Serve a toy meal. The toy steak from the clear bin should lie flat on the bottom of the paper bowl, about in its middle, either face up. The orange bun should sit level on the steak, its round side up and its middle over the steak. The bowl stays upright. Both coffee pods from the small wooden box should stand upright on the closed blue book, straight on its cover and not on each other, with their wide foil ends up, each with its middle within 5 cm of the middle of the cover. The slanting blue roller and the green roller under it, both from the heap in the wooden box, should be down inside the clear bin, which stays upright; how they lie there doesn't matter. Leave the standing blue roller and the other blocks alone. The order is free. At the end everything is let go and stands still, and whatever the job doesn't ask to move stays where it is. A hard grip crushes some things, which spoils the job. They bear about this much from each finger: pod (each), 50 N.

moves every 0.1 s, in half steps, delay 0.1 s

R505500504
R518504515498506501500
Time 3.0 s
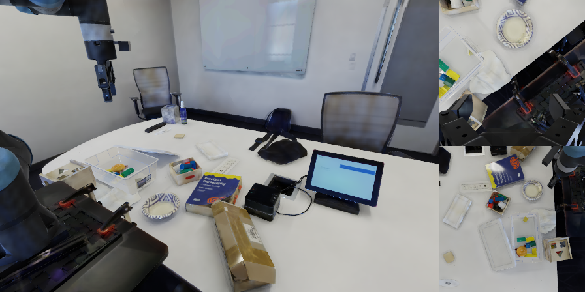C526 R416539415495600499529500404085

R537510535495514503500
R561522560492524506500
R586536584489534508500
R608558610484542509500
R624584633481550508500
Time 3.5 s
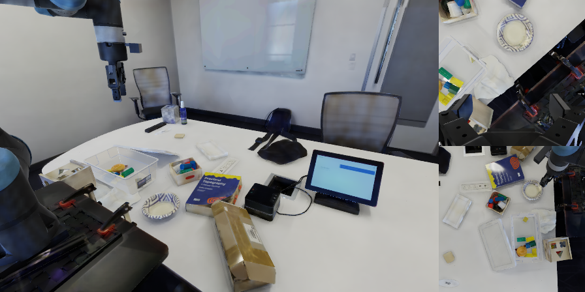C526 R424541423493600496519498402085

R635614652477556509500
R639650667473560507500
R606626631479546505500
R602656636476548504500
R595684639475550503500
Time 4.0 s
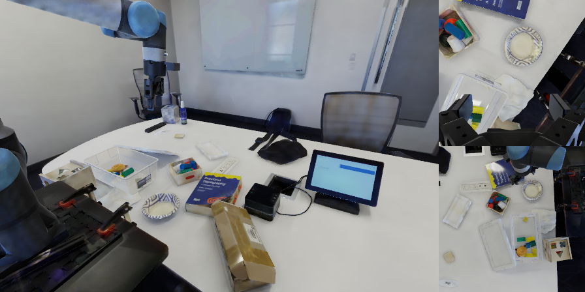C526 R442556443487599489494488401085

R572654610480540502500
R568686618478544500500
R561712618476546500500
R544676591480536499500
R538700593477540499500
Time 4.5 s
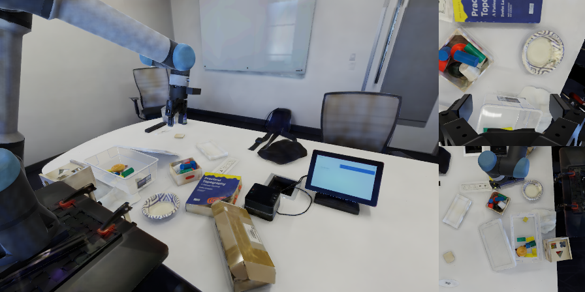C526 R454582461483597481471477407085

R528714585476540497500
R520728581475540496500
R512724572477538494500
R503698557479532495500
R499652540485524496500
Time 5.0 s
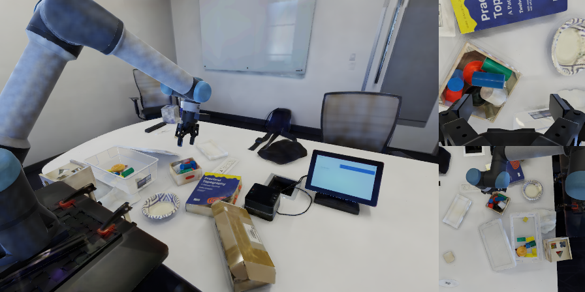C526 R459613474479594474452467419085

R496602525489516498500
R495562513494508499500
R496534505
R497518502
R497510500
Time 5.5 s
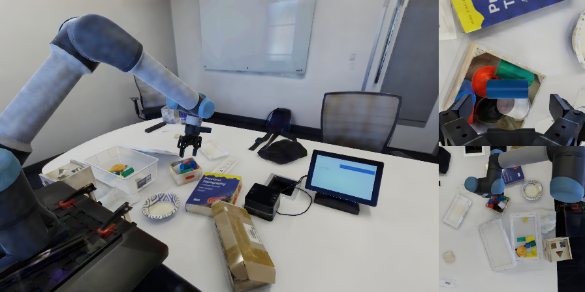C526 R459628478478593471445464425085

R497508500
R497506500
R497504500
hold
hold
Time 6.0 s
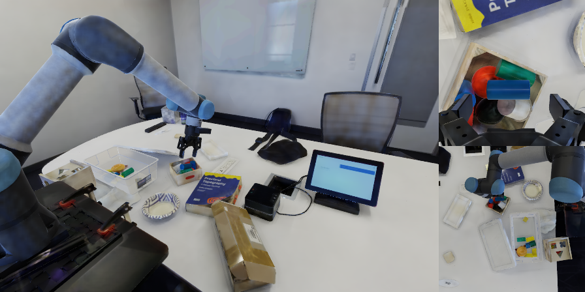C526 R459629478478593471445463425085

hold
hold
R496510501498498501482
R492520503497496502482
R491530501497494502482
R490534500497494502490
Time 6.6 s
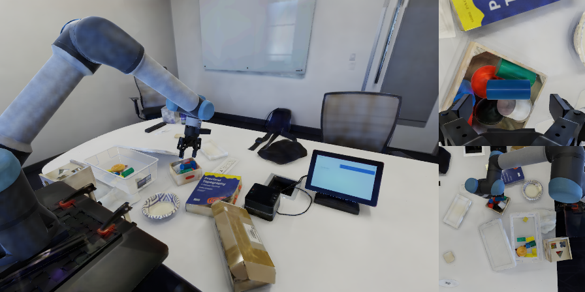C526 R458630478478593470446463424079

R489538495497496502494
R491540491
R490540490
R492536489
R492530489
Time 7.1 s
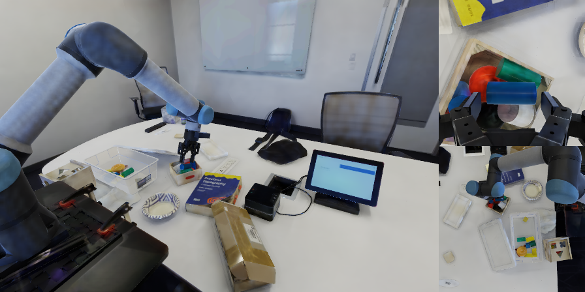C526 R457635478478592468448461424067

R492526489
R494518492
R495514493
R497508495500500500460
R497506495500500500460
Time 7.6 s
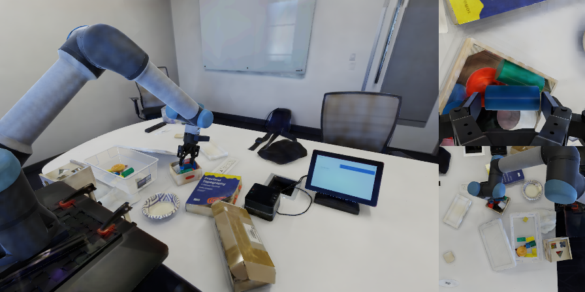C526 R456639477478592468448462424067

R497504495500500500460
R497504495
R497502495498500501460
R498502497498500501460
R498502497498500501460
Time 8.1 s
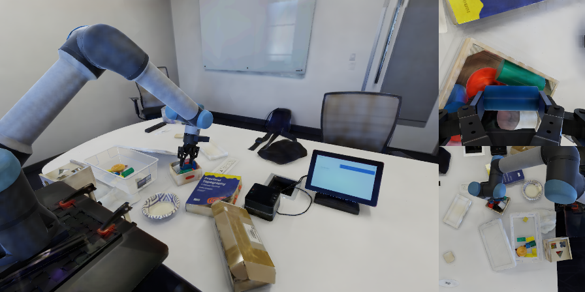C526 R456639477478592468448462424057

R498502497
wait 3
R499490498
R499478498
R500466500
R501466502
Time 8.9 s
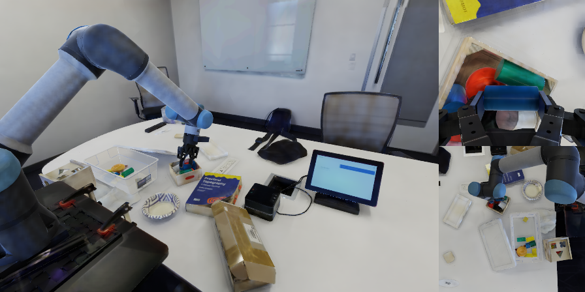C526 R456639476478592467448461424056

R501458502
R502452503
R503450505
R505456504
R505466504
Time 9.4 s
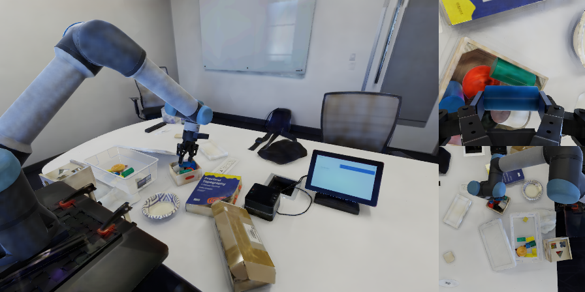C526 R455634476477592467448460424056

R505476504
R506482505
R505484507
R503488505
R503490505
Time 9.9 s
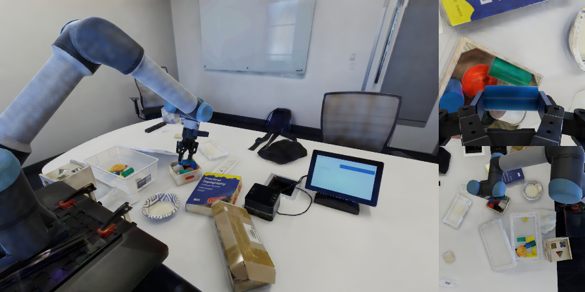C526 R455632476478592467448460424056

R502494503
hold
hold
hold
hold
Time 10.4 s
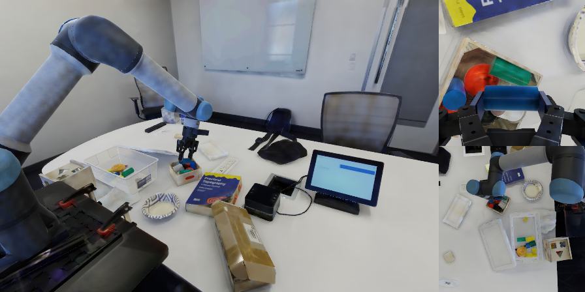C526 R456630476478592468448461424056

hold
R496500501503498500490
R482494503506490501490
R461484503510476503490
R435472504513460505490
R406460505519444506490
R379450502525430507490
R356442496529416509490
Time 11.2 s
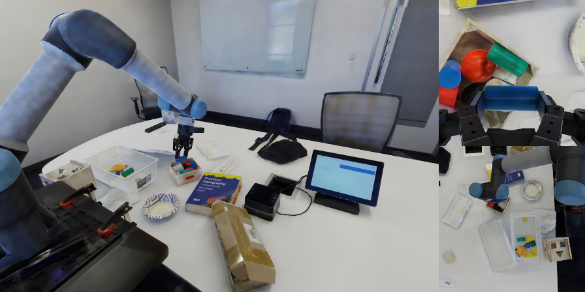C526 R450627477481594470460465415056

R337436487531404510490
R323434477533394509490
R312434465535388508490
R307436454533384506490
R306440443532382504490
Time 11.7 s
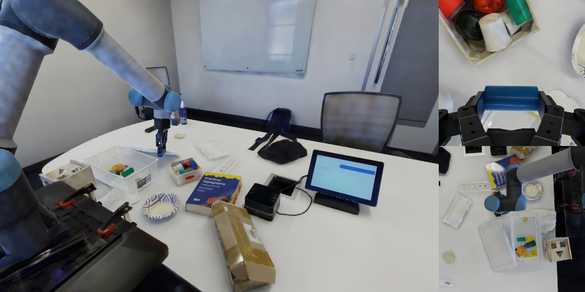C526 R426617476490597479508480402056

R312444434531384503490
R321450425527388500490
R336458422524394500490
R355466421522404500490
R375474426519418499490
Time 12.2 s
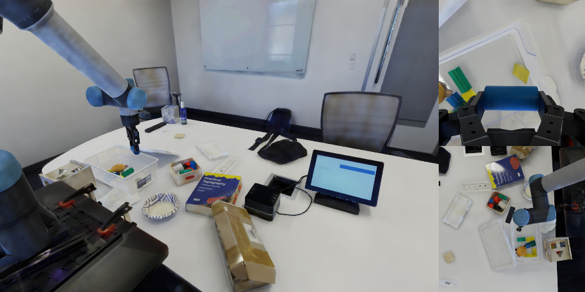C526 R399609467498600492562495422056

R399480436516432499490
R426488450512450499490
R452494466506468498490
R471498476503482500490
R484500484500490500490
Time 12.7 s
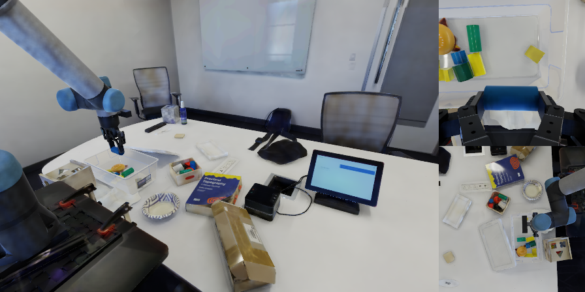C526 R385605459500600500584500446056

R490502490
R494502492
R495502493
R497504495
R499502496
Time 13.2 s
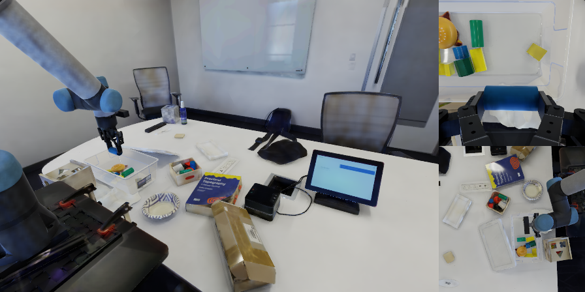C526 R383605458500600500586500448056

hold
hold
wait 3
R500512503
R499524506
R497536507
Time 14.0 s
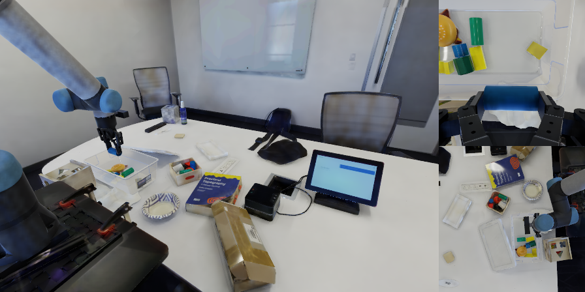C526 R383606458500600499586500449056

R498532504
R497538502
R498540501
R497546500
R497542500
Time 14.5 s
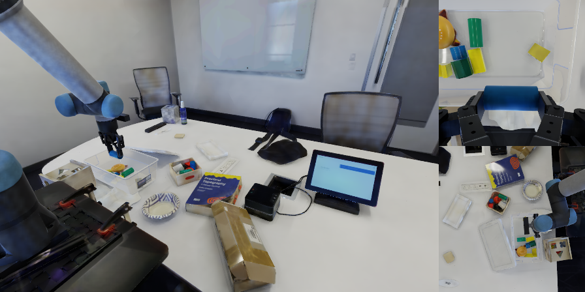C526 R383610458500600500586500449056

R497544500
R497546500
R497548500
R499542498
R499544498
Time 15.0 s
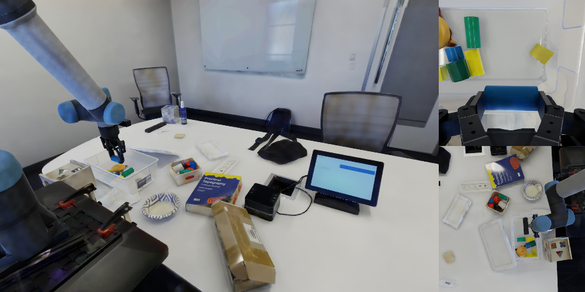C526 R383616458500600500586500449056

R499546498
R499548498
R499542498
R499544498
R499546498
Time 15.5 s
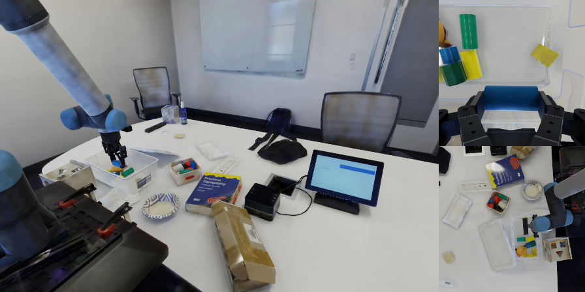C526 R383622458500600500586500449056

R499548498
R499542498
R499544498
R499546498
R499550498
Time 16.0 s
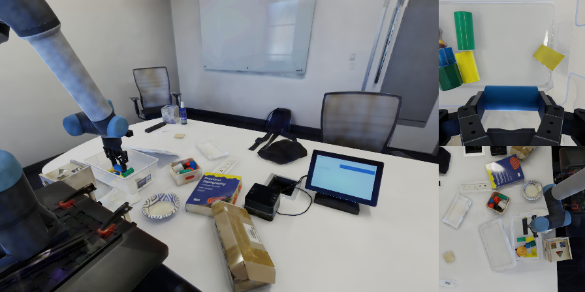C526 R383628458500600500586500449056

R499542498
R499544498
R499546498
R499548498
R499542498
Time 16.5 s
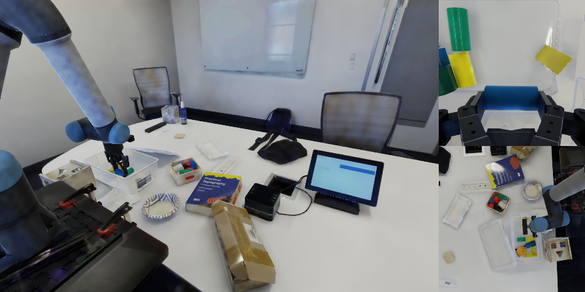C526 R383635458500600500586500449056

R497544500
R498544501
R498548501
R500542503
R500542503
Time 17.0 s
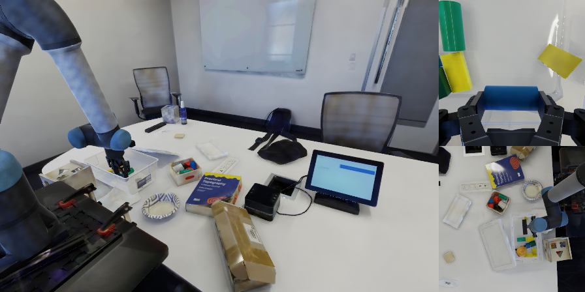C526 R383641458500600499586500449056

R500542503
R500542503
R500540503
R500532503
R500528503
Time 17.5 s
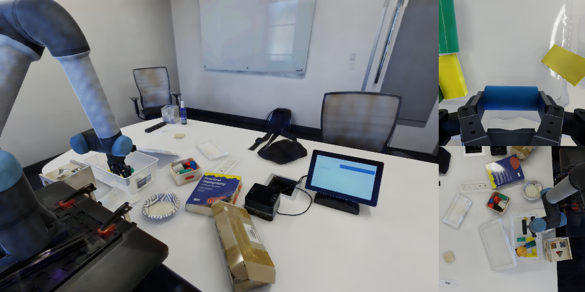C526 R383647458500600499586500449056

R500524503
R500518503
R500514503
R500510503502500499515
R500506503502500499515
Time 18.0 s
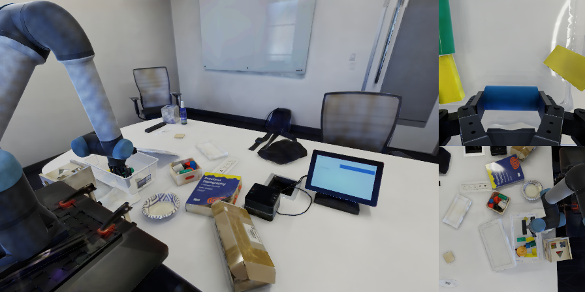C526 R383649458500600499586500449056

R500504503502500499515
R498504501500500500515
R499504498500500500515
R499504498
hold
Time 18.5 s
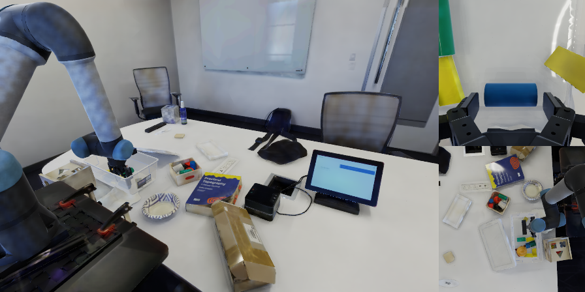C526 R383650458500600500586500448071

hold
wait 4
R500486500
R500474500
R500466500
R500458500500500500513
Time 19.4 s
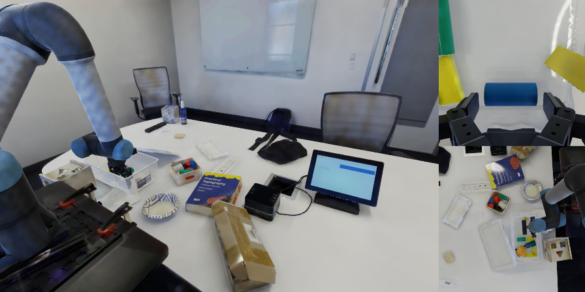C526 R383649458500600500586500449072

R500454500500500500513
R500456500500500500513
R501466502500500500513
R501478502
R501486502
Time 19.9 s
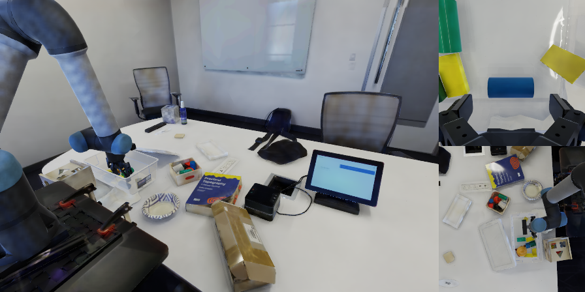C526 R383644458500600500586500449085

R500492500
R500494500
R500494500
R500496500
hold
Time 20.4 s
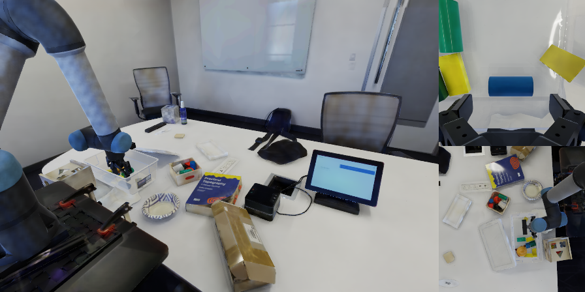C526 R383643458500600500586500449085

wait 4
R500488500
R500476500
R500476500
R500482500
R500488500
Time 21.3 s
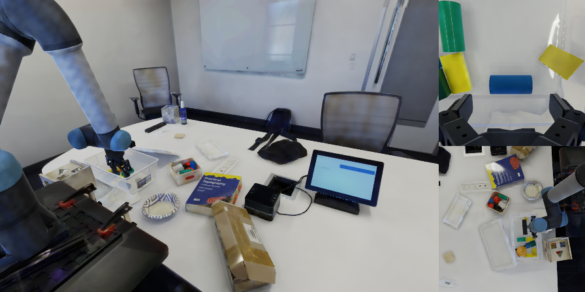C526 R383641458500600500586500449085

R500494500
hold
hold
R495500511503494500500
R483502539508478501500
R465504578516456501500
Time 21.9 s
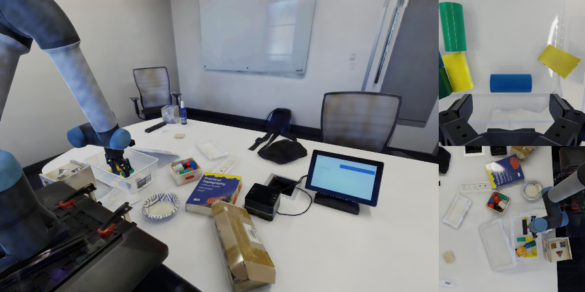C526 R383639459500600500586500450085

R440506620524432503500
R417506653533412501500
R397506670537400501500
R387506670538396498500
R389504651535404498500
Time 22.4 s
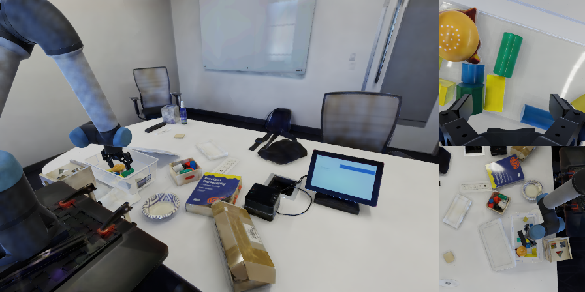C526 R374639476497599512598505482085

R407504619529424497500
R435504577520448498500
R459504546512470499500
R478504525506484498500
R489504512503492500500
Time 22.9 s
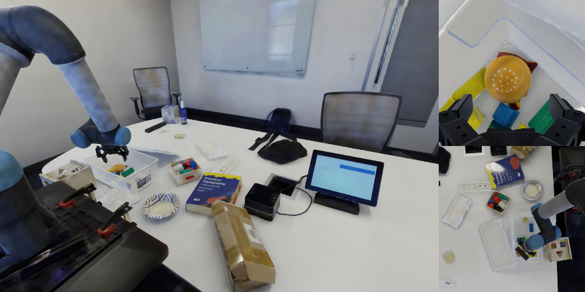C526 R361639492492597524598504519085

R495506506
R498506504
R498506504
R500504503
hold
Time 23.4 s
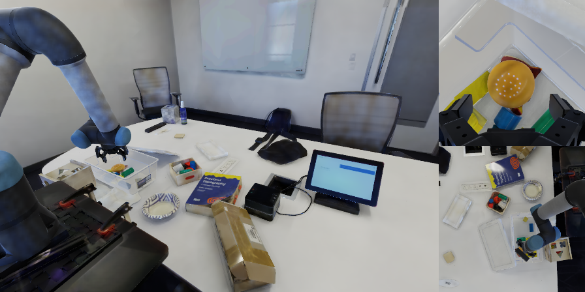C526 R360640493491597524597504522085

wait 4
R500510500
R500522503
R498528504
R497536507
R496540508
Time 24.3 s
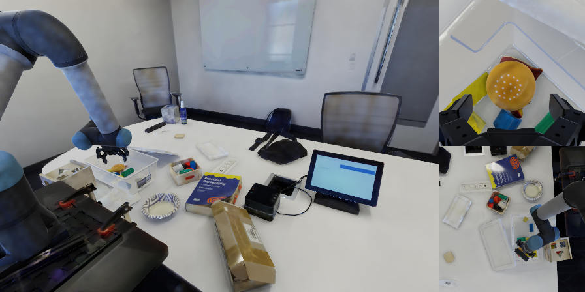C526 R360642493491597524598504522085

R495542511
R495544511
R495542511
R495542511
R496532508
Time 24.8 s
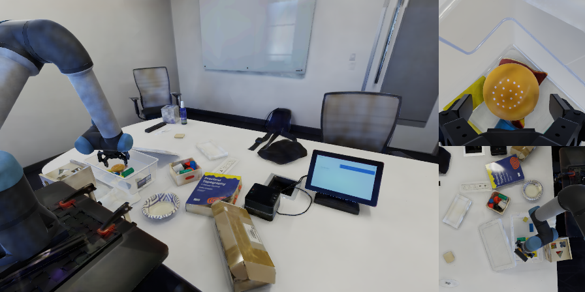C526 R360648495490596524598504522085

R497526507
R498520504
R500514503
R500510503
R500506500499500498460
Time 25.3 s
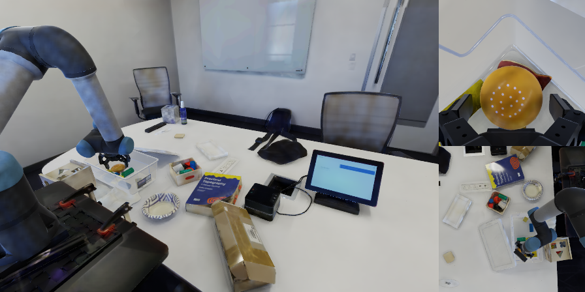C526 R359652496490596524598504522085

R500504500499500498460
R500502500499500498460
hold
R500500500500500500460
R501496494500500500460
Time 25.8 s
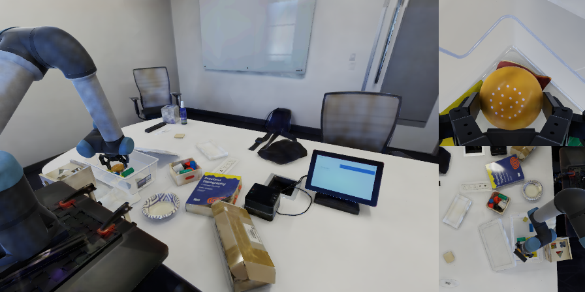C526 R359652496491597525598504522068

R501496494500500500460
R501496494500500500460
R499496496
R499498496
hold
hold
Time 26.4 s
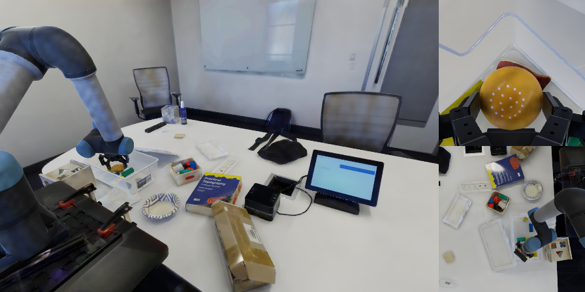C526 R359652496491597524598504522068

R503486498
R504474495
R504464495
R504468495
R505466494
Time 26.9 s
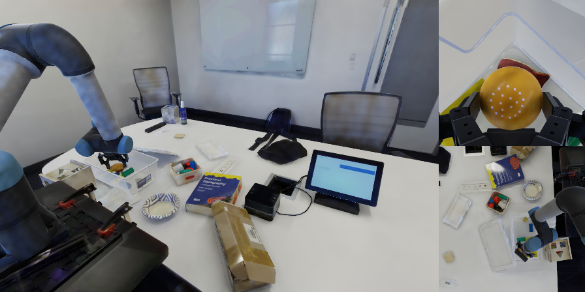C526 R359650495491597524598504522068

R505462494
R507462493
R505468494
R503478498
R503488500
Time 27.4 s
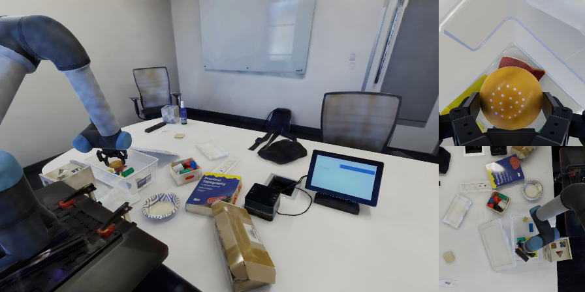C526 R360645493491597524598503522068

R503494500
R501498502
R501498502
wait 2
R545500483
R632502437
R707502387
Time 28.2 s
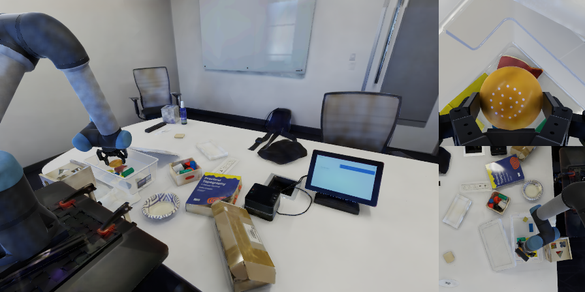C526 R362643493491597524598504522068

R687500394
R671498392
R613498424
R568498450
R537500472
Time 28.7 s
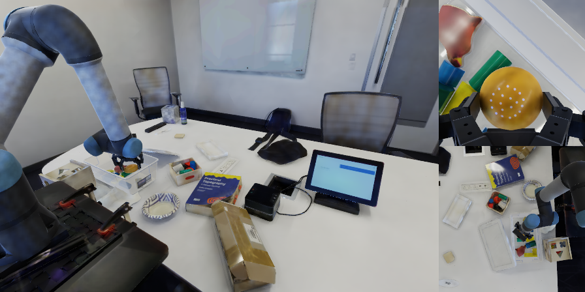C526 R387643479491597524598504522068

R517500486
R507500493
R503500498
hold
hold
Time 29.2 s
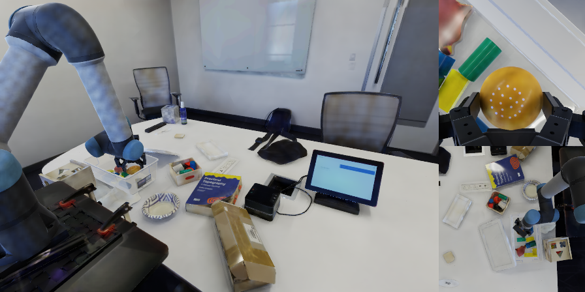C526 R390643476491597524598504522068

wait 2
R501504492
R505508482
R505516482
R504526485
R501536492
R499544498
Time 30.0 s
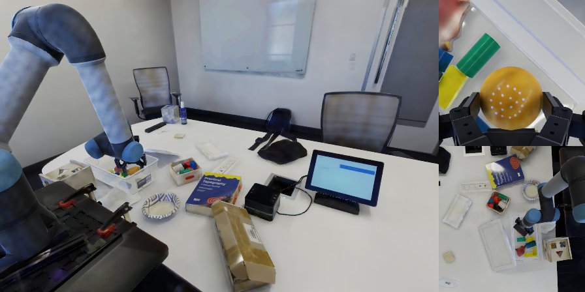C526 R391644474491596525598503522068

R497546502
R496548508
R495550511
R495548511
R494542509
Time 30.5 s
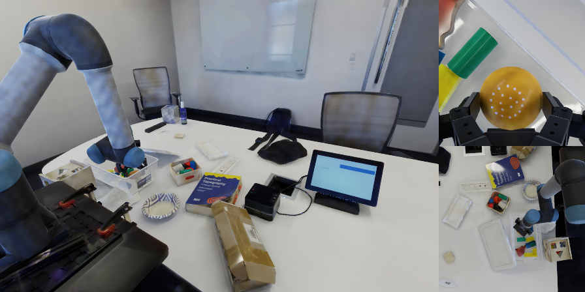C526 R391650475491596525598503522068

R495534506
R495524503
R497518502
R496512501500500500517
R496508501500500500517
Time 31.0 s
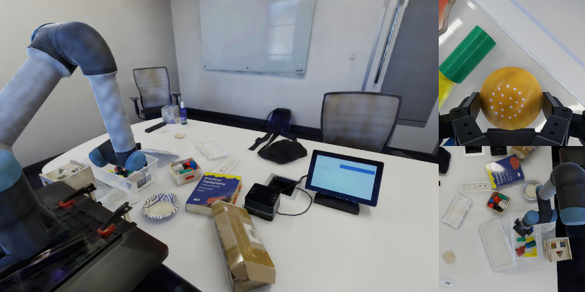C526 R391654476491596525598504522068

R497506500500500500517
R497506500497500500517
R497506500497500500517
R497504500
hold
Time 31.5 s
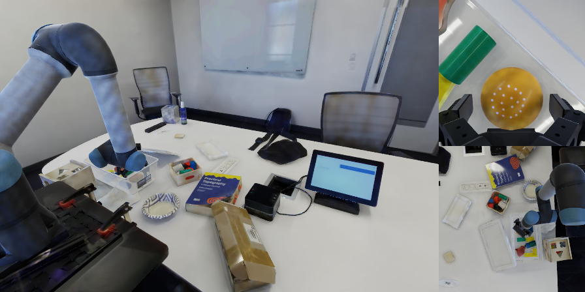C526 R390655476491596525598503521085

hold
hold
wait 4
R503488498
R504476495
R504464492
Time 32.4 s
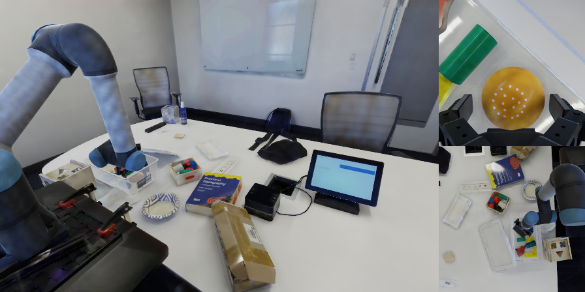C526 R390655476491597524598504521085

R504466492
R506462491
R505458489
R506454488
R506452488
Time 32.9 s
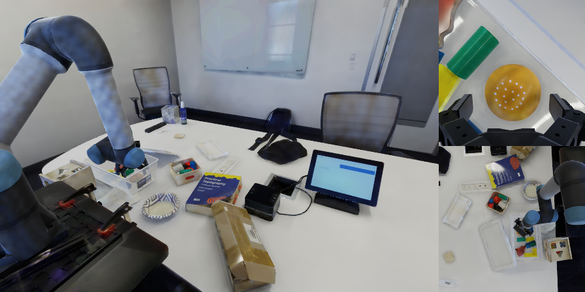C526 R390650474491597524598503522085

R506450488
R506452488
R506450488
R506450488
R506450488
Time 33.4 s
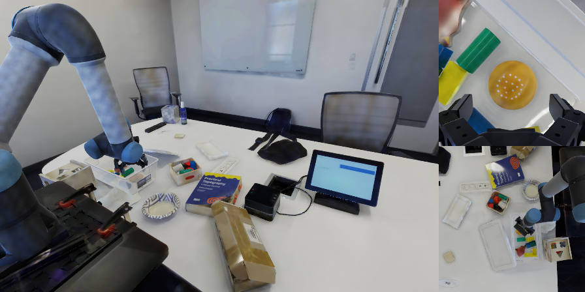C526 R391644473491597524598503522085

R503462490
R503474493
R502484496
R502490496
R502494499
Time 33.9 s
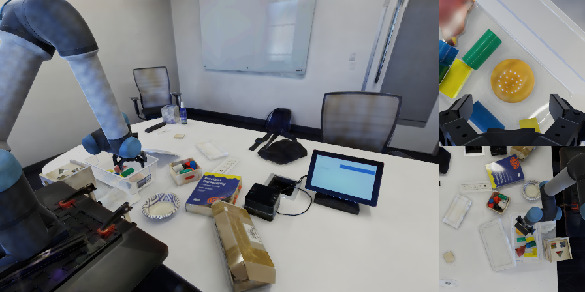C526 R391639472491597524598503522085

R502496499
hold
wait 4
R491502511497500500500
R464504540490496500500
R422504577481494497500
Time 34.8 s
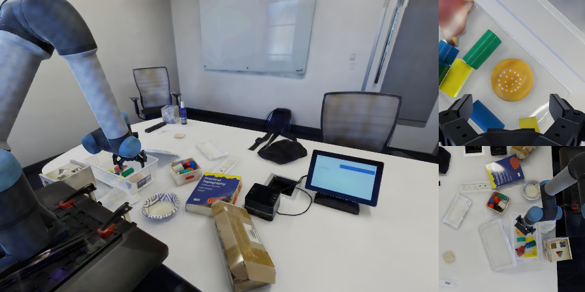C526 R391638472491597524598504521085

R374498610471490491500
R337490626466488487500
R319480622466488482500
R338476596471488483500
R381480564481492487500
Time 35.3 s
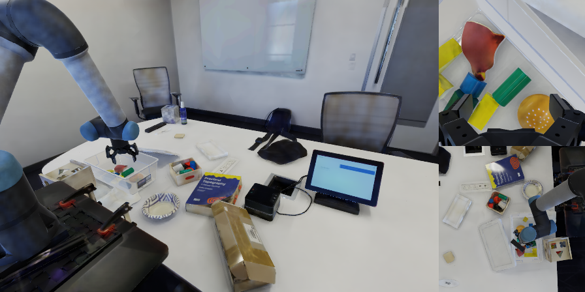C526 R374637487495599510597503525085

R423488537487494492500
R459496519494496495500
R479500508
R488502504
R494504502
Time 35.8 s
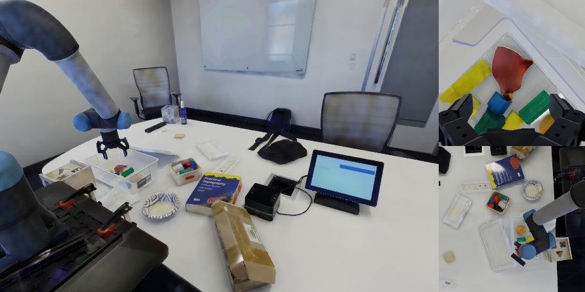C526 R363635493499600504596500528085

R496504501
R498504501
hold
hold
hold
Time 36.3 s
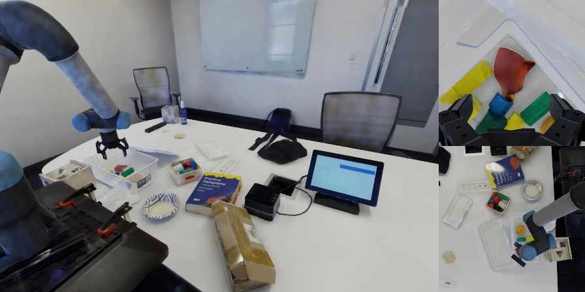C526 R362635493499600503596500529085

hold
hold
R502510499501502502476
R503522498500502500476
R504532495500502500476
R504542495
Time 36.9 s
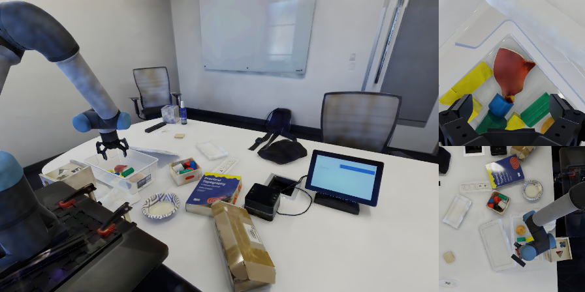C526 R362636494499600503596500528079

R504546495498502501488
R504550495
R504540495
R503540498
R503540500
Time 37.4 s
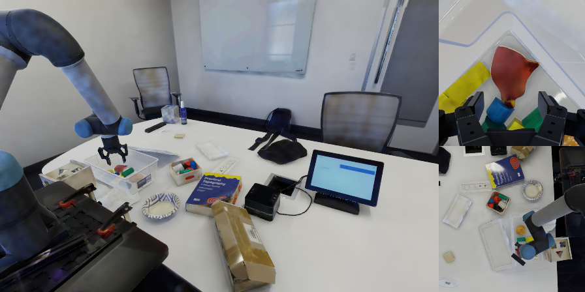C526 R362643493499600503596500528061

R503544500
R503536500
R503538500
R503538500
R501542502
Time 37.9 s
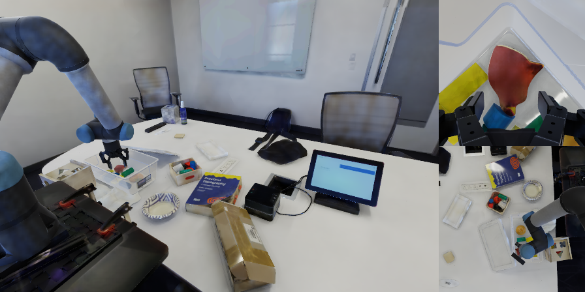C526 R362649493499600503596500528061

R501534502
R501530502
R501524502
R501516502
R501510502
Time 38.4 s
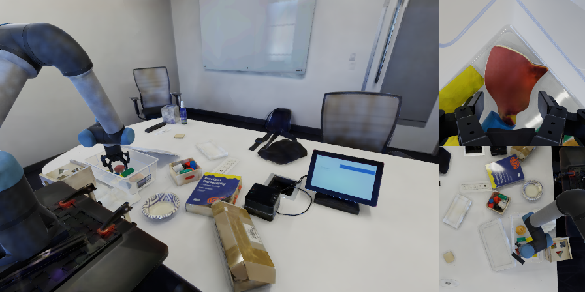C526 R362654493499600503596500528061

R503506500
R503504500
R503502500500500500460
R503500500500500500460
R501500502500500500460
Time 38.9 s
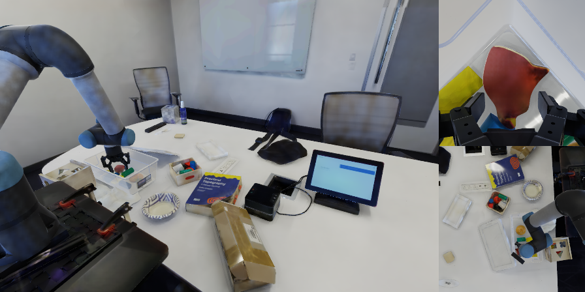C526 R362655493499600503596500528061

hold
R500496500500500500460
R499496498500500500460
R499496498500500500460
R499496498
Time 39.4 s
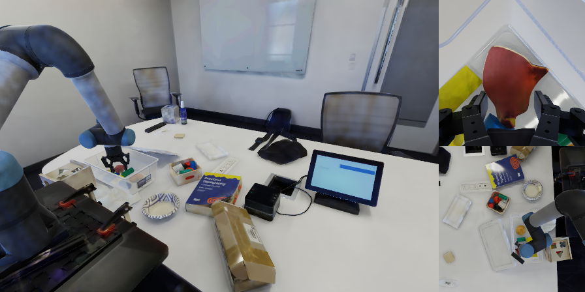C526 R362655493499600503596500528051

R499496498
R499496498
R500496500
R500486500
R500476500
R500466500
R500460500
R500456500
R500454500
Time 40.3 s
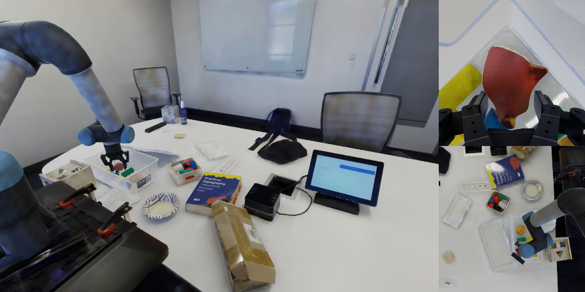C526 R362651493499600503596500527051

R500452500
R500452500
R500450500
R500454500
R501454502
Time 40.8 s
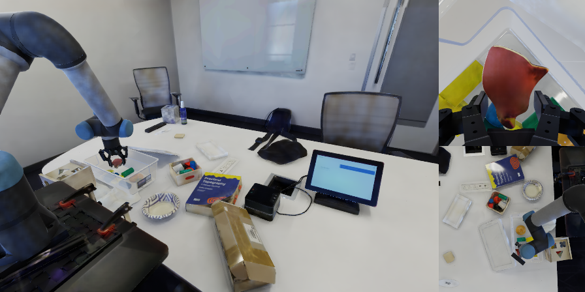C526 R362644493499600503596500527051

R501454502
R501454502
R500452500
R500452500
R500452500
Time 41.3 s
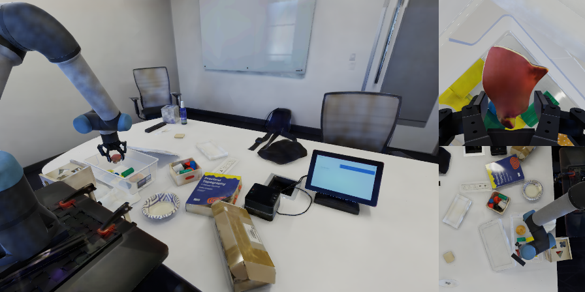C526 R362637493499600503596500527051

R500450500
R500460500
R500460500
R500460500
R500456500
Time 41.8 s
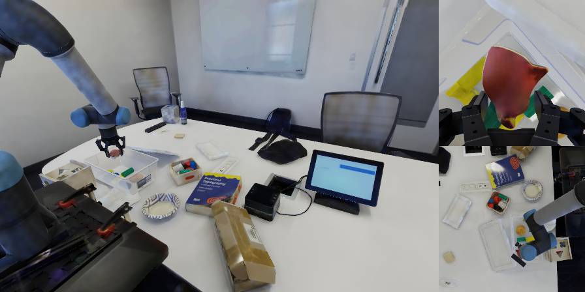C526 R362630493499600503596500527051

R500454500
R501462502
R501474502
R500484503
R501490504
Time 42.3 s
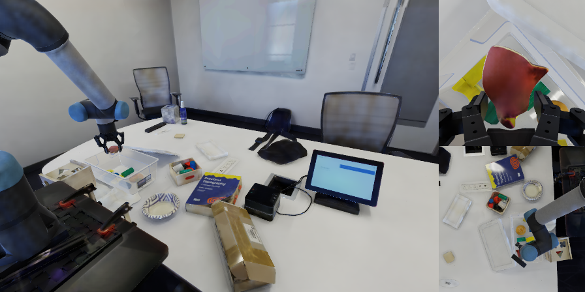C526 R362624492499600502596500527051

R501494504
R501496504
R501498504
R501498504
hold
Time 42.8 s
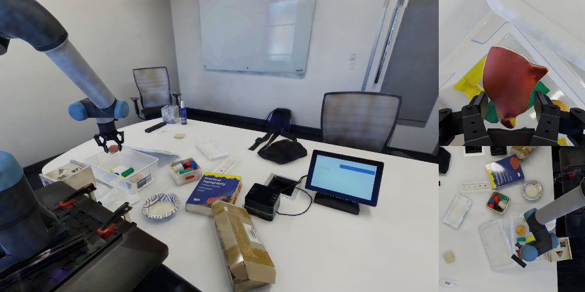C526 R362623492499600503596500527051

hold
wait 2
R509502496
R534502489500498500490
R570500475
R614498457500494500490
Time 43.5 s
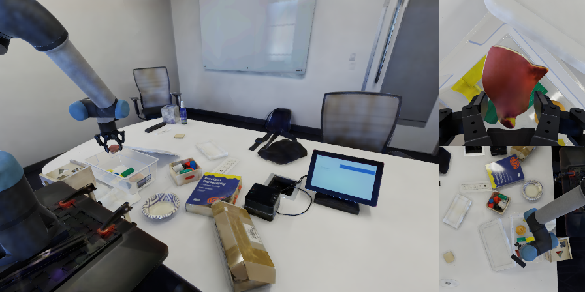C526 R364623493499600503596500528051

R657498434500492500490
R693496409500488500490
R720496382500488500490
R674498400500490500490
R681498378499488498490
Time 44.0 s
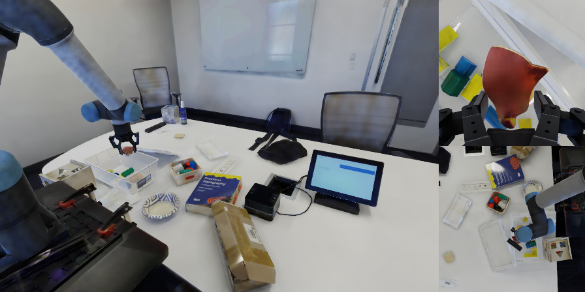C526 R388622483499600503595500532051

R683498357497488500490
R694498328498486501490
R650498356498488501490
R645498337500488500490
R633500324500488500490
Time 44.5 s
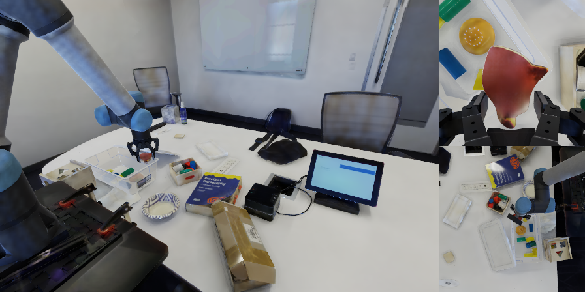C526 R415622463499600503592500538051

R628500306500486500490
R616500297500486500490
R596500299500486500490
R575500314501486502490
R552502337501488502490
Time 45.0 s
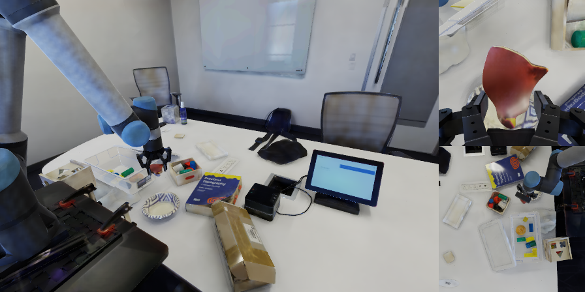C526 R435621435499600503590500544051

R535502368501490502490
R520502403500494500490
R510502437
R504502463
R498502480
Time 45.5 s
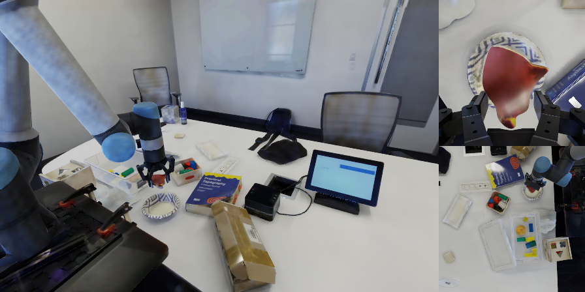C526 R441621417499600503587500549051

R498502490
R495502493
R496502498
hold
hold
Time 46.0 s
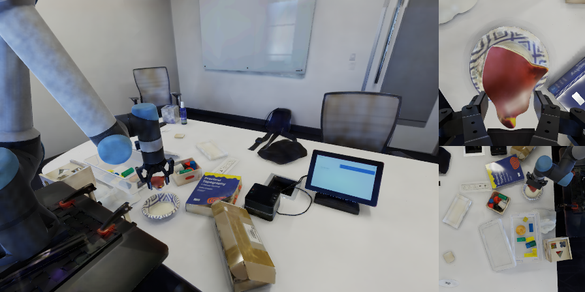C526 R440621415499600503587500549051

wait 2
R501512504
R499524506
R499532506
R499540506
R500546503
R500548503
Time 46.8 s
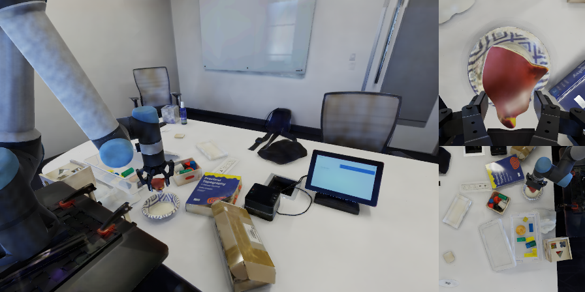C526 R440625415499600503587499549051

R498540501
R497542500
R497542500
R497546500
R497540500
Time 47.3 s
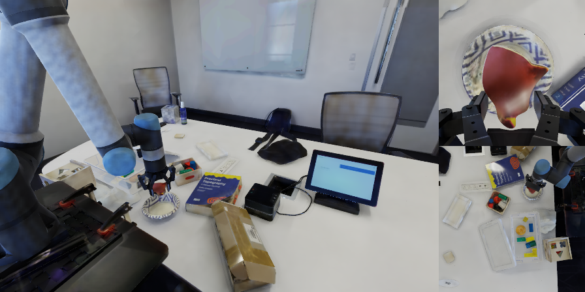C526 R441631416499600503587499549051

R497542500
R497542500
R497546500
R499538498
R500540500
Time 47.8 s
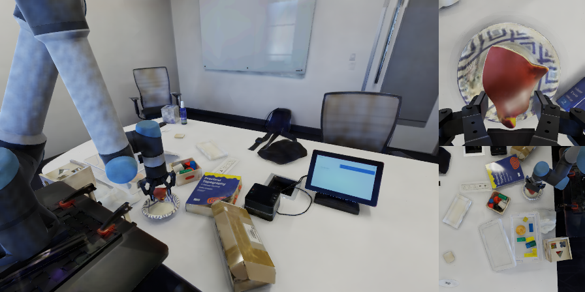C526 R440638416499600503587500549051

R500542500
R501546502
R501538502
R501540502
R501542502
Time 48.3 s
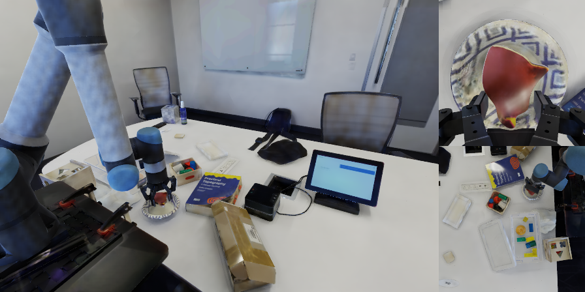C526 R440643416499600503587500549051

R501544502
R500538500
R500540500
R500542500
R501546502
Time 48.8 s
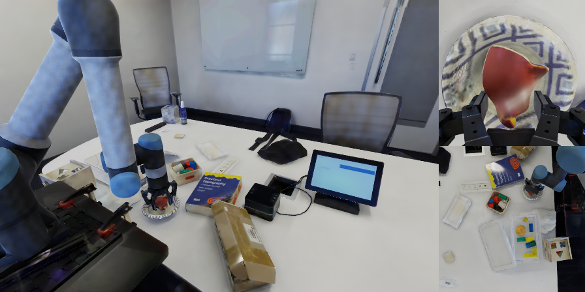C526 R440649416499600503587500549051

R503538500
R503532500
R500526500
R500518500
R500512500
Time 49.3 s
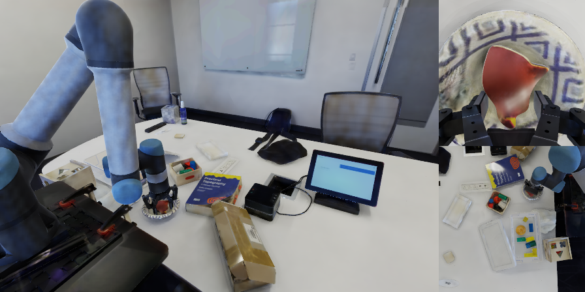C526 R440654416499600503587500549051

R500508500500500500515
R501506502500500500515
R501504502500500500515
R501502502500500500515
R500500500500500500515
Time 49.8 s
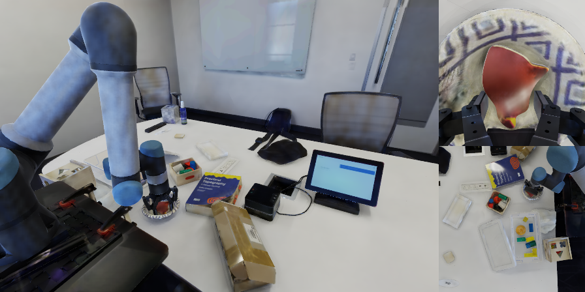C526 R440655416499600503587500549058

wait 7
R500486500
R500474500
R500464500
R500456500
R500456500
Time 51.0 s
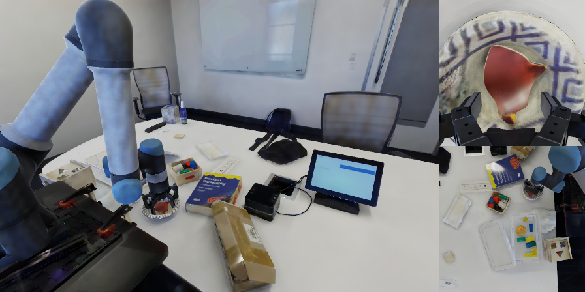C526 R440653416499600503587500549066

R500454500
R500454500
R500452500
R500452500
R500458500
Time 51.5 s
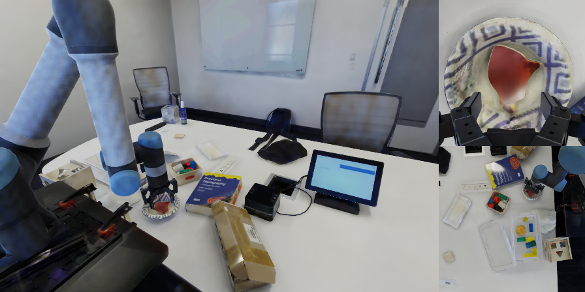C526 R440646416499600503587500549066

R500468500
R500480500
R500488500
R500494500
hold
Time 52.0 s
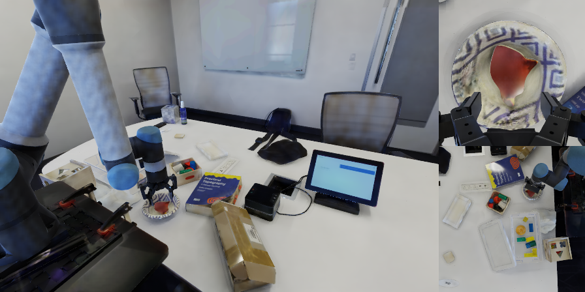C526 R440641416499600503587500549066

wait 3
R507502507500500503500
R521504529
R544504562498500504500
R566502605496500508500
R580494646494500509500
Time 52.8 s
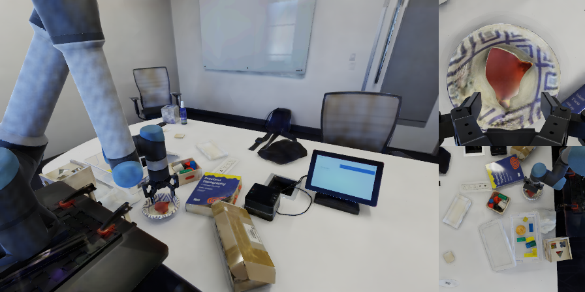C526 R442641419498600503587501549066

R588484682492502510500
R584468710491502511500
R572450725489502512500
R553436726488502511500
R533430711490502510500
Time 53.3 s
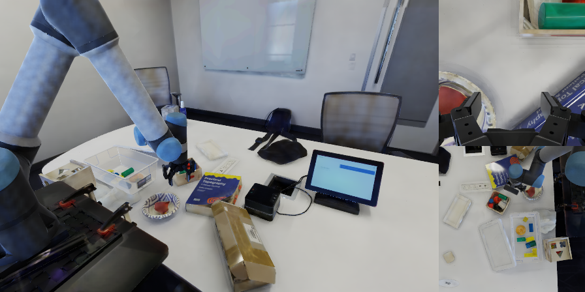C526 R455638445492600499588507548066

R518432683490502507500
R506444637492500506500
R501464592495500503500
R498480553
R498492528
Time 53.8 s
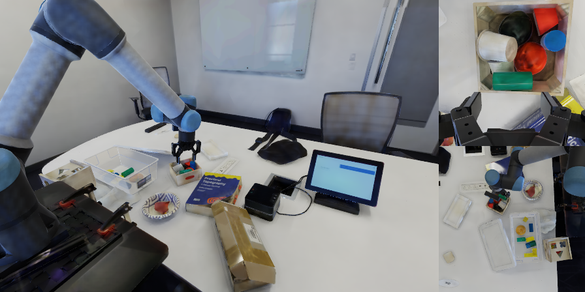C526 R458628470489599494587513547066

R499500513
R500504507
R501506504
R500506503
R501504502
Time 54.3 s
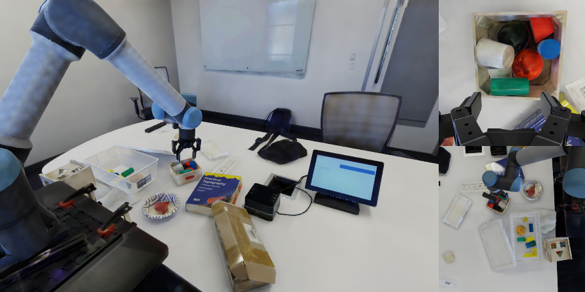C526 R458627472489599494587513547066

hold
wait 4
R497510495500500497500
R493522493504500495500
R491526491503500493500
R491536491504500495500
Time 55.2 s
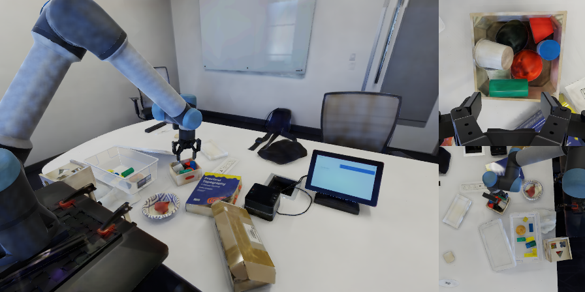C526 R458629473489599494587512547066

R490540492
R493542493
R491546494
R491548494
R492546496
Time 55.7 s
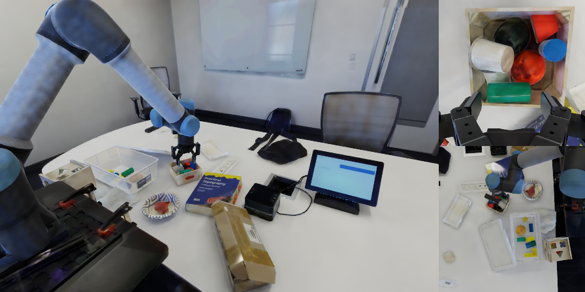C526 R457634472491600496588510547066

R492548496
R492548496
R492544496
R494536495
R494528495
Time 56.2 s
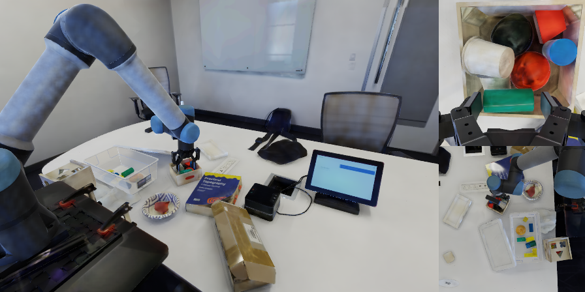C526 R457641472491600496588510547066

R495520496
R495512496
R496508498499500498460
R496506498499500498460
R496504498499500498460
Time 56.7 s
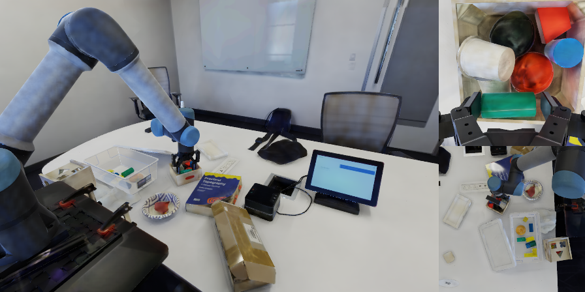C526 R456643471491600496588509547066

R496504498
R498502497498500501460
R498502497498500501460
R498502497498500501460
hold
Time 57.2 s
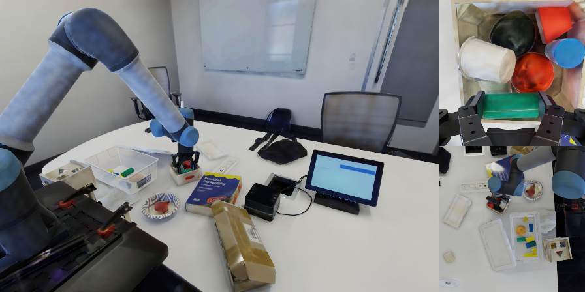C526 R456644471492600496588509547057

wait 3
R499490498
R499478498
R499466498
R500458500
R501450502
R501446502
R503444500
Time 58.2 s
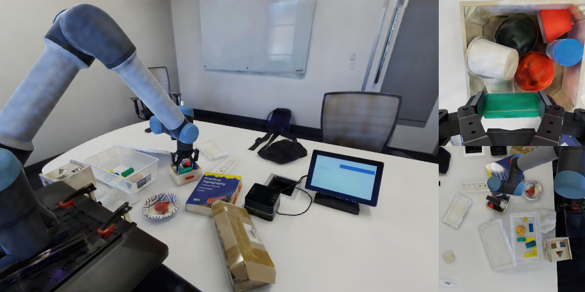C526 R456640471491599495588510547057

R503442500
R503442500
R503440500
R504446502
R504446502
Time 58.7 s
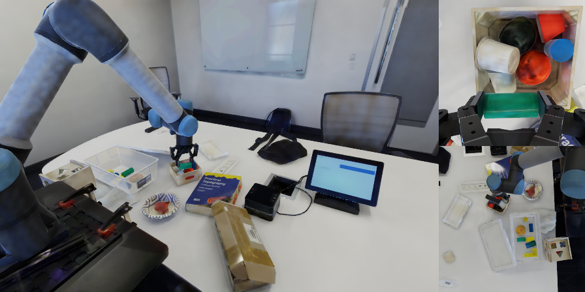C526 R455633471491599495588510547057

R504446502
R504444502
R504446502
R505456504
R505468504
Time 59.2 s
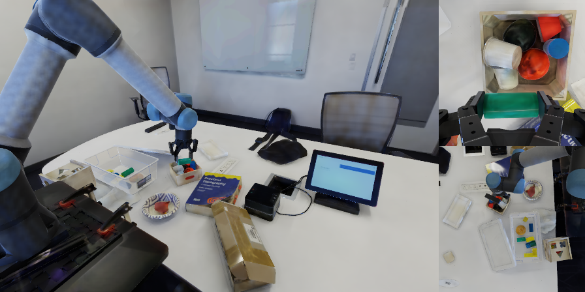C526 R455627471491599494588511547057

R506476505
R506482505
R506486505
R506486505
R505488504
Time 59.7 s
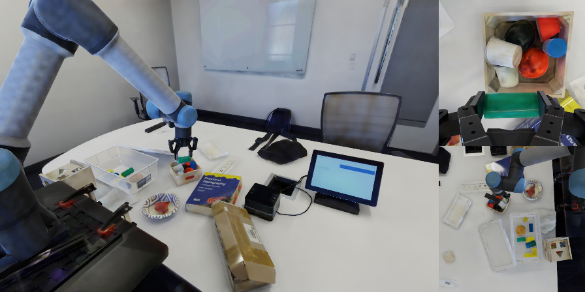C526 R455624471491599494588510547057

R505490504
R504494502
hold
hold
hold
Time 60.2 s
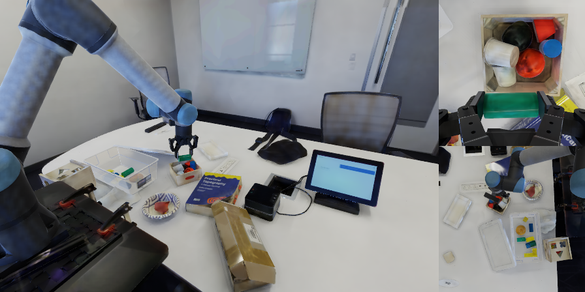C526 R456623471492600495588509547056

R499504498
R499504498
R499504498
R499504498
R499504498
R499504498
R499504498
R493502500
R476500512500504500490
R451496527499510498490
R418492547500514497490
R382486565499520496490
R350478578500524493490
R319472587500530493490
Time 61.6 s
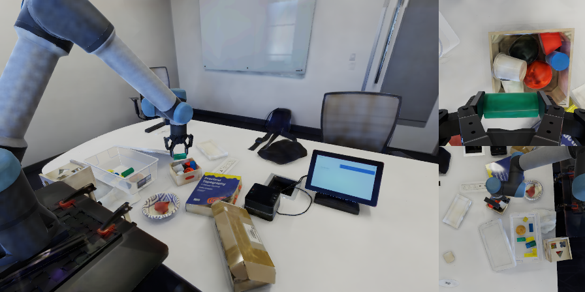C526 R448623476493600495590509542057

R293468588500534493490
R272466586501536492490
R258466579501538492490
R310472557503528493490
R306472548503530493490
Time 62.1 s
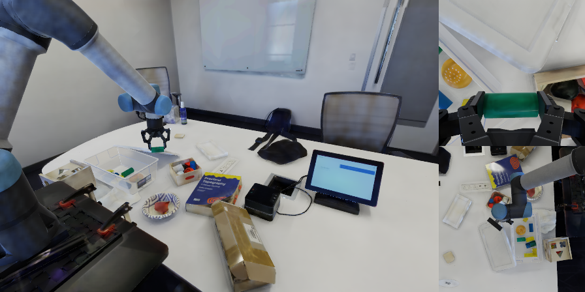C526 R417619489496600496596505526057

R302470538503530493490
R289468530505532494490
R284468522505532494490
R292470514507530495490
R315472507505526497490
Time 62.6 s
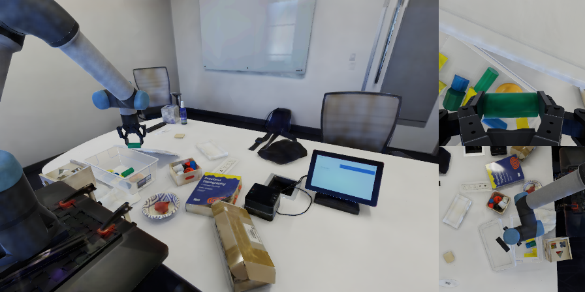C526 R387615495499600498599502510057

R347476502503522498490
R387480499503516498490
R426486498502510499490
R457490498502506499490
R477492499
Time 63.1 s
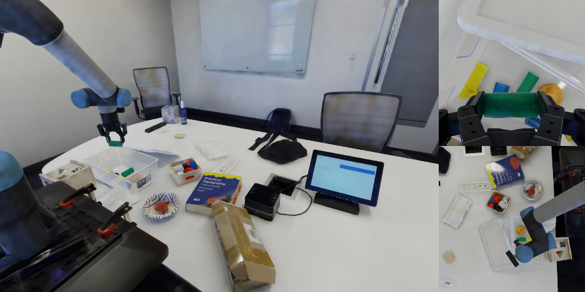C526 R366613495500600499600500499057

R487492499
R493492500
R496492501
R496494501
R497496500
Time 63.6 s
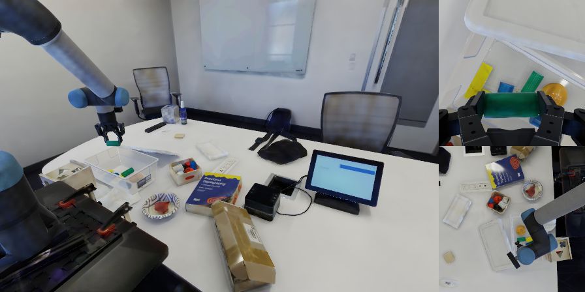C526 R364612495500600500600500498057

hold
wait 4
R502514499
R502526499
R503536500
R503546500
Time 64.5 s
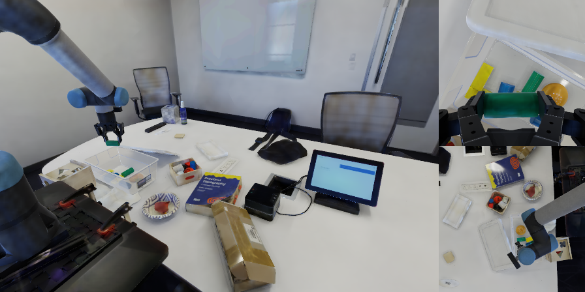C526 R364613495500600500600500498057

R503550500
R502554499
R502546499
R502546499
R502548499
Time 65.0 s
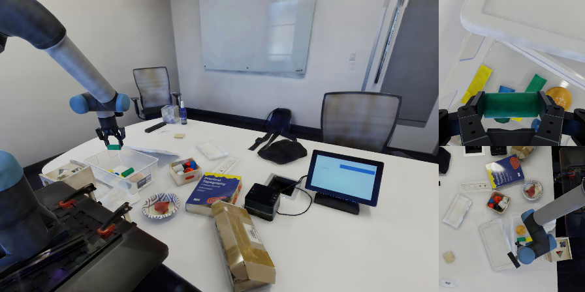C526 R364619495500600500600500498057

R502550499
R502544499
R502546499
R502548499
R502552499
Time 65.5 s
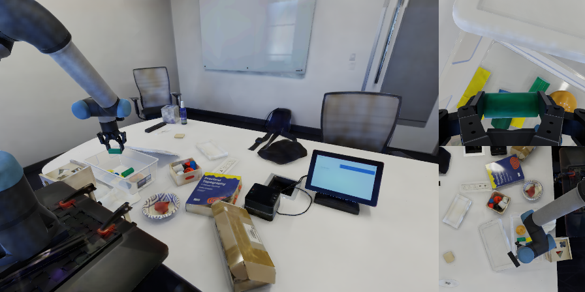C526 R364624495500600500600500498057

R502544499
R503546498
R503548498
R503550498
R503544498
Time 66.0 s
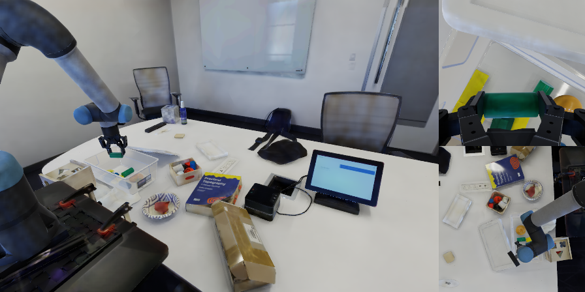C526 R364630495500600500600500498057

R503546498
R503548498
R503552498
R503544498
R503546500
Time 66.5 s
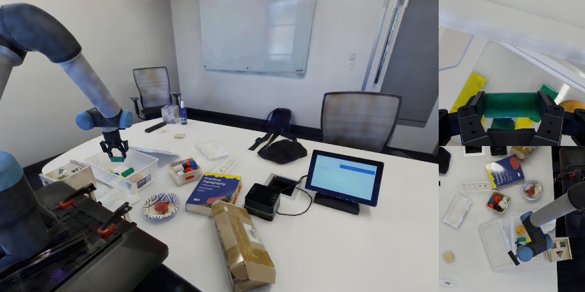C526 R364637495500600500600500499057

R503546500
R503550500
R504542502
R504544502
R504546502
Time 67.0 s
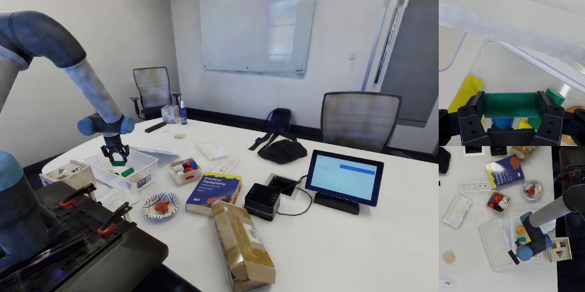C526 R364643495500600500600500499057

R504548502
R504540502
R504536502
R505530504
R505522504
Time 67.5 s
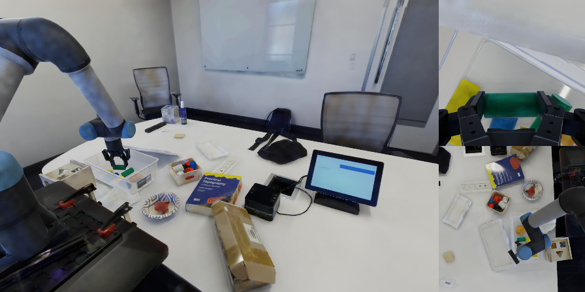C526 R364648495500600500600500499057

R505516504
R505512504500500500515
R504508502500500500515
R504506502500500500515
R502504503500500500515
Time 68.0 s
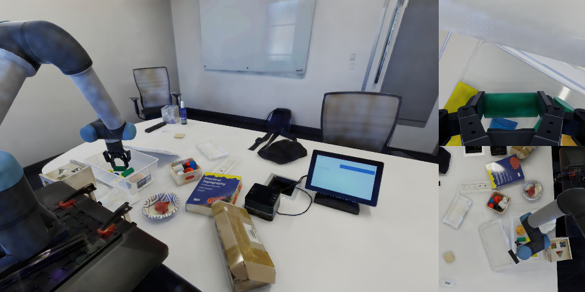C526 R364650495500600500600500499057

R501502502500500500515
hold
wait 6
R499486498
R499474498
R499462498
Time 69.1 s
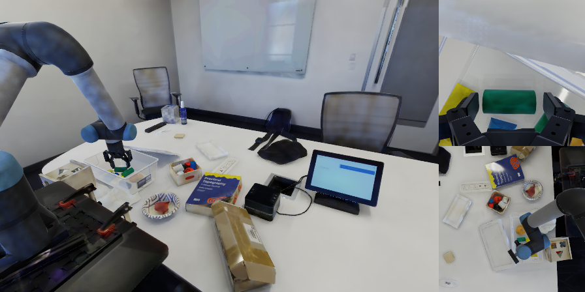C526 R364651495500600500600500499072

R500454500
R500454500
R500452500500500500513
R500450500500500500513
R499450498500500500513
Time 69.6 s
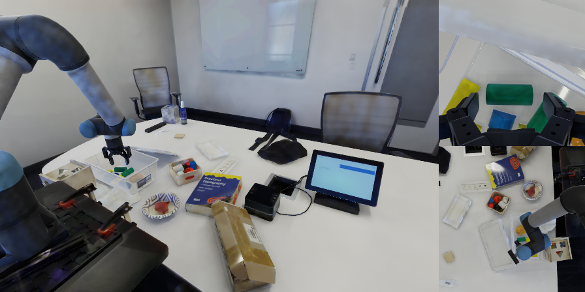C526 R364645495500600500600500499072

R499448498500500500513
R499454498
R499466498
R499476498
R499486498
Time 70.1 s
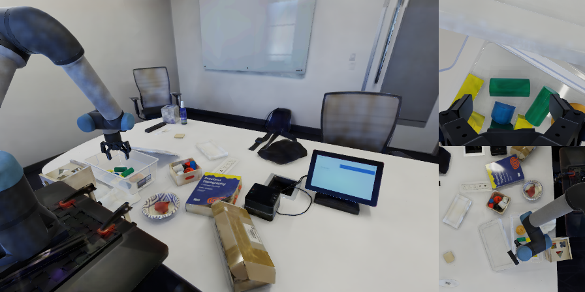C526 R364638495500600499600500499085

R499492498
R499494498
R500496500
hold
hold
hold
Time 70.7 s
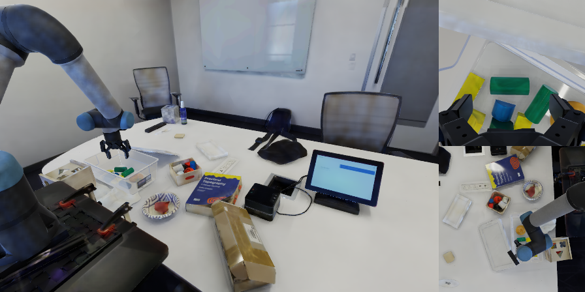C526 R364637495500600500600500499085

hold
R518500490503498500500
R562502464507494503500
R617502426512488504500
R656500388517482503500
R667496369520478501500
R640494380519480499500
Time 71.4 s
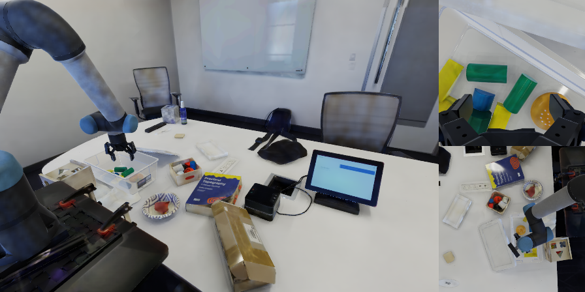C526 R376637488499600504600501503085

R597494412513486498500
R557496445509492499500
R531498471504496499500
R515500487
R508500494
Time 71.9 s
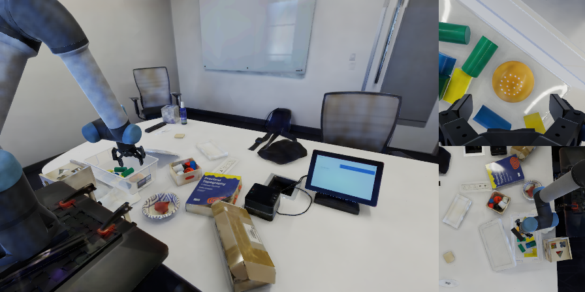C526 R390637475499600510600500510085

R503500498
hold
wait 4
R500512503
R500524503500502500500
R501534504
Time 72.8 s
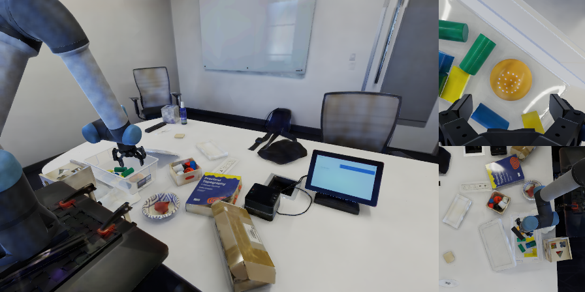C526 R391637474499599510599500510085

R501542504
R499548506
R499550506
R498542504
R498542504
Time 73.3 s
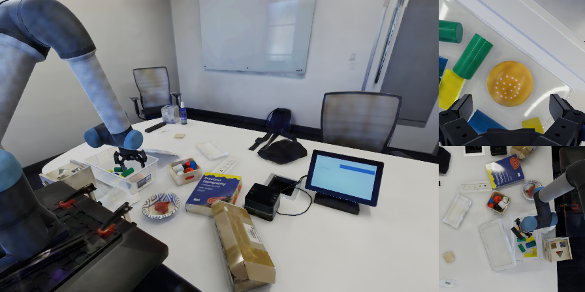C526 R391642475499599511600500509085

R498544504
R496548505
R496540505
R496542505
R496544505
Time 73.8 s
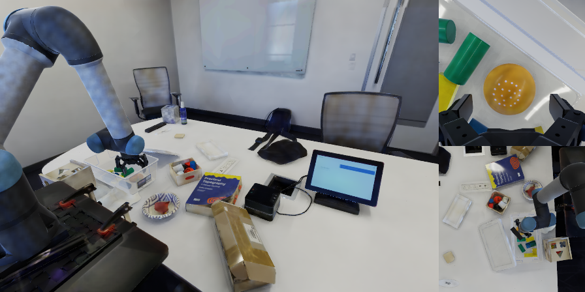C526 R391648476499599511600500509085

R496546505
R498542504
R497538502
R497528502
R496520501
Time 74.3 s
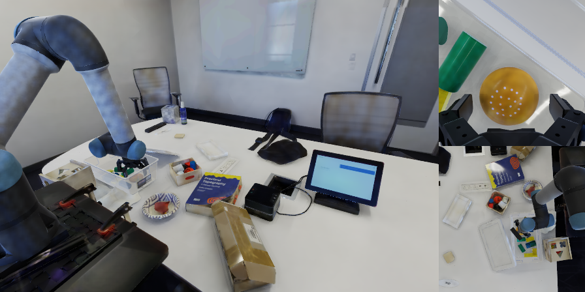C526 R391653476499599511600500509085

R496512501500500500460
R496508501500500500460
R497506500500500500460
R497506500
R497506500498500501460
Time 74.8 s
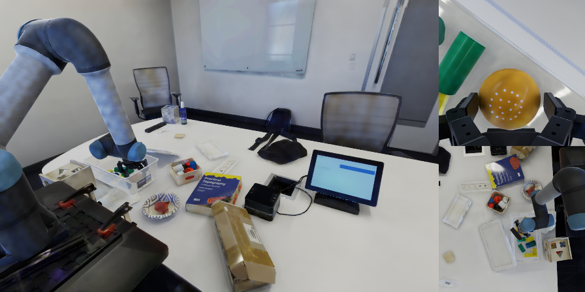C526 R391655476499599511600500509070

R496500498497500500460
R496500498497500500460
R498500497497500500460
R498500497
R498500497
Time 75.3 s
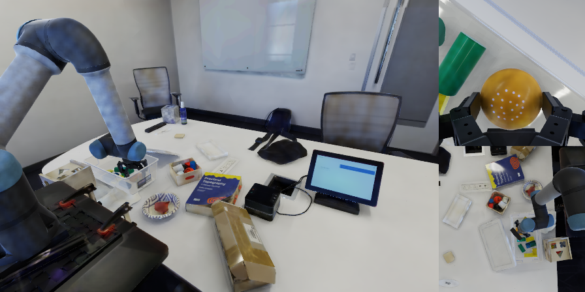C526 R391655477499599511600500509067

R498500497
R498500497
R497488495
R498476494
R498464494
R500456493
R501460494
R501458494
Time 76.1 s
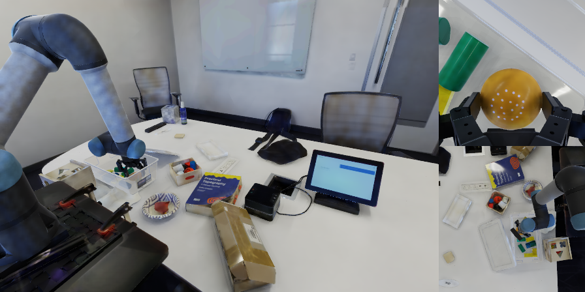C526 R391652476499599510600500509067

R501456494
R501454494
R503450493
R503448493
R503448493
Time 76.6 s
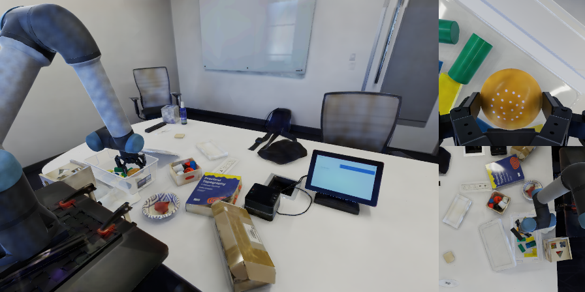C526 R390645475499600510600500509067

R503448493
R504448492
R504448492
R504446492
R503446490
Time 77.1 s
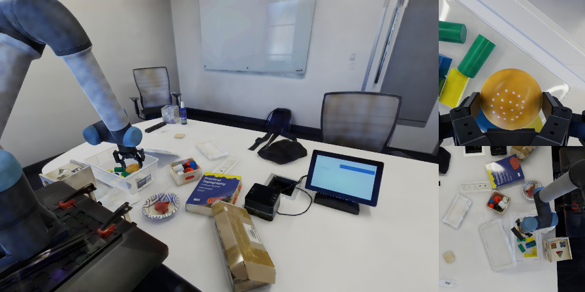C526 R390638475499600510600500509067

R503446490
R503446490
R504448492
R504448492
R503448493
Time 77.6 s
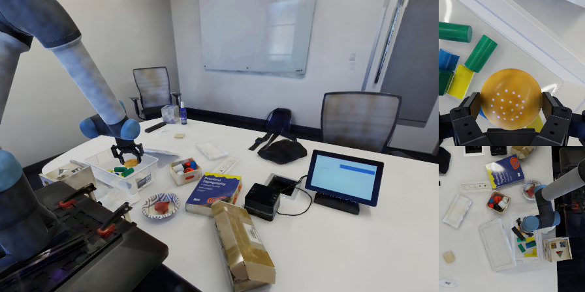C526 R390631474499600510600500509067

R503448493
R503450493
R503462493
R504472495
R504484495
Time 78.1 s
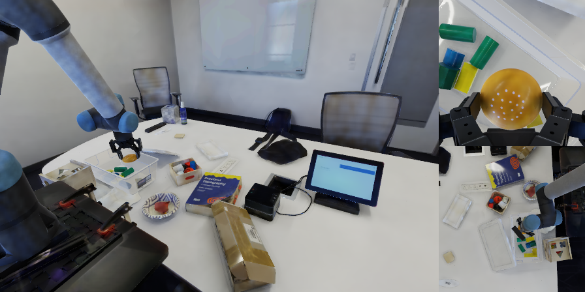C526 R390624473499600510600500509067

R504490495
R502494496
R502496496
R502496496
R503498498
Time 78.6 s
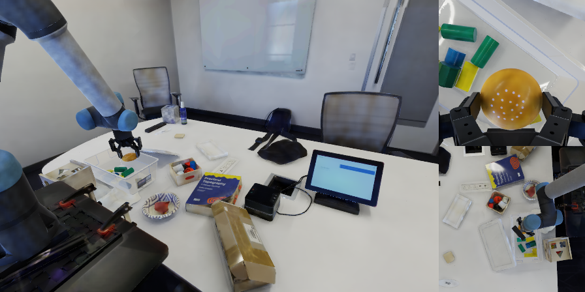C526 R391622473499600510600500509067

hold
hold
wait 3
R511500495
R542500476
R586500445
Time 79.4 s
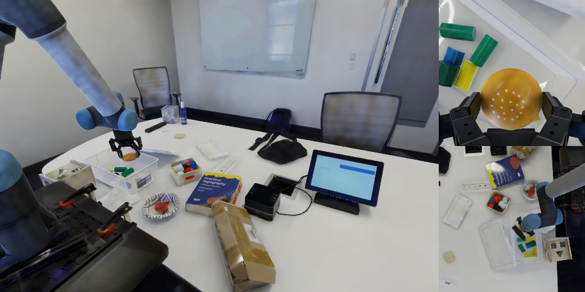C526 R391622472499600510600500509067

R631498408
R668496370
R687496335
R648496362
R641498343
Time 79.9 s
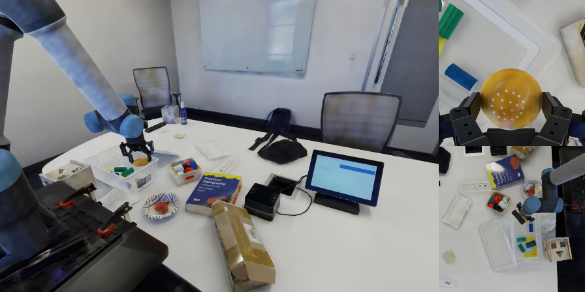C526 R411622458499600509600500509067

R630498331
R623498316
R606498316
R583498337
R557498375
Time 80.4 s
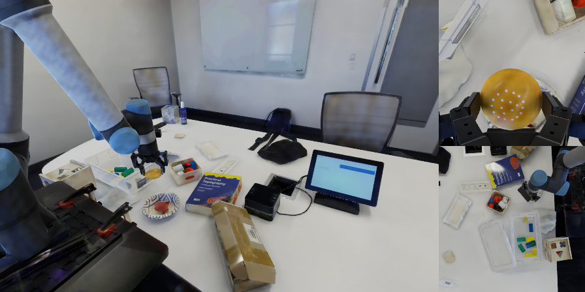C526 R431622432499600509600500509067

R535498417
R518500453
R508500477
R503500490
hold
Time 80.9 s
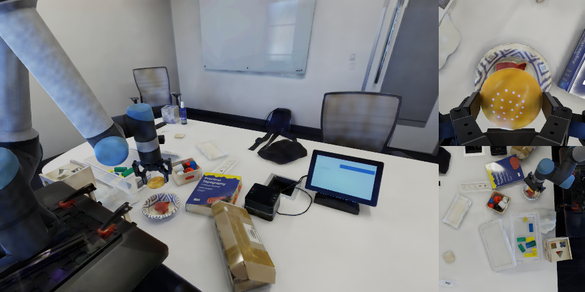C526 R437622419499600510600500509067

hold
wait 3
R500512500
R500524500
R500534500
R499544498
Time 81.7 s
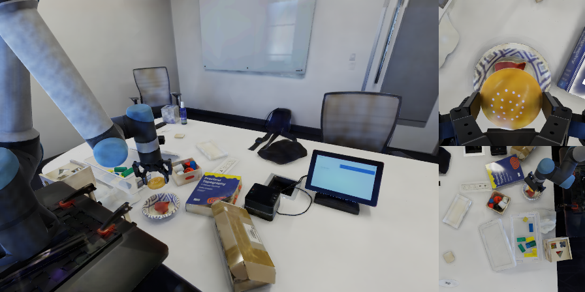C526 R437622419499599510600500509067

R499548498
R497552500
R497542500
R497544500
R497544500
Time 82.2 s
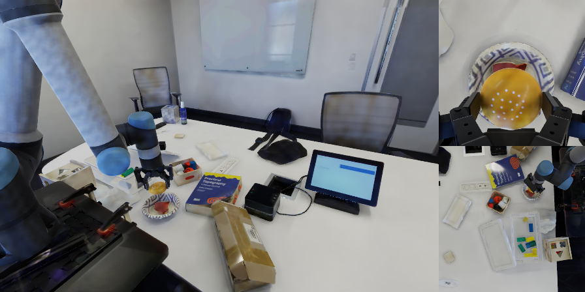C526 R437629419500599510600499509067

R496548498
R496540498
R497542500
R497544500
R497548500
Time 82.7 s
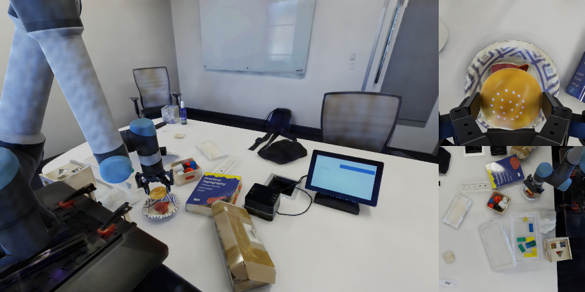C526 R437634419500599510600500509067

R499540498
R500542500
R500544500
R500546500
R501540502
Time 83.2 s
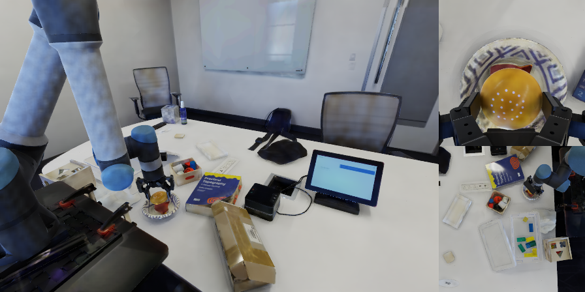C526 R437641419499599510600500509067

R501542502
R501544502
R500548500
R500540500
R500534500
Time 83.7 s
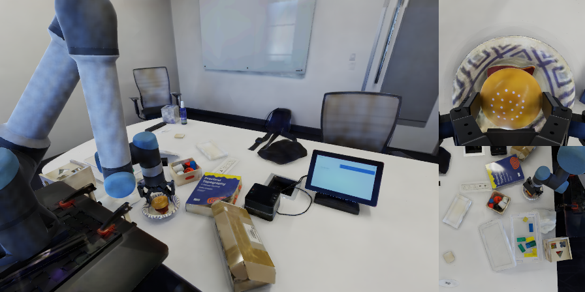C526 R437647419499599510600500509067

R500528500
R500520500
R500514500
R500510500501500502514
R501508502501500502512
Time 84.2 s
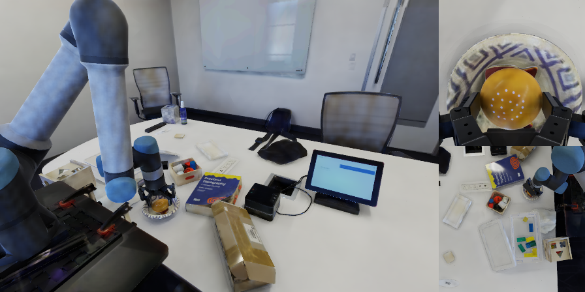C526 R437650419499599510600500509067

R501506502500500500512
R501504502500500500512
R500500500500500500511
hold
hold
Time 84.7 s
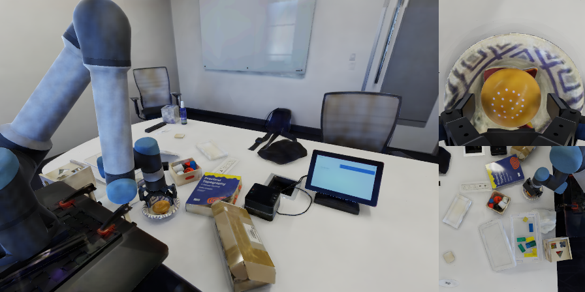C526 R437651419499599511600500509079

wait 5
R500488500
R500476500
R500466500
R500458500
R500462500
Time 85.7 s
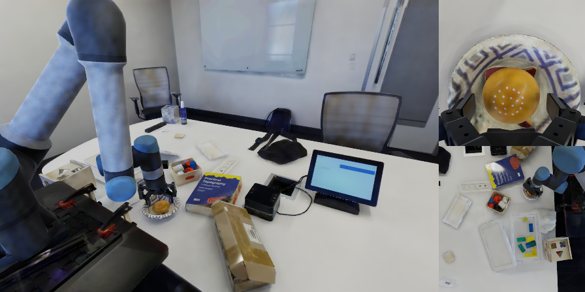C526 R437648419499599510600500509079

R500460500500500500460
R500458500500500500460
R500456500500500500460
R500454500
R500464500500500500460
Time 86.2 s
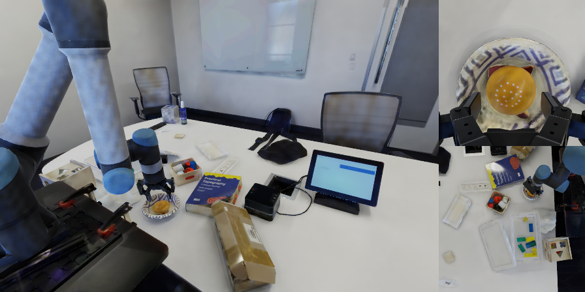C526 R437642419499599511600500509059

R500476500500500500472
R500486500500500500485
R500494500500500500485
R500498500500500500494
hold
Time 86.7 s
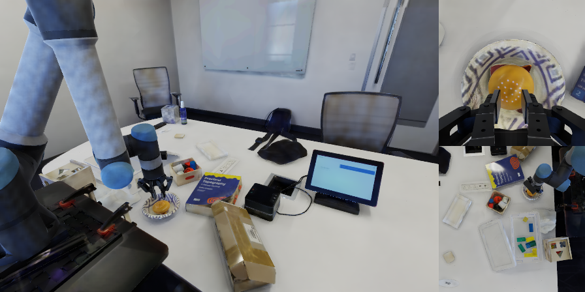C526 R437638419499599511600500509024

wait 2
R508500519499496496500
R524496573501488484500
R538488652507476471500
R539478737513464456500
R527480710512468462500
R503470752519464460500
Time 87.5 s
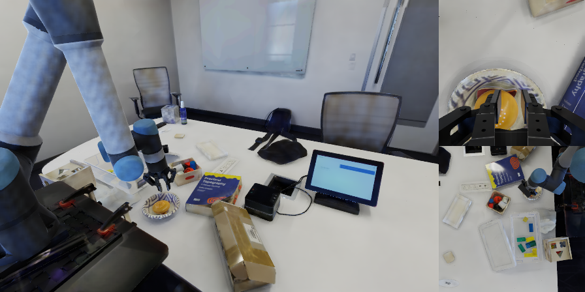C526 R441637434508599513598490517024

R476464756521466461500
R473470702518474470500
R466474671516478477500
R472484610510486486500
R481492567507492493500
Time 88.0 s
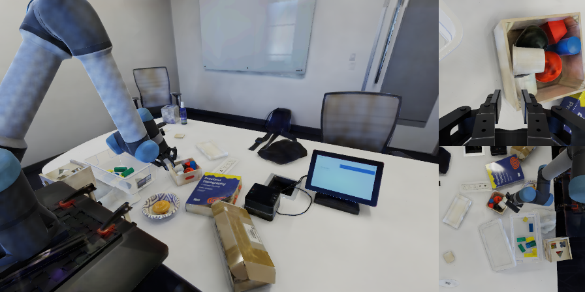C526 R439632466523594524591471530024

R489498537504496495500
R494500519
R497502510
R499504506
R500504503
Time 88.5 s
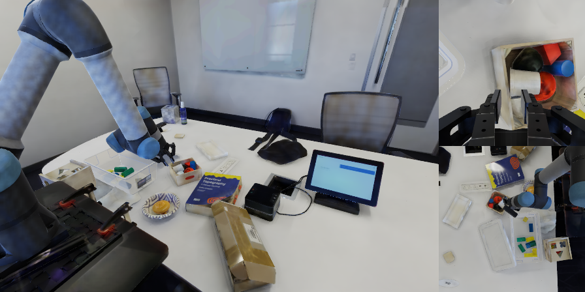C526 R438631472525593527589467532024

hold
hold
hold
hold
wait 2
R504504499497500507486
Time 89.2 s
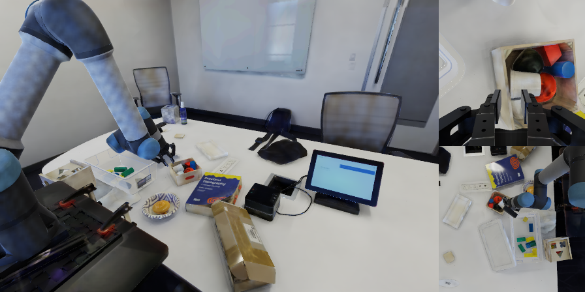C526 R438632473525593527589467532024

R508508501496500515486
R511514505494500516486
R512518506495500518490
R513526508496500512500
R512534511497500510500
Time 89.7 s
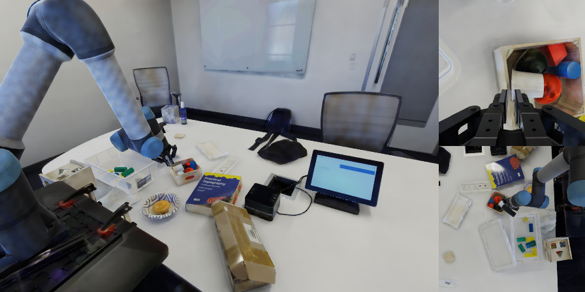C526 R438633473519595525591473533010

R510530508
R507526507
R505520504
R504514502
R503508500
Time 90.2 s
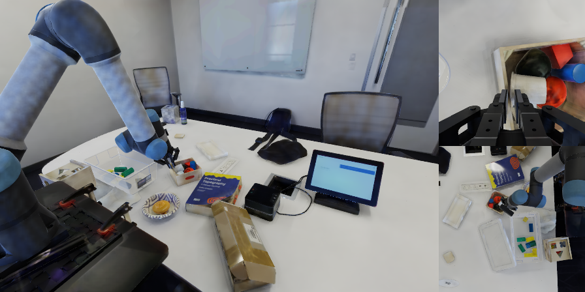C526 R439637474516596524591476533010

R503504500
hold
R503500500500500500490
R503500500500500500490
R502500499500500500490
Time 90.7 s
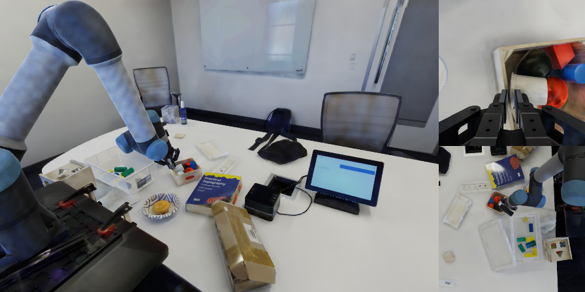C526 R440638475516596524591477533010

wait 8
R500494500
R500486500
R500474500
R501462502
R501464502
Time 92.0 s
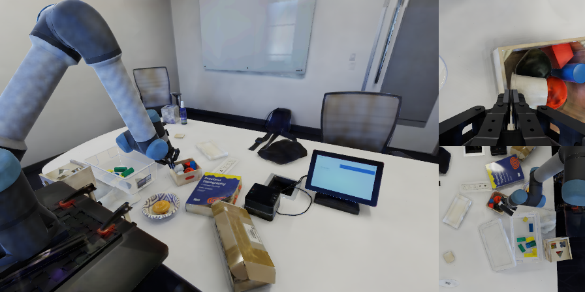C526 R440637474516596523592477533002

R502458503
R504456502497498500498
R504452502496496501498
R504448502494494502498
R505446504494494502498
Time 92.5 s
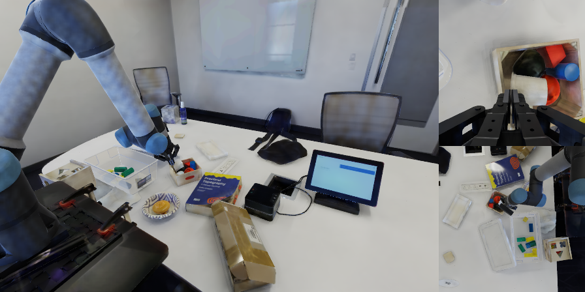C526 R440632474515596522591478534002

R505454504496496501498
R505452504486488505498
R504452502476482507498
R502460503477482506498
R502456503471478508498
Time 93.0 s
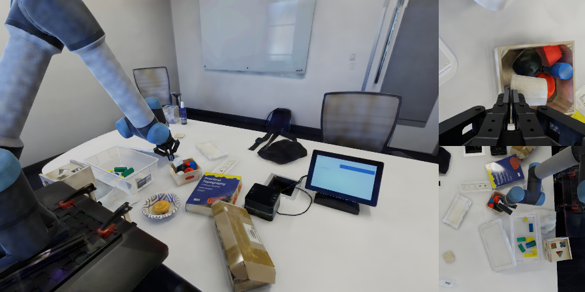C526 R440626474512598517590482539002

R501454504468474510498
R501460504474480508498
R500456503471476511498
R500452503468474510498
R500454503468474510498
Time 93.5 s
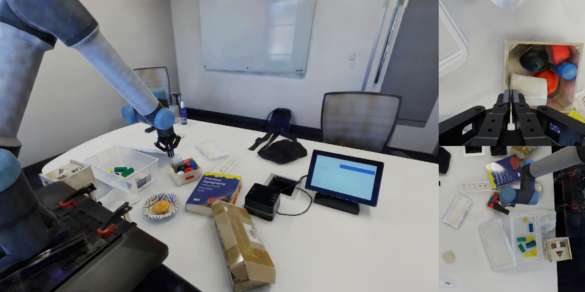C526 R440621473505600502586494551002

R500454503470474509498
R499464506477482506498
R499472506486488505498
R499480506492492503498
R499486506
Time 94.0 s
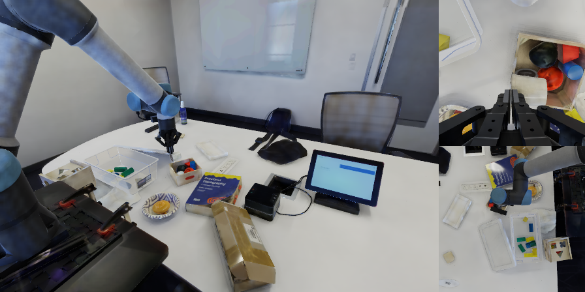C526 R440616473501599488579507560002

R499490506
R500492507
R502494506
R501494504
R501496502
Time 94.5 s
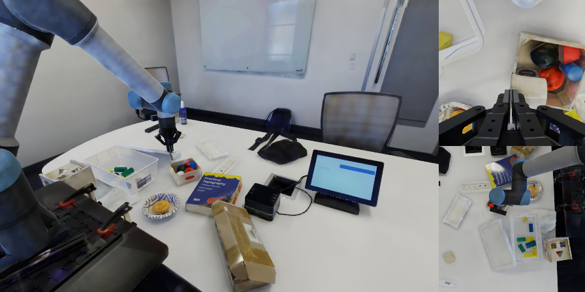C526 R440615474500599487579508561002

hold
hold
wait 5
R503506493497500500498
R512514482487496499498
R526526464476490500498
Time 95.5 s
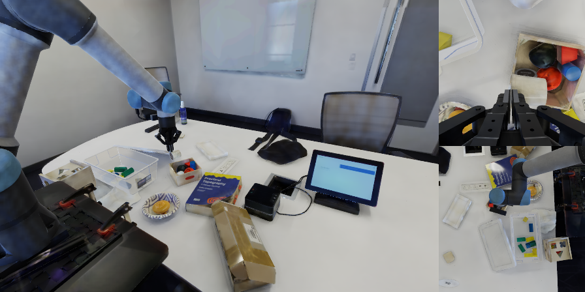C526 R440615474501599487578507562002

R543542443457482501498
R561552420442474504498
R577556400425466508498
R591554385412456513498
R603548375401448518498
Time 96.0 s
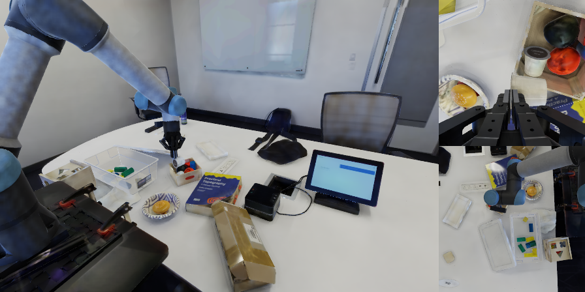C526 R447620465503594465572523566002

R613536375393440526498
R622524381391434532498
R628514393389430541498
R631506411394430547498
R632504430397430552498
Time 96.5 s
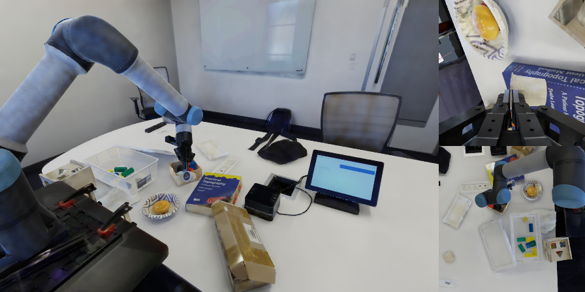C526 R463625446510563423546566560002

R628504449406434554498
R621508467415440552498
R607512482427448549498
R589514491439458542498
R567514497457468533498
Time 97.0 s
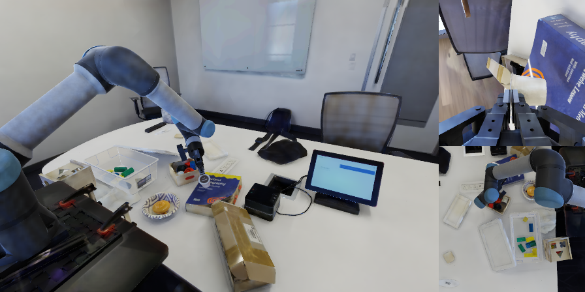C526 R481625439528526408508595530002

R543512499472480522498
R526510499483488514498
R513508498490494507498
R508508497495498503498
R503506498
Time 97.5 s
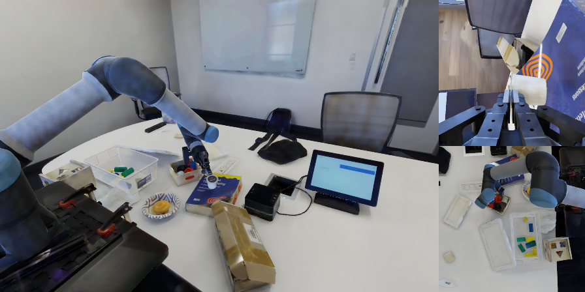C526 R488626439536516408495599515002

R503506498
R502506499
R502504499
hold
hold
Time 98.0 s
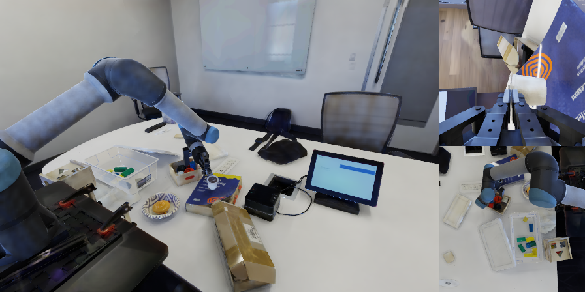C526 R488627438536516408494599514002

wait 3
R498500504499500506498
R495502506495500511498
R493502507496500512498
R495506506495500511498
R495508506497500507498
R495510503
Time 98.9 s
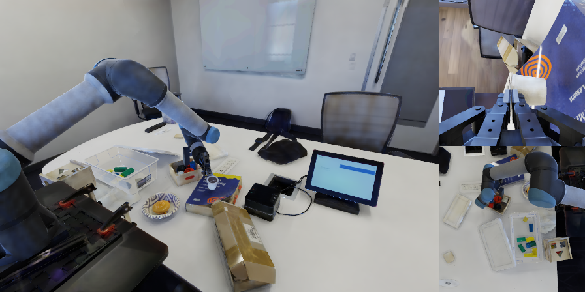C526 R488627439535516408490599513002

R495510503
R495510503500498503498
R495510503
R496510505
R495510503
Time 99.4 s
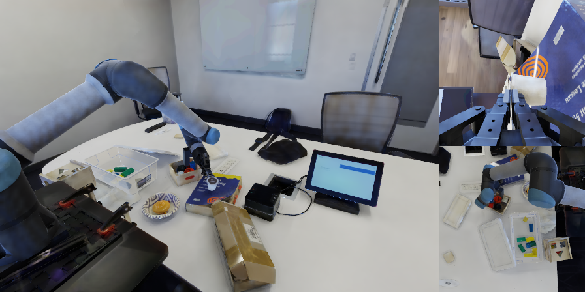C526 R488628439535516408489599513002

R495510503
R495510503
R497510502
R497510502
R497510502
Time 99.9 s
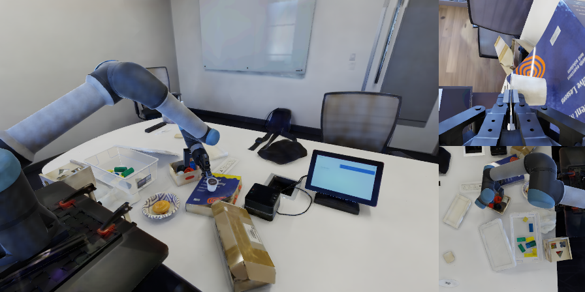C526 R488629439535516408488599512002

R497510502
R498510504
R498506504
R498504504
R498502504498500501540
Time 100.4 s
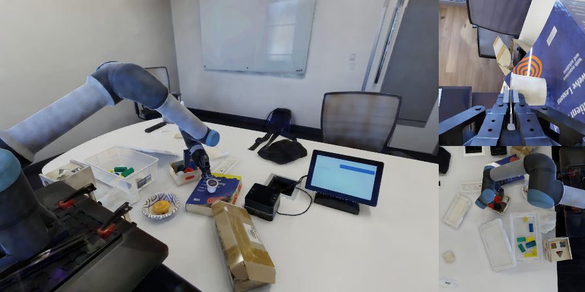C526 R488631439535516408488599512002

R498502504498500501540
R498502504498500501540
R497502502500500500540
R498500501500500500533
R498500501500500500518
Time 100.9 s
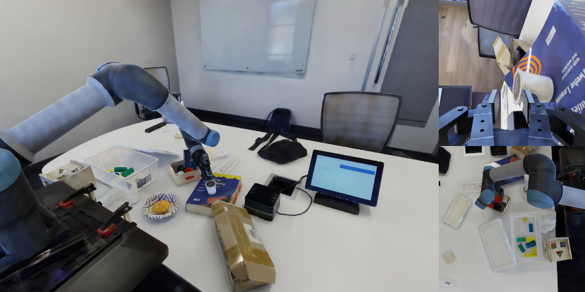C526 R488631439535515408488599512035

hold
hold
hold
hold
hold
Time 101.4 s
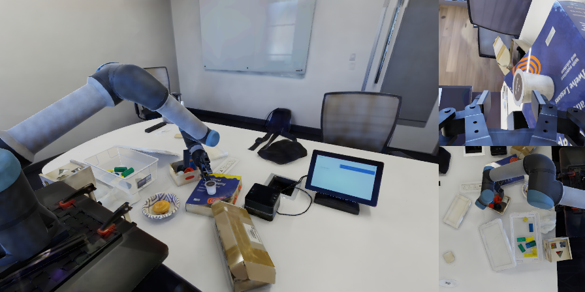C526 R488631440535515408488599512046

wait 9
R495498511
R490498521
R490498527
R487494531
R489490530
R490478527502502499478
R490470521502504499478
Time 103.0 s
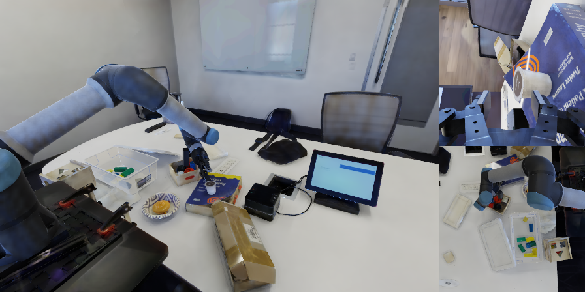C526 R486630443535515407488599512046

R493462517502504496478
R493458515502504496490
R495452513505514489490
R497448510509524484500
R497454507510524483500
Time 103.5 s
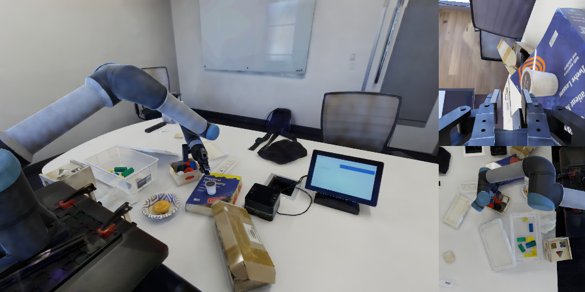C526 R485626445532515407490599513024

R498452504511532478500
R500452503512536475500
R500460503510530479500
R500460500511534478500
R499460498513538476500
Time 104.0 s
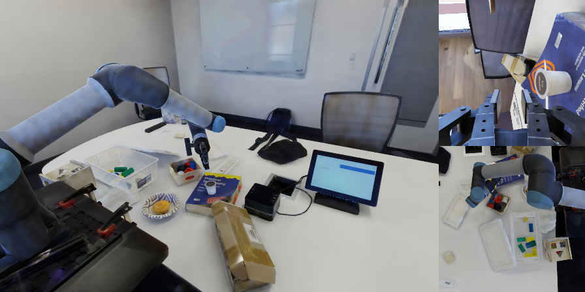C526 R484619446519518403503598519024

R499470498511530480500
R499466498511534478500
R499464498513536476500
R500468500511530480500
R500464500511534478500
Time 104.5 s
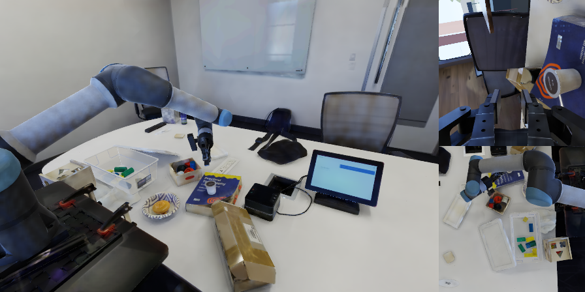C526 R484614446504522403518596523024

R501458502512538475500
R501462502510530479500
R501462502511530480500
R501464502509528481500
R503472500508520487500
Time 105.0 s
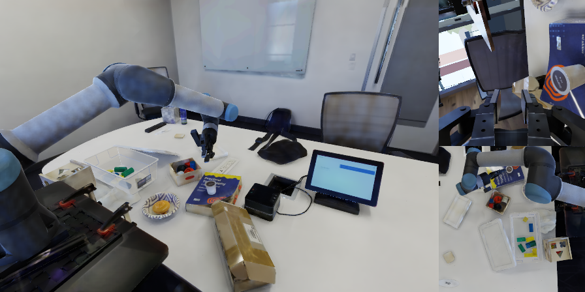C526 R483610446491527404532592523024

R503478500506514491500
R503484500505508494500
R503486500502504496500
R503488500
R503490500
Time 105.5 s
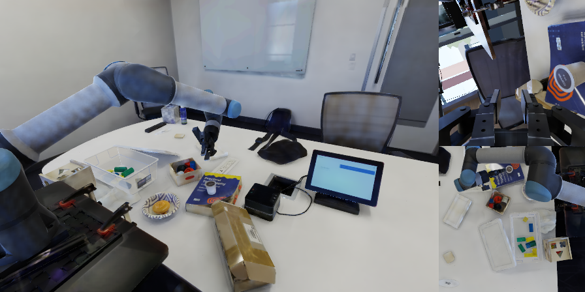C526 R483608446485530406537590523024

R503492500
R503494500
R503496500
hold
hold
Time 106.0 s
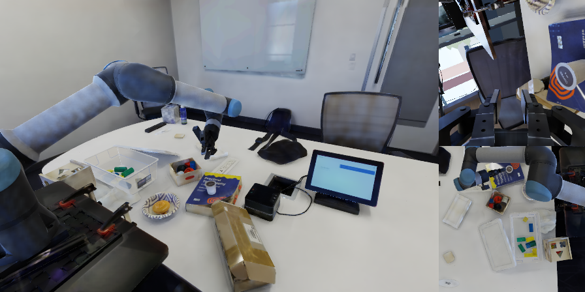C526 R484607446485530406538589523024

hold
R498504501502502499500
R496510501503504493500
R490518502507510485500
R483530504509516474500
R476542507514522464500
R468552510518530453500
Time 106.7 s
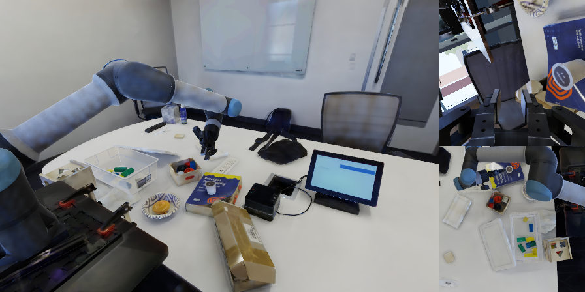C526 R483608446484534407544586524024

R461562515523536445500
R457572518525544438500
R451578524529552433500
R449582528531558429500
R446584535533564425500
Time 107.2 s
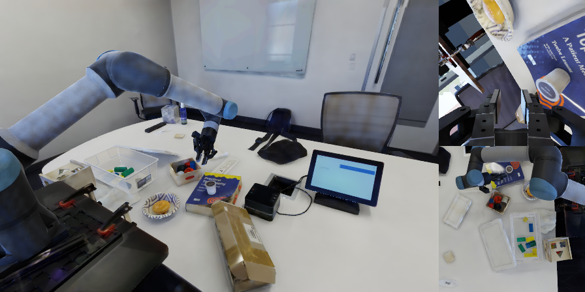C526 R478618449478550416572567521024

R444582539538570425500
R444578542539576426500
R444572546543580429500
R444564549543584433500
R442554550544586437500
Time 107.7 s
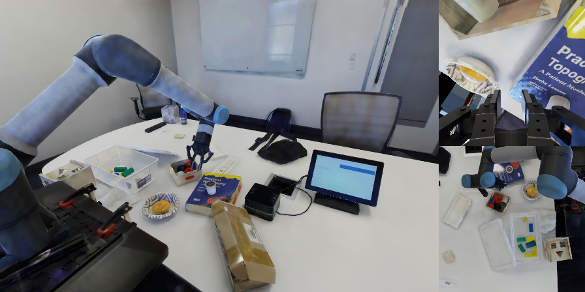C526 R470630455476574437595531499024

R441544551546588443500
R441532551548586450500
R441520548547584455500
R442508546547582462500
R444496542546578468500
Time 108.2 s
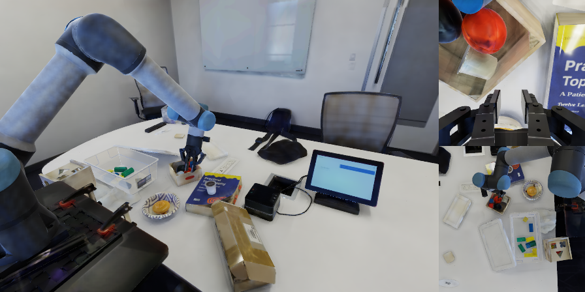C526 R462636463480593468592506460024

R443488537546572475500
R447480532542566480500
R449476528540558484500
R454474522536550489500
R458476517531542493500
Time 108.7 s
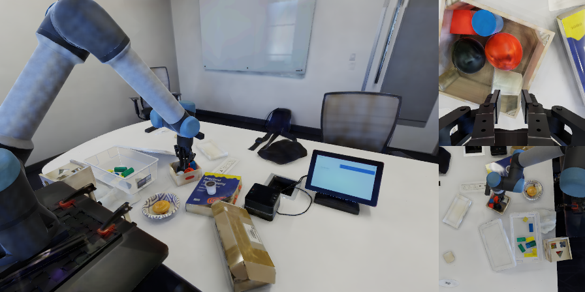C526 R454634469487599497572508431024

R465480512524532496500
R473486507518524497500
R480492502510514498500
R487496499504508499500
R490500497
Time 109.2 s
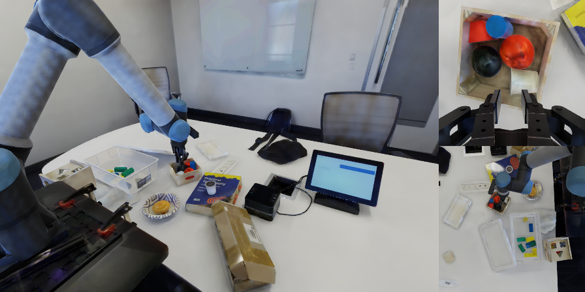C526 R450631472491599511560515422024

R493502497
R493502497
R493502497
R496502498
hold
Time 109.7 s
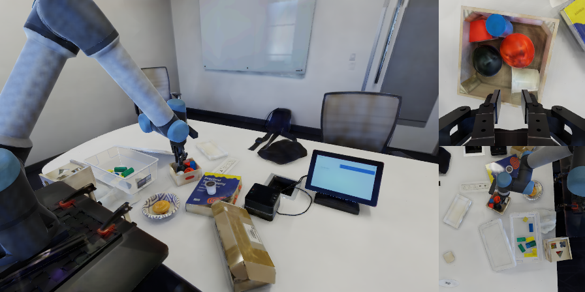C526 R449631471491599512559515421024

hold
hold
hold
R500512503500500500486
R500524503500498500486
R500530503500498500486
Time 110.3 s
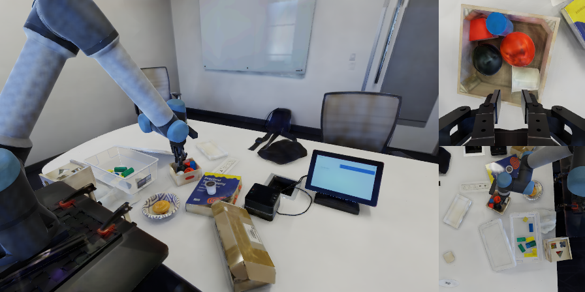C526 R449631471491599512559515421024

R501538504
R499544506
R499544506
R499546506
R497548507
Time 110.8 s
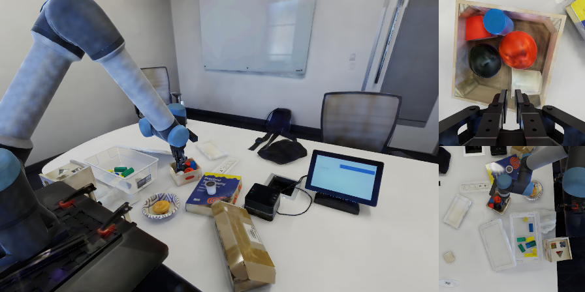C526 R448636472491599512560515421010

R499544506
R499536506
R501530504
R501520504
R501514502
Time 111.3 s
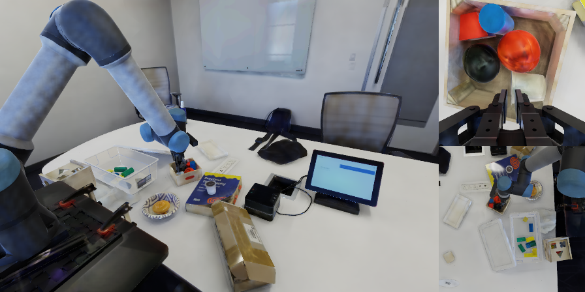C526 R448641472491599512560515422010

R501510502
R501508502
R501506502499502498490
R501506502499502498490
R503504500500502500490
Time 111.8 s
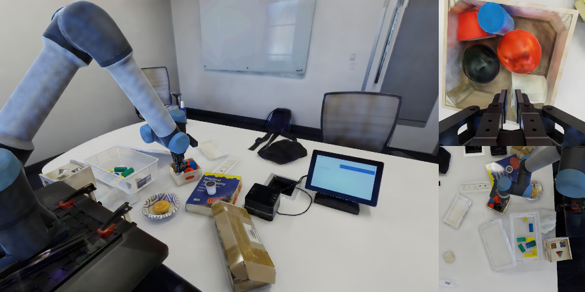C526 R448642473491599512560515421010

hold
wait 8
R500494497
R500486497
R500474497
R502464499
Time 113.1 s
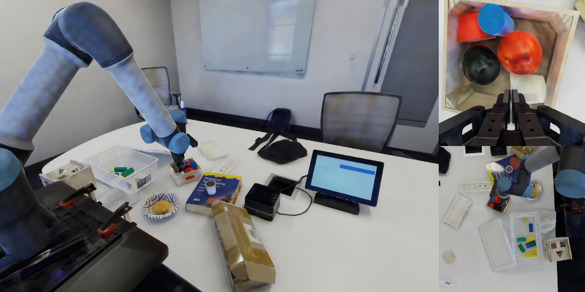C526 R448642473491599512560515421002

R502460499
R502454499
R500450500
R500448500500498500498
R500446500
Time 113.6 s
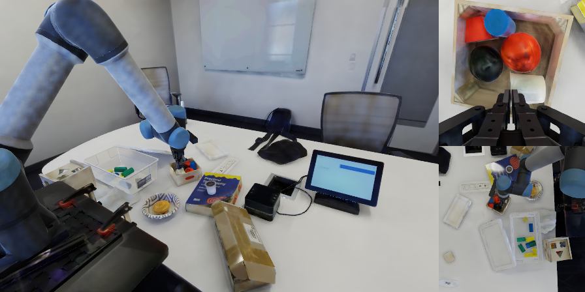C526 R448637473491599512560515421002

R500444500
R501444502
R501444502
R501442502496488508498
R500442500492478513498
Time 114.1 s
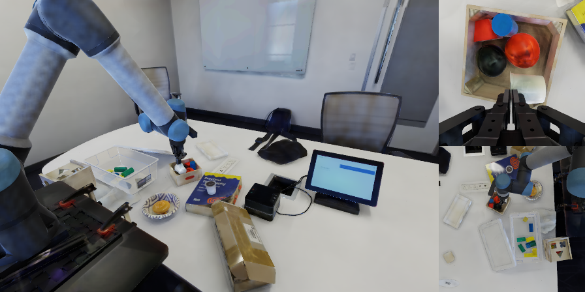C526 R448630473490599511560515421002

R500448500491474516498
R500448500489468520498
R502446499487464524498
R502456499489470520498
R502452499489466522498
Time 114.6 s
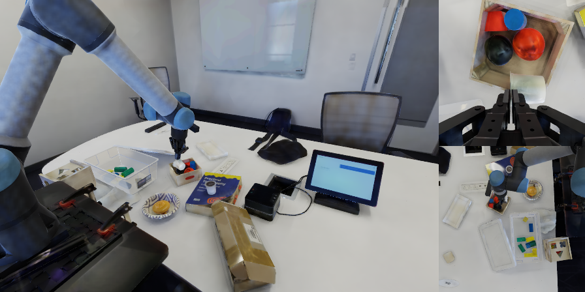C526 R448623473479598503570517431002

R502450496489464522498
R502458496491470519498
R502458496489466522498
R501456494487464524498
R502464496489470520498
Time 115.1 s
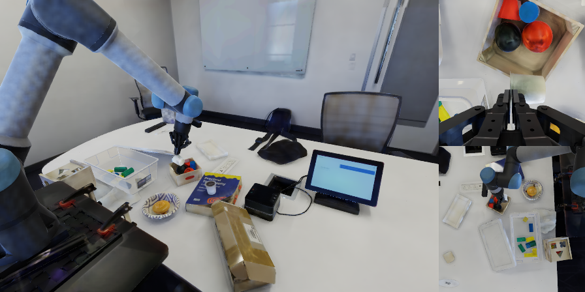C526 R448617473470595494578521441002

R499462496489466522498
R499458496487464524498
R498466497489470520498
R498462497487466524498
R498460497486464525498
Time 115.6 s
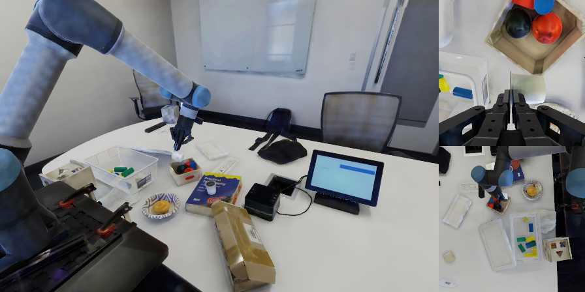C526 R448612473462591482585527454002

R498466497489470520498
R499462496489466522498
R499458496487462524498
R499466496489470520498
R499466496489470520498
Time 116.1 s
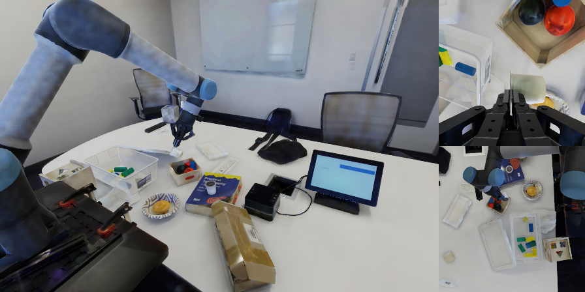C526 R448606473455584468588535469002

R498468497491472519498
R498476497492480513498
R498482497494486509498
R499490498496492505498
R499494498498496504498
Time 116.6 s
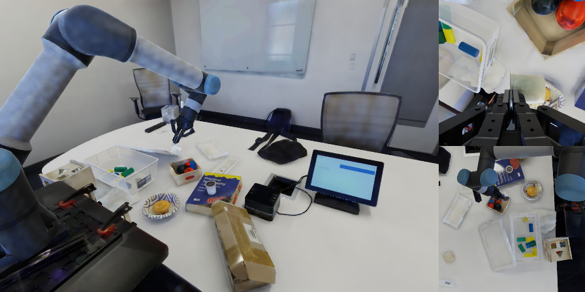C526 R448603472454579460589540476002

R499496498
hold
hold
hold
hold
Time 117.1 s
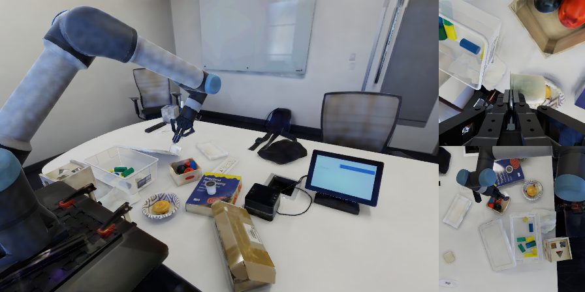C526 R447602472453578459588541477002

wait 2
R503502498500496500498
R510510486497486502498
R521522471492472506498
R534534454487452509498
R550544438480434517498
R565552425476416524498
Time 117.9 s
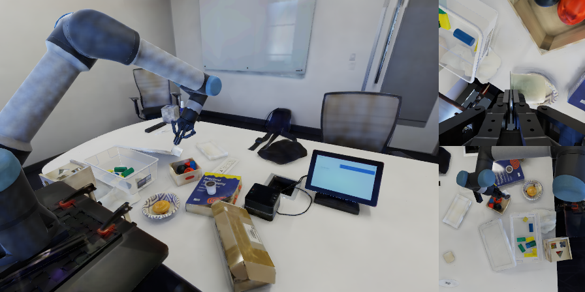C526 R450604469456576452589542486002

R582556418468402535498
R595556416463390545498
R609554422459384556498
R618552432453380565498
R626550446448380573498
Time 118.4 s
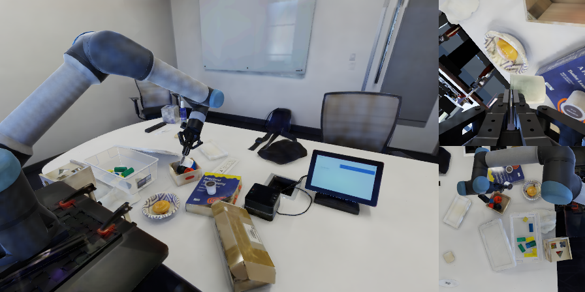C526 R462612457476559423578559521002

R628548464443384576498
R628548481440390578498
R620548497440400578498
R610546511441410573498
R594544520448424566498
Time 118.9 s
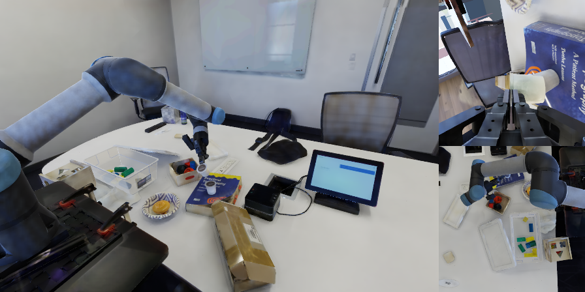C526 R481619451511531406530590533002

R577538522455438554498
R555530520467456540498
R535520515478472525498
R519512509486484515498
R509508506493492507498
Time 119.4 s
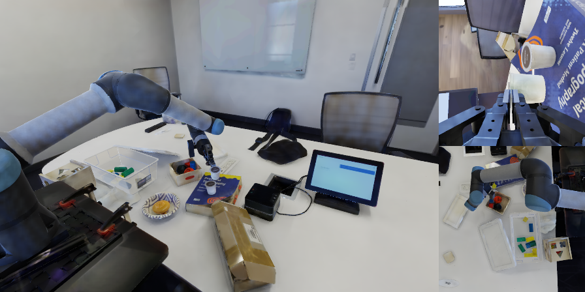C526 R492624453534517407497599517002

R504504502497496502498
hold
hold
hold
hold
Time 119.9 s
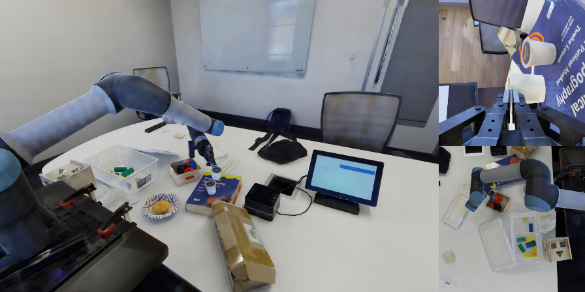C526 R493625454536515408494599514002

hold
R498506501
R497510502500500503498
R498514504
R496514505
R498514504
R500514503
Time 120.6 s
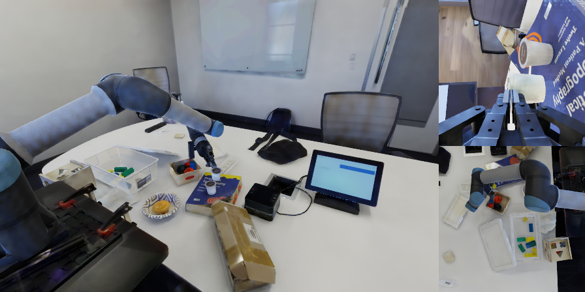C526 R492627454536515408494599514002

R498514501
R498512501
R498512501
R500510500
R500510500
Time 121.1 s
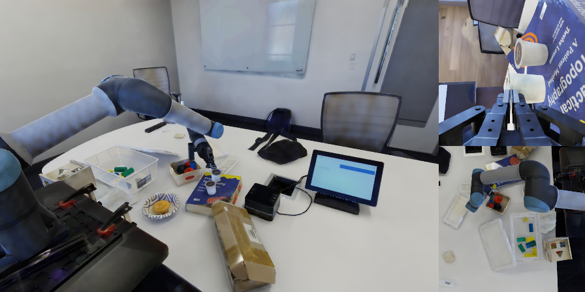C526 R492629455536515408493599514002

R501508502
R501508502
R501506502
R500506500
R500508500
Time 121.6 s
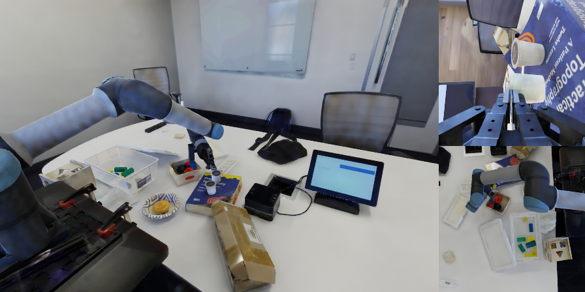C526 R492630455536515408493599514002

R500508500
R500508500
R500508500
R500508500
R500506500
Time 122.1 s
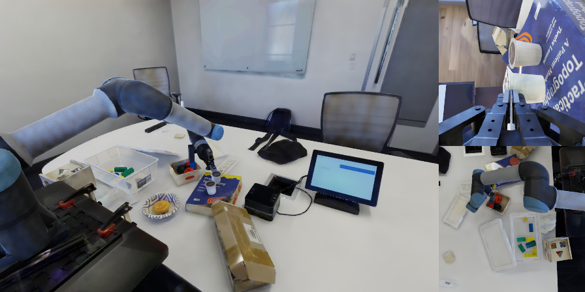C526 R492631455536515408493599514002

R500504500
hold
R500502500500500500540
R501500502500500500540
R500500500500500500540
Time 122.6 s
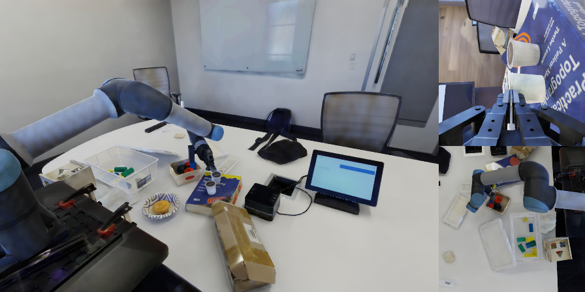C526 R492632455536515408493599514002

R500500500500500500540
R500500500500500500533
R500500500500500500517
hold
hold
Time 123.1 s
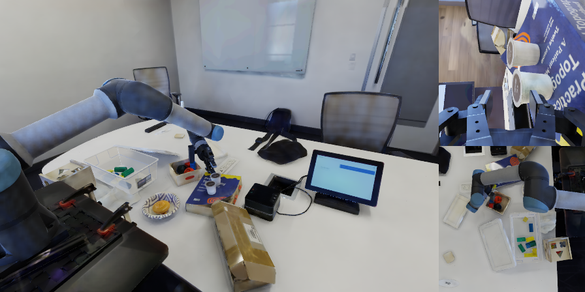C526 R492632455536516408493599514044

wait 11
R495500511
R492498523
R489498530
R487492531
R487486531
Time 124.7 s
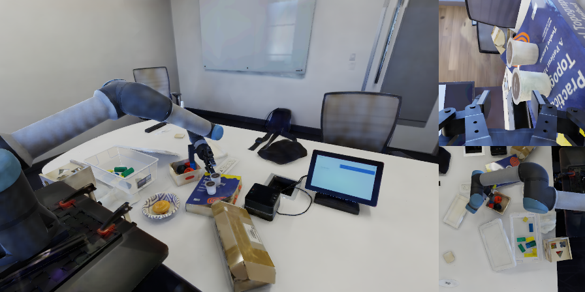C526 R491632457536516408493599514046

R490476527506500501539
R490468521510500503539
R493460517513500505539
R494452516516500506539
R495458513515500504527
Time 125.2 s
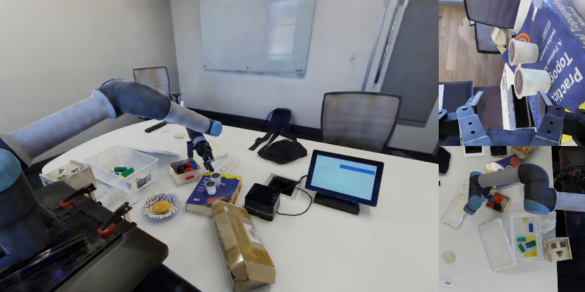C526 R490629460536519408492598517065

R496456512519500506512
R496454512520500508500
R496450512523500508500
R496448512526500509500
R495450511523500508500
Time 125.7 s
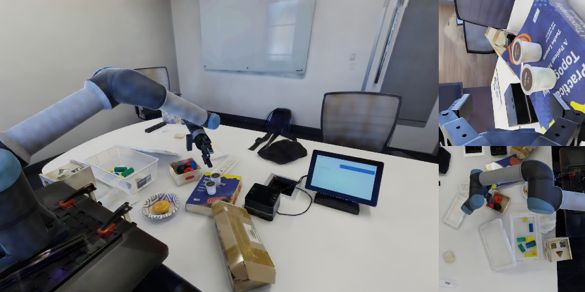C526 R489623462535530411488595527085

R497450510526500509500
R497450510526500509500
R499450508526500509500
R499460506519502506500
R501470502512502504500
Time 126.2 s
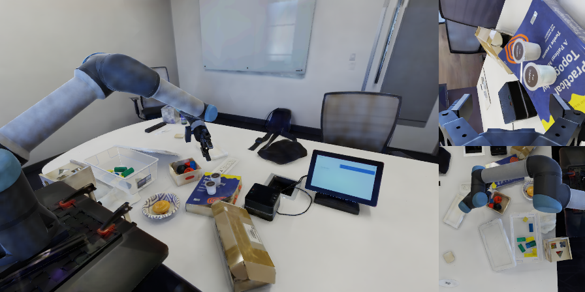C526 R488617464533541415484591538085

R503480500507502503500
R503486498
R503488498
R503490498
R503492498
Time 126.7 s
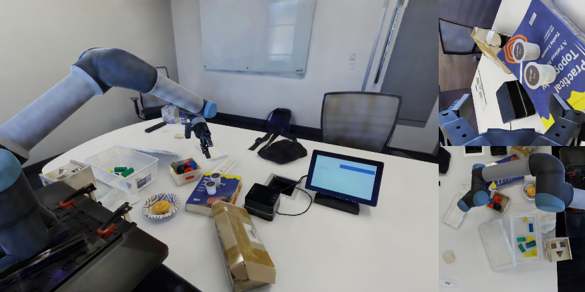C526 R488615465532545417482589542085

R503494498
R502496499
hold
hold
hold
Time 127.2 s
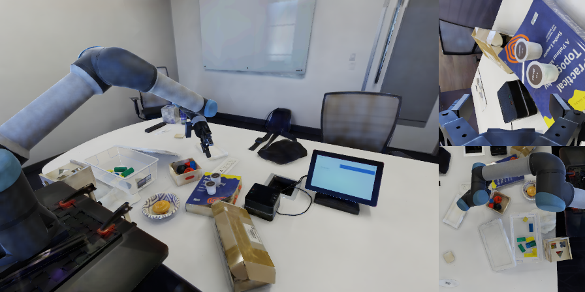C526 R489614464532545417483589542085

hold
hold
hold
hold
hold
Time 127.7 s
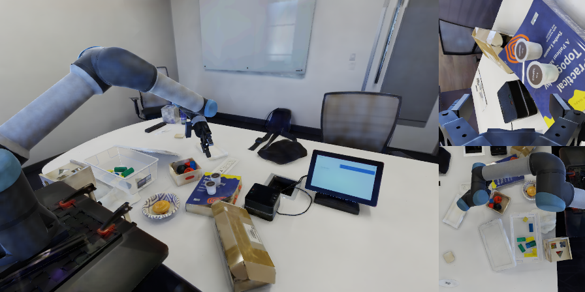C526 R488613464532545417483589542085

hold
hold
hold
hold
hold
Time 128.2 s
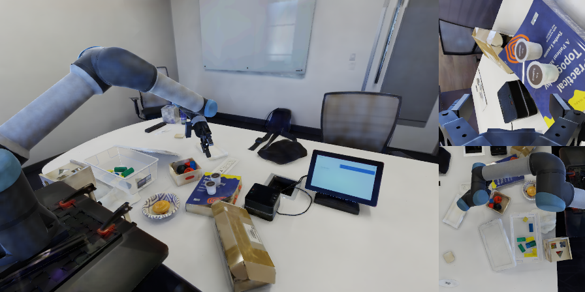C526 R488613464532545417483589542085

done
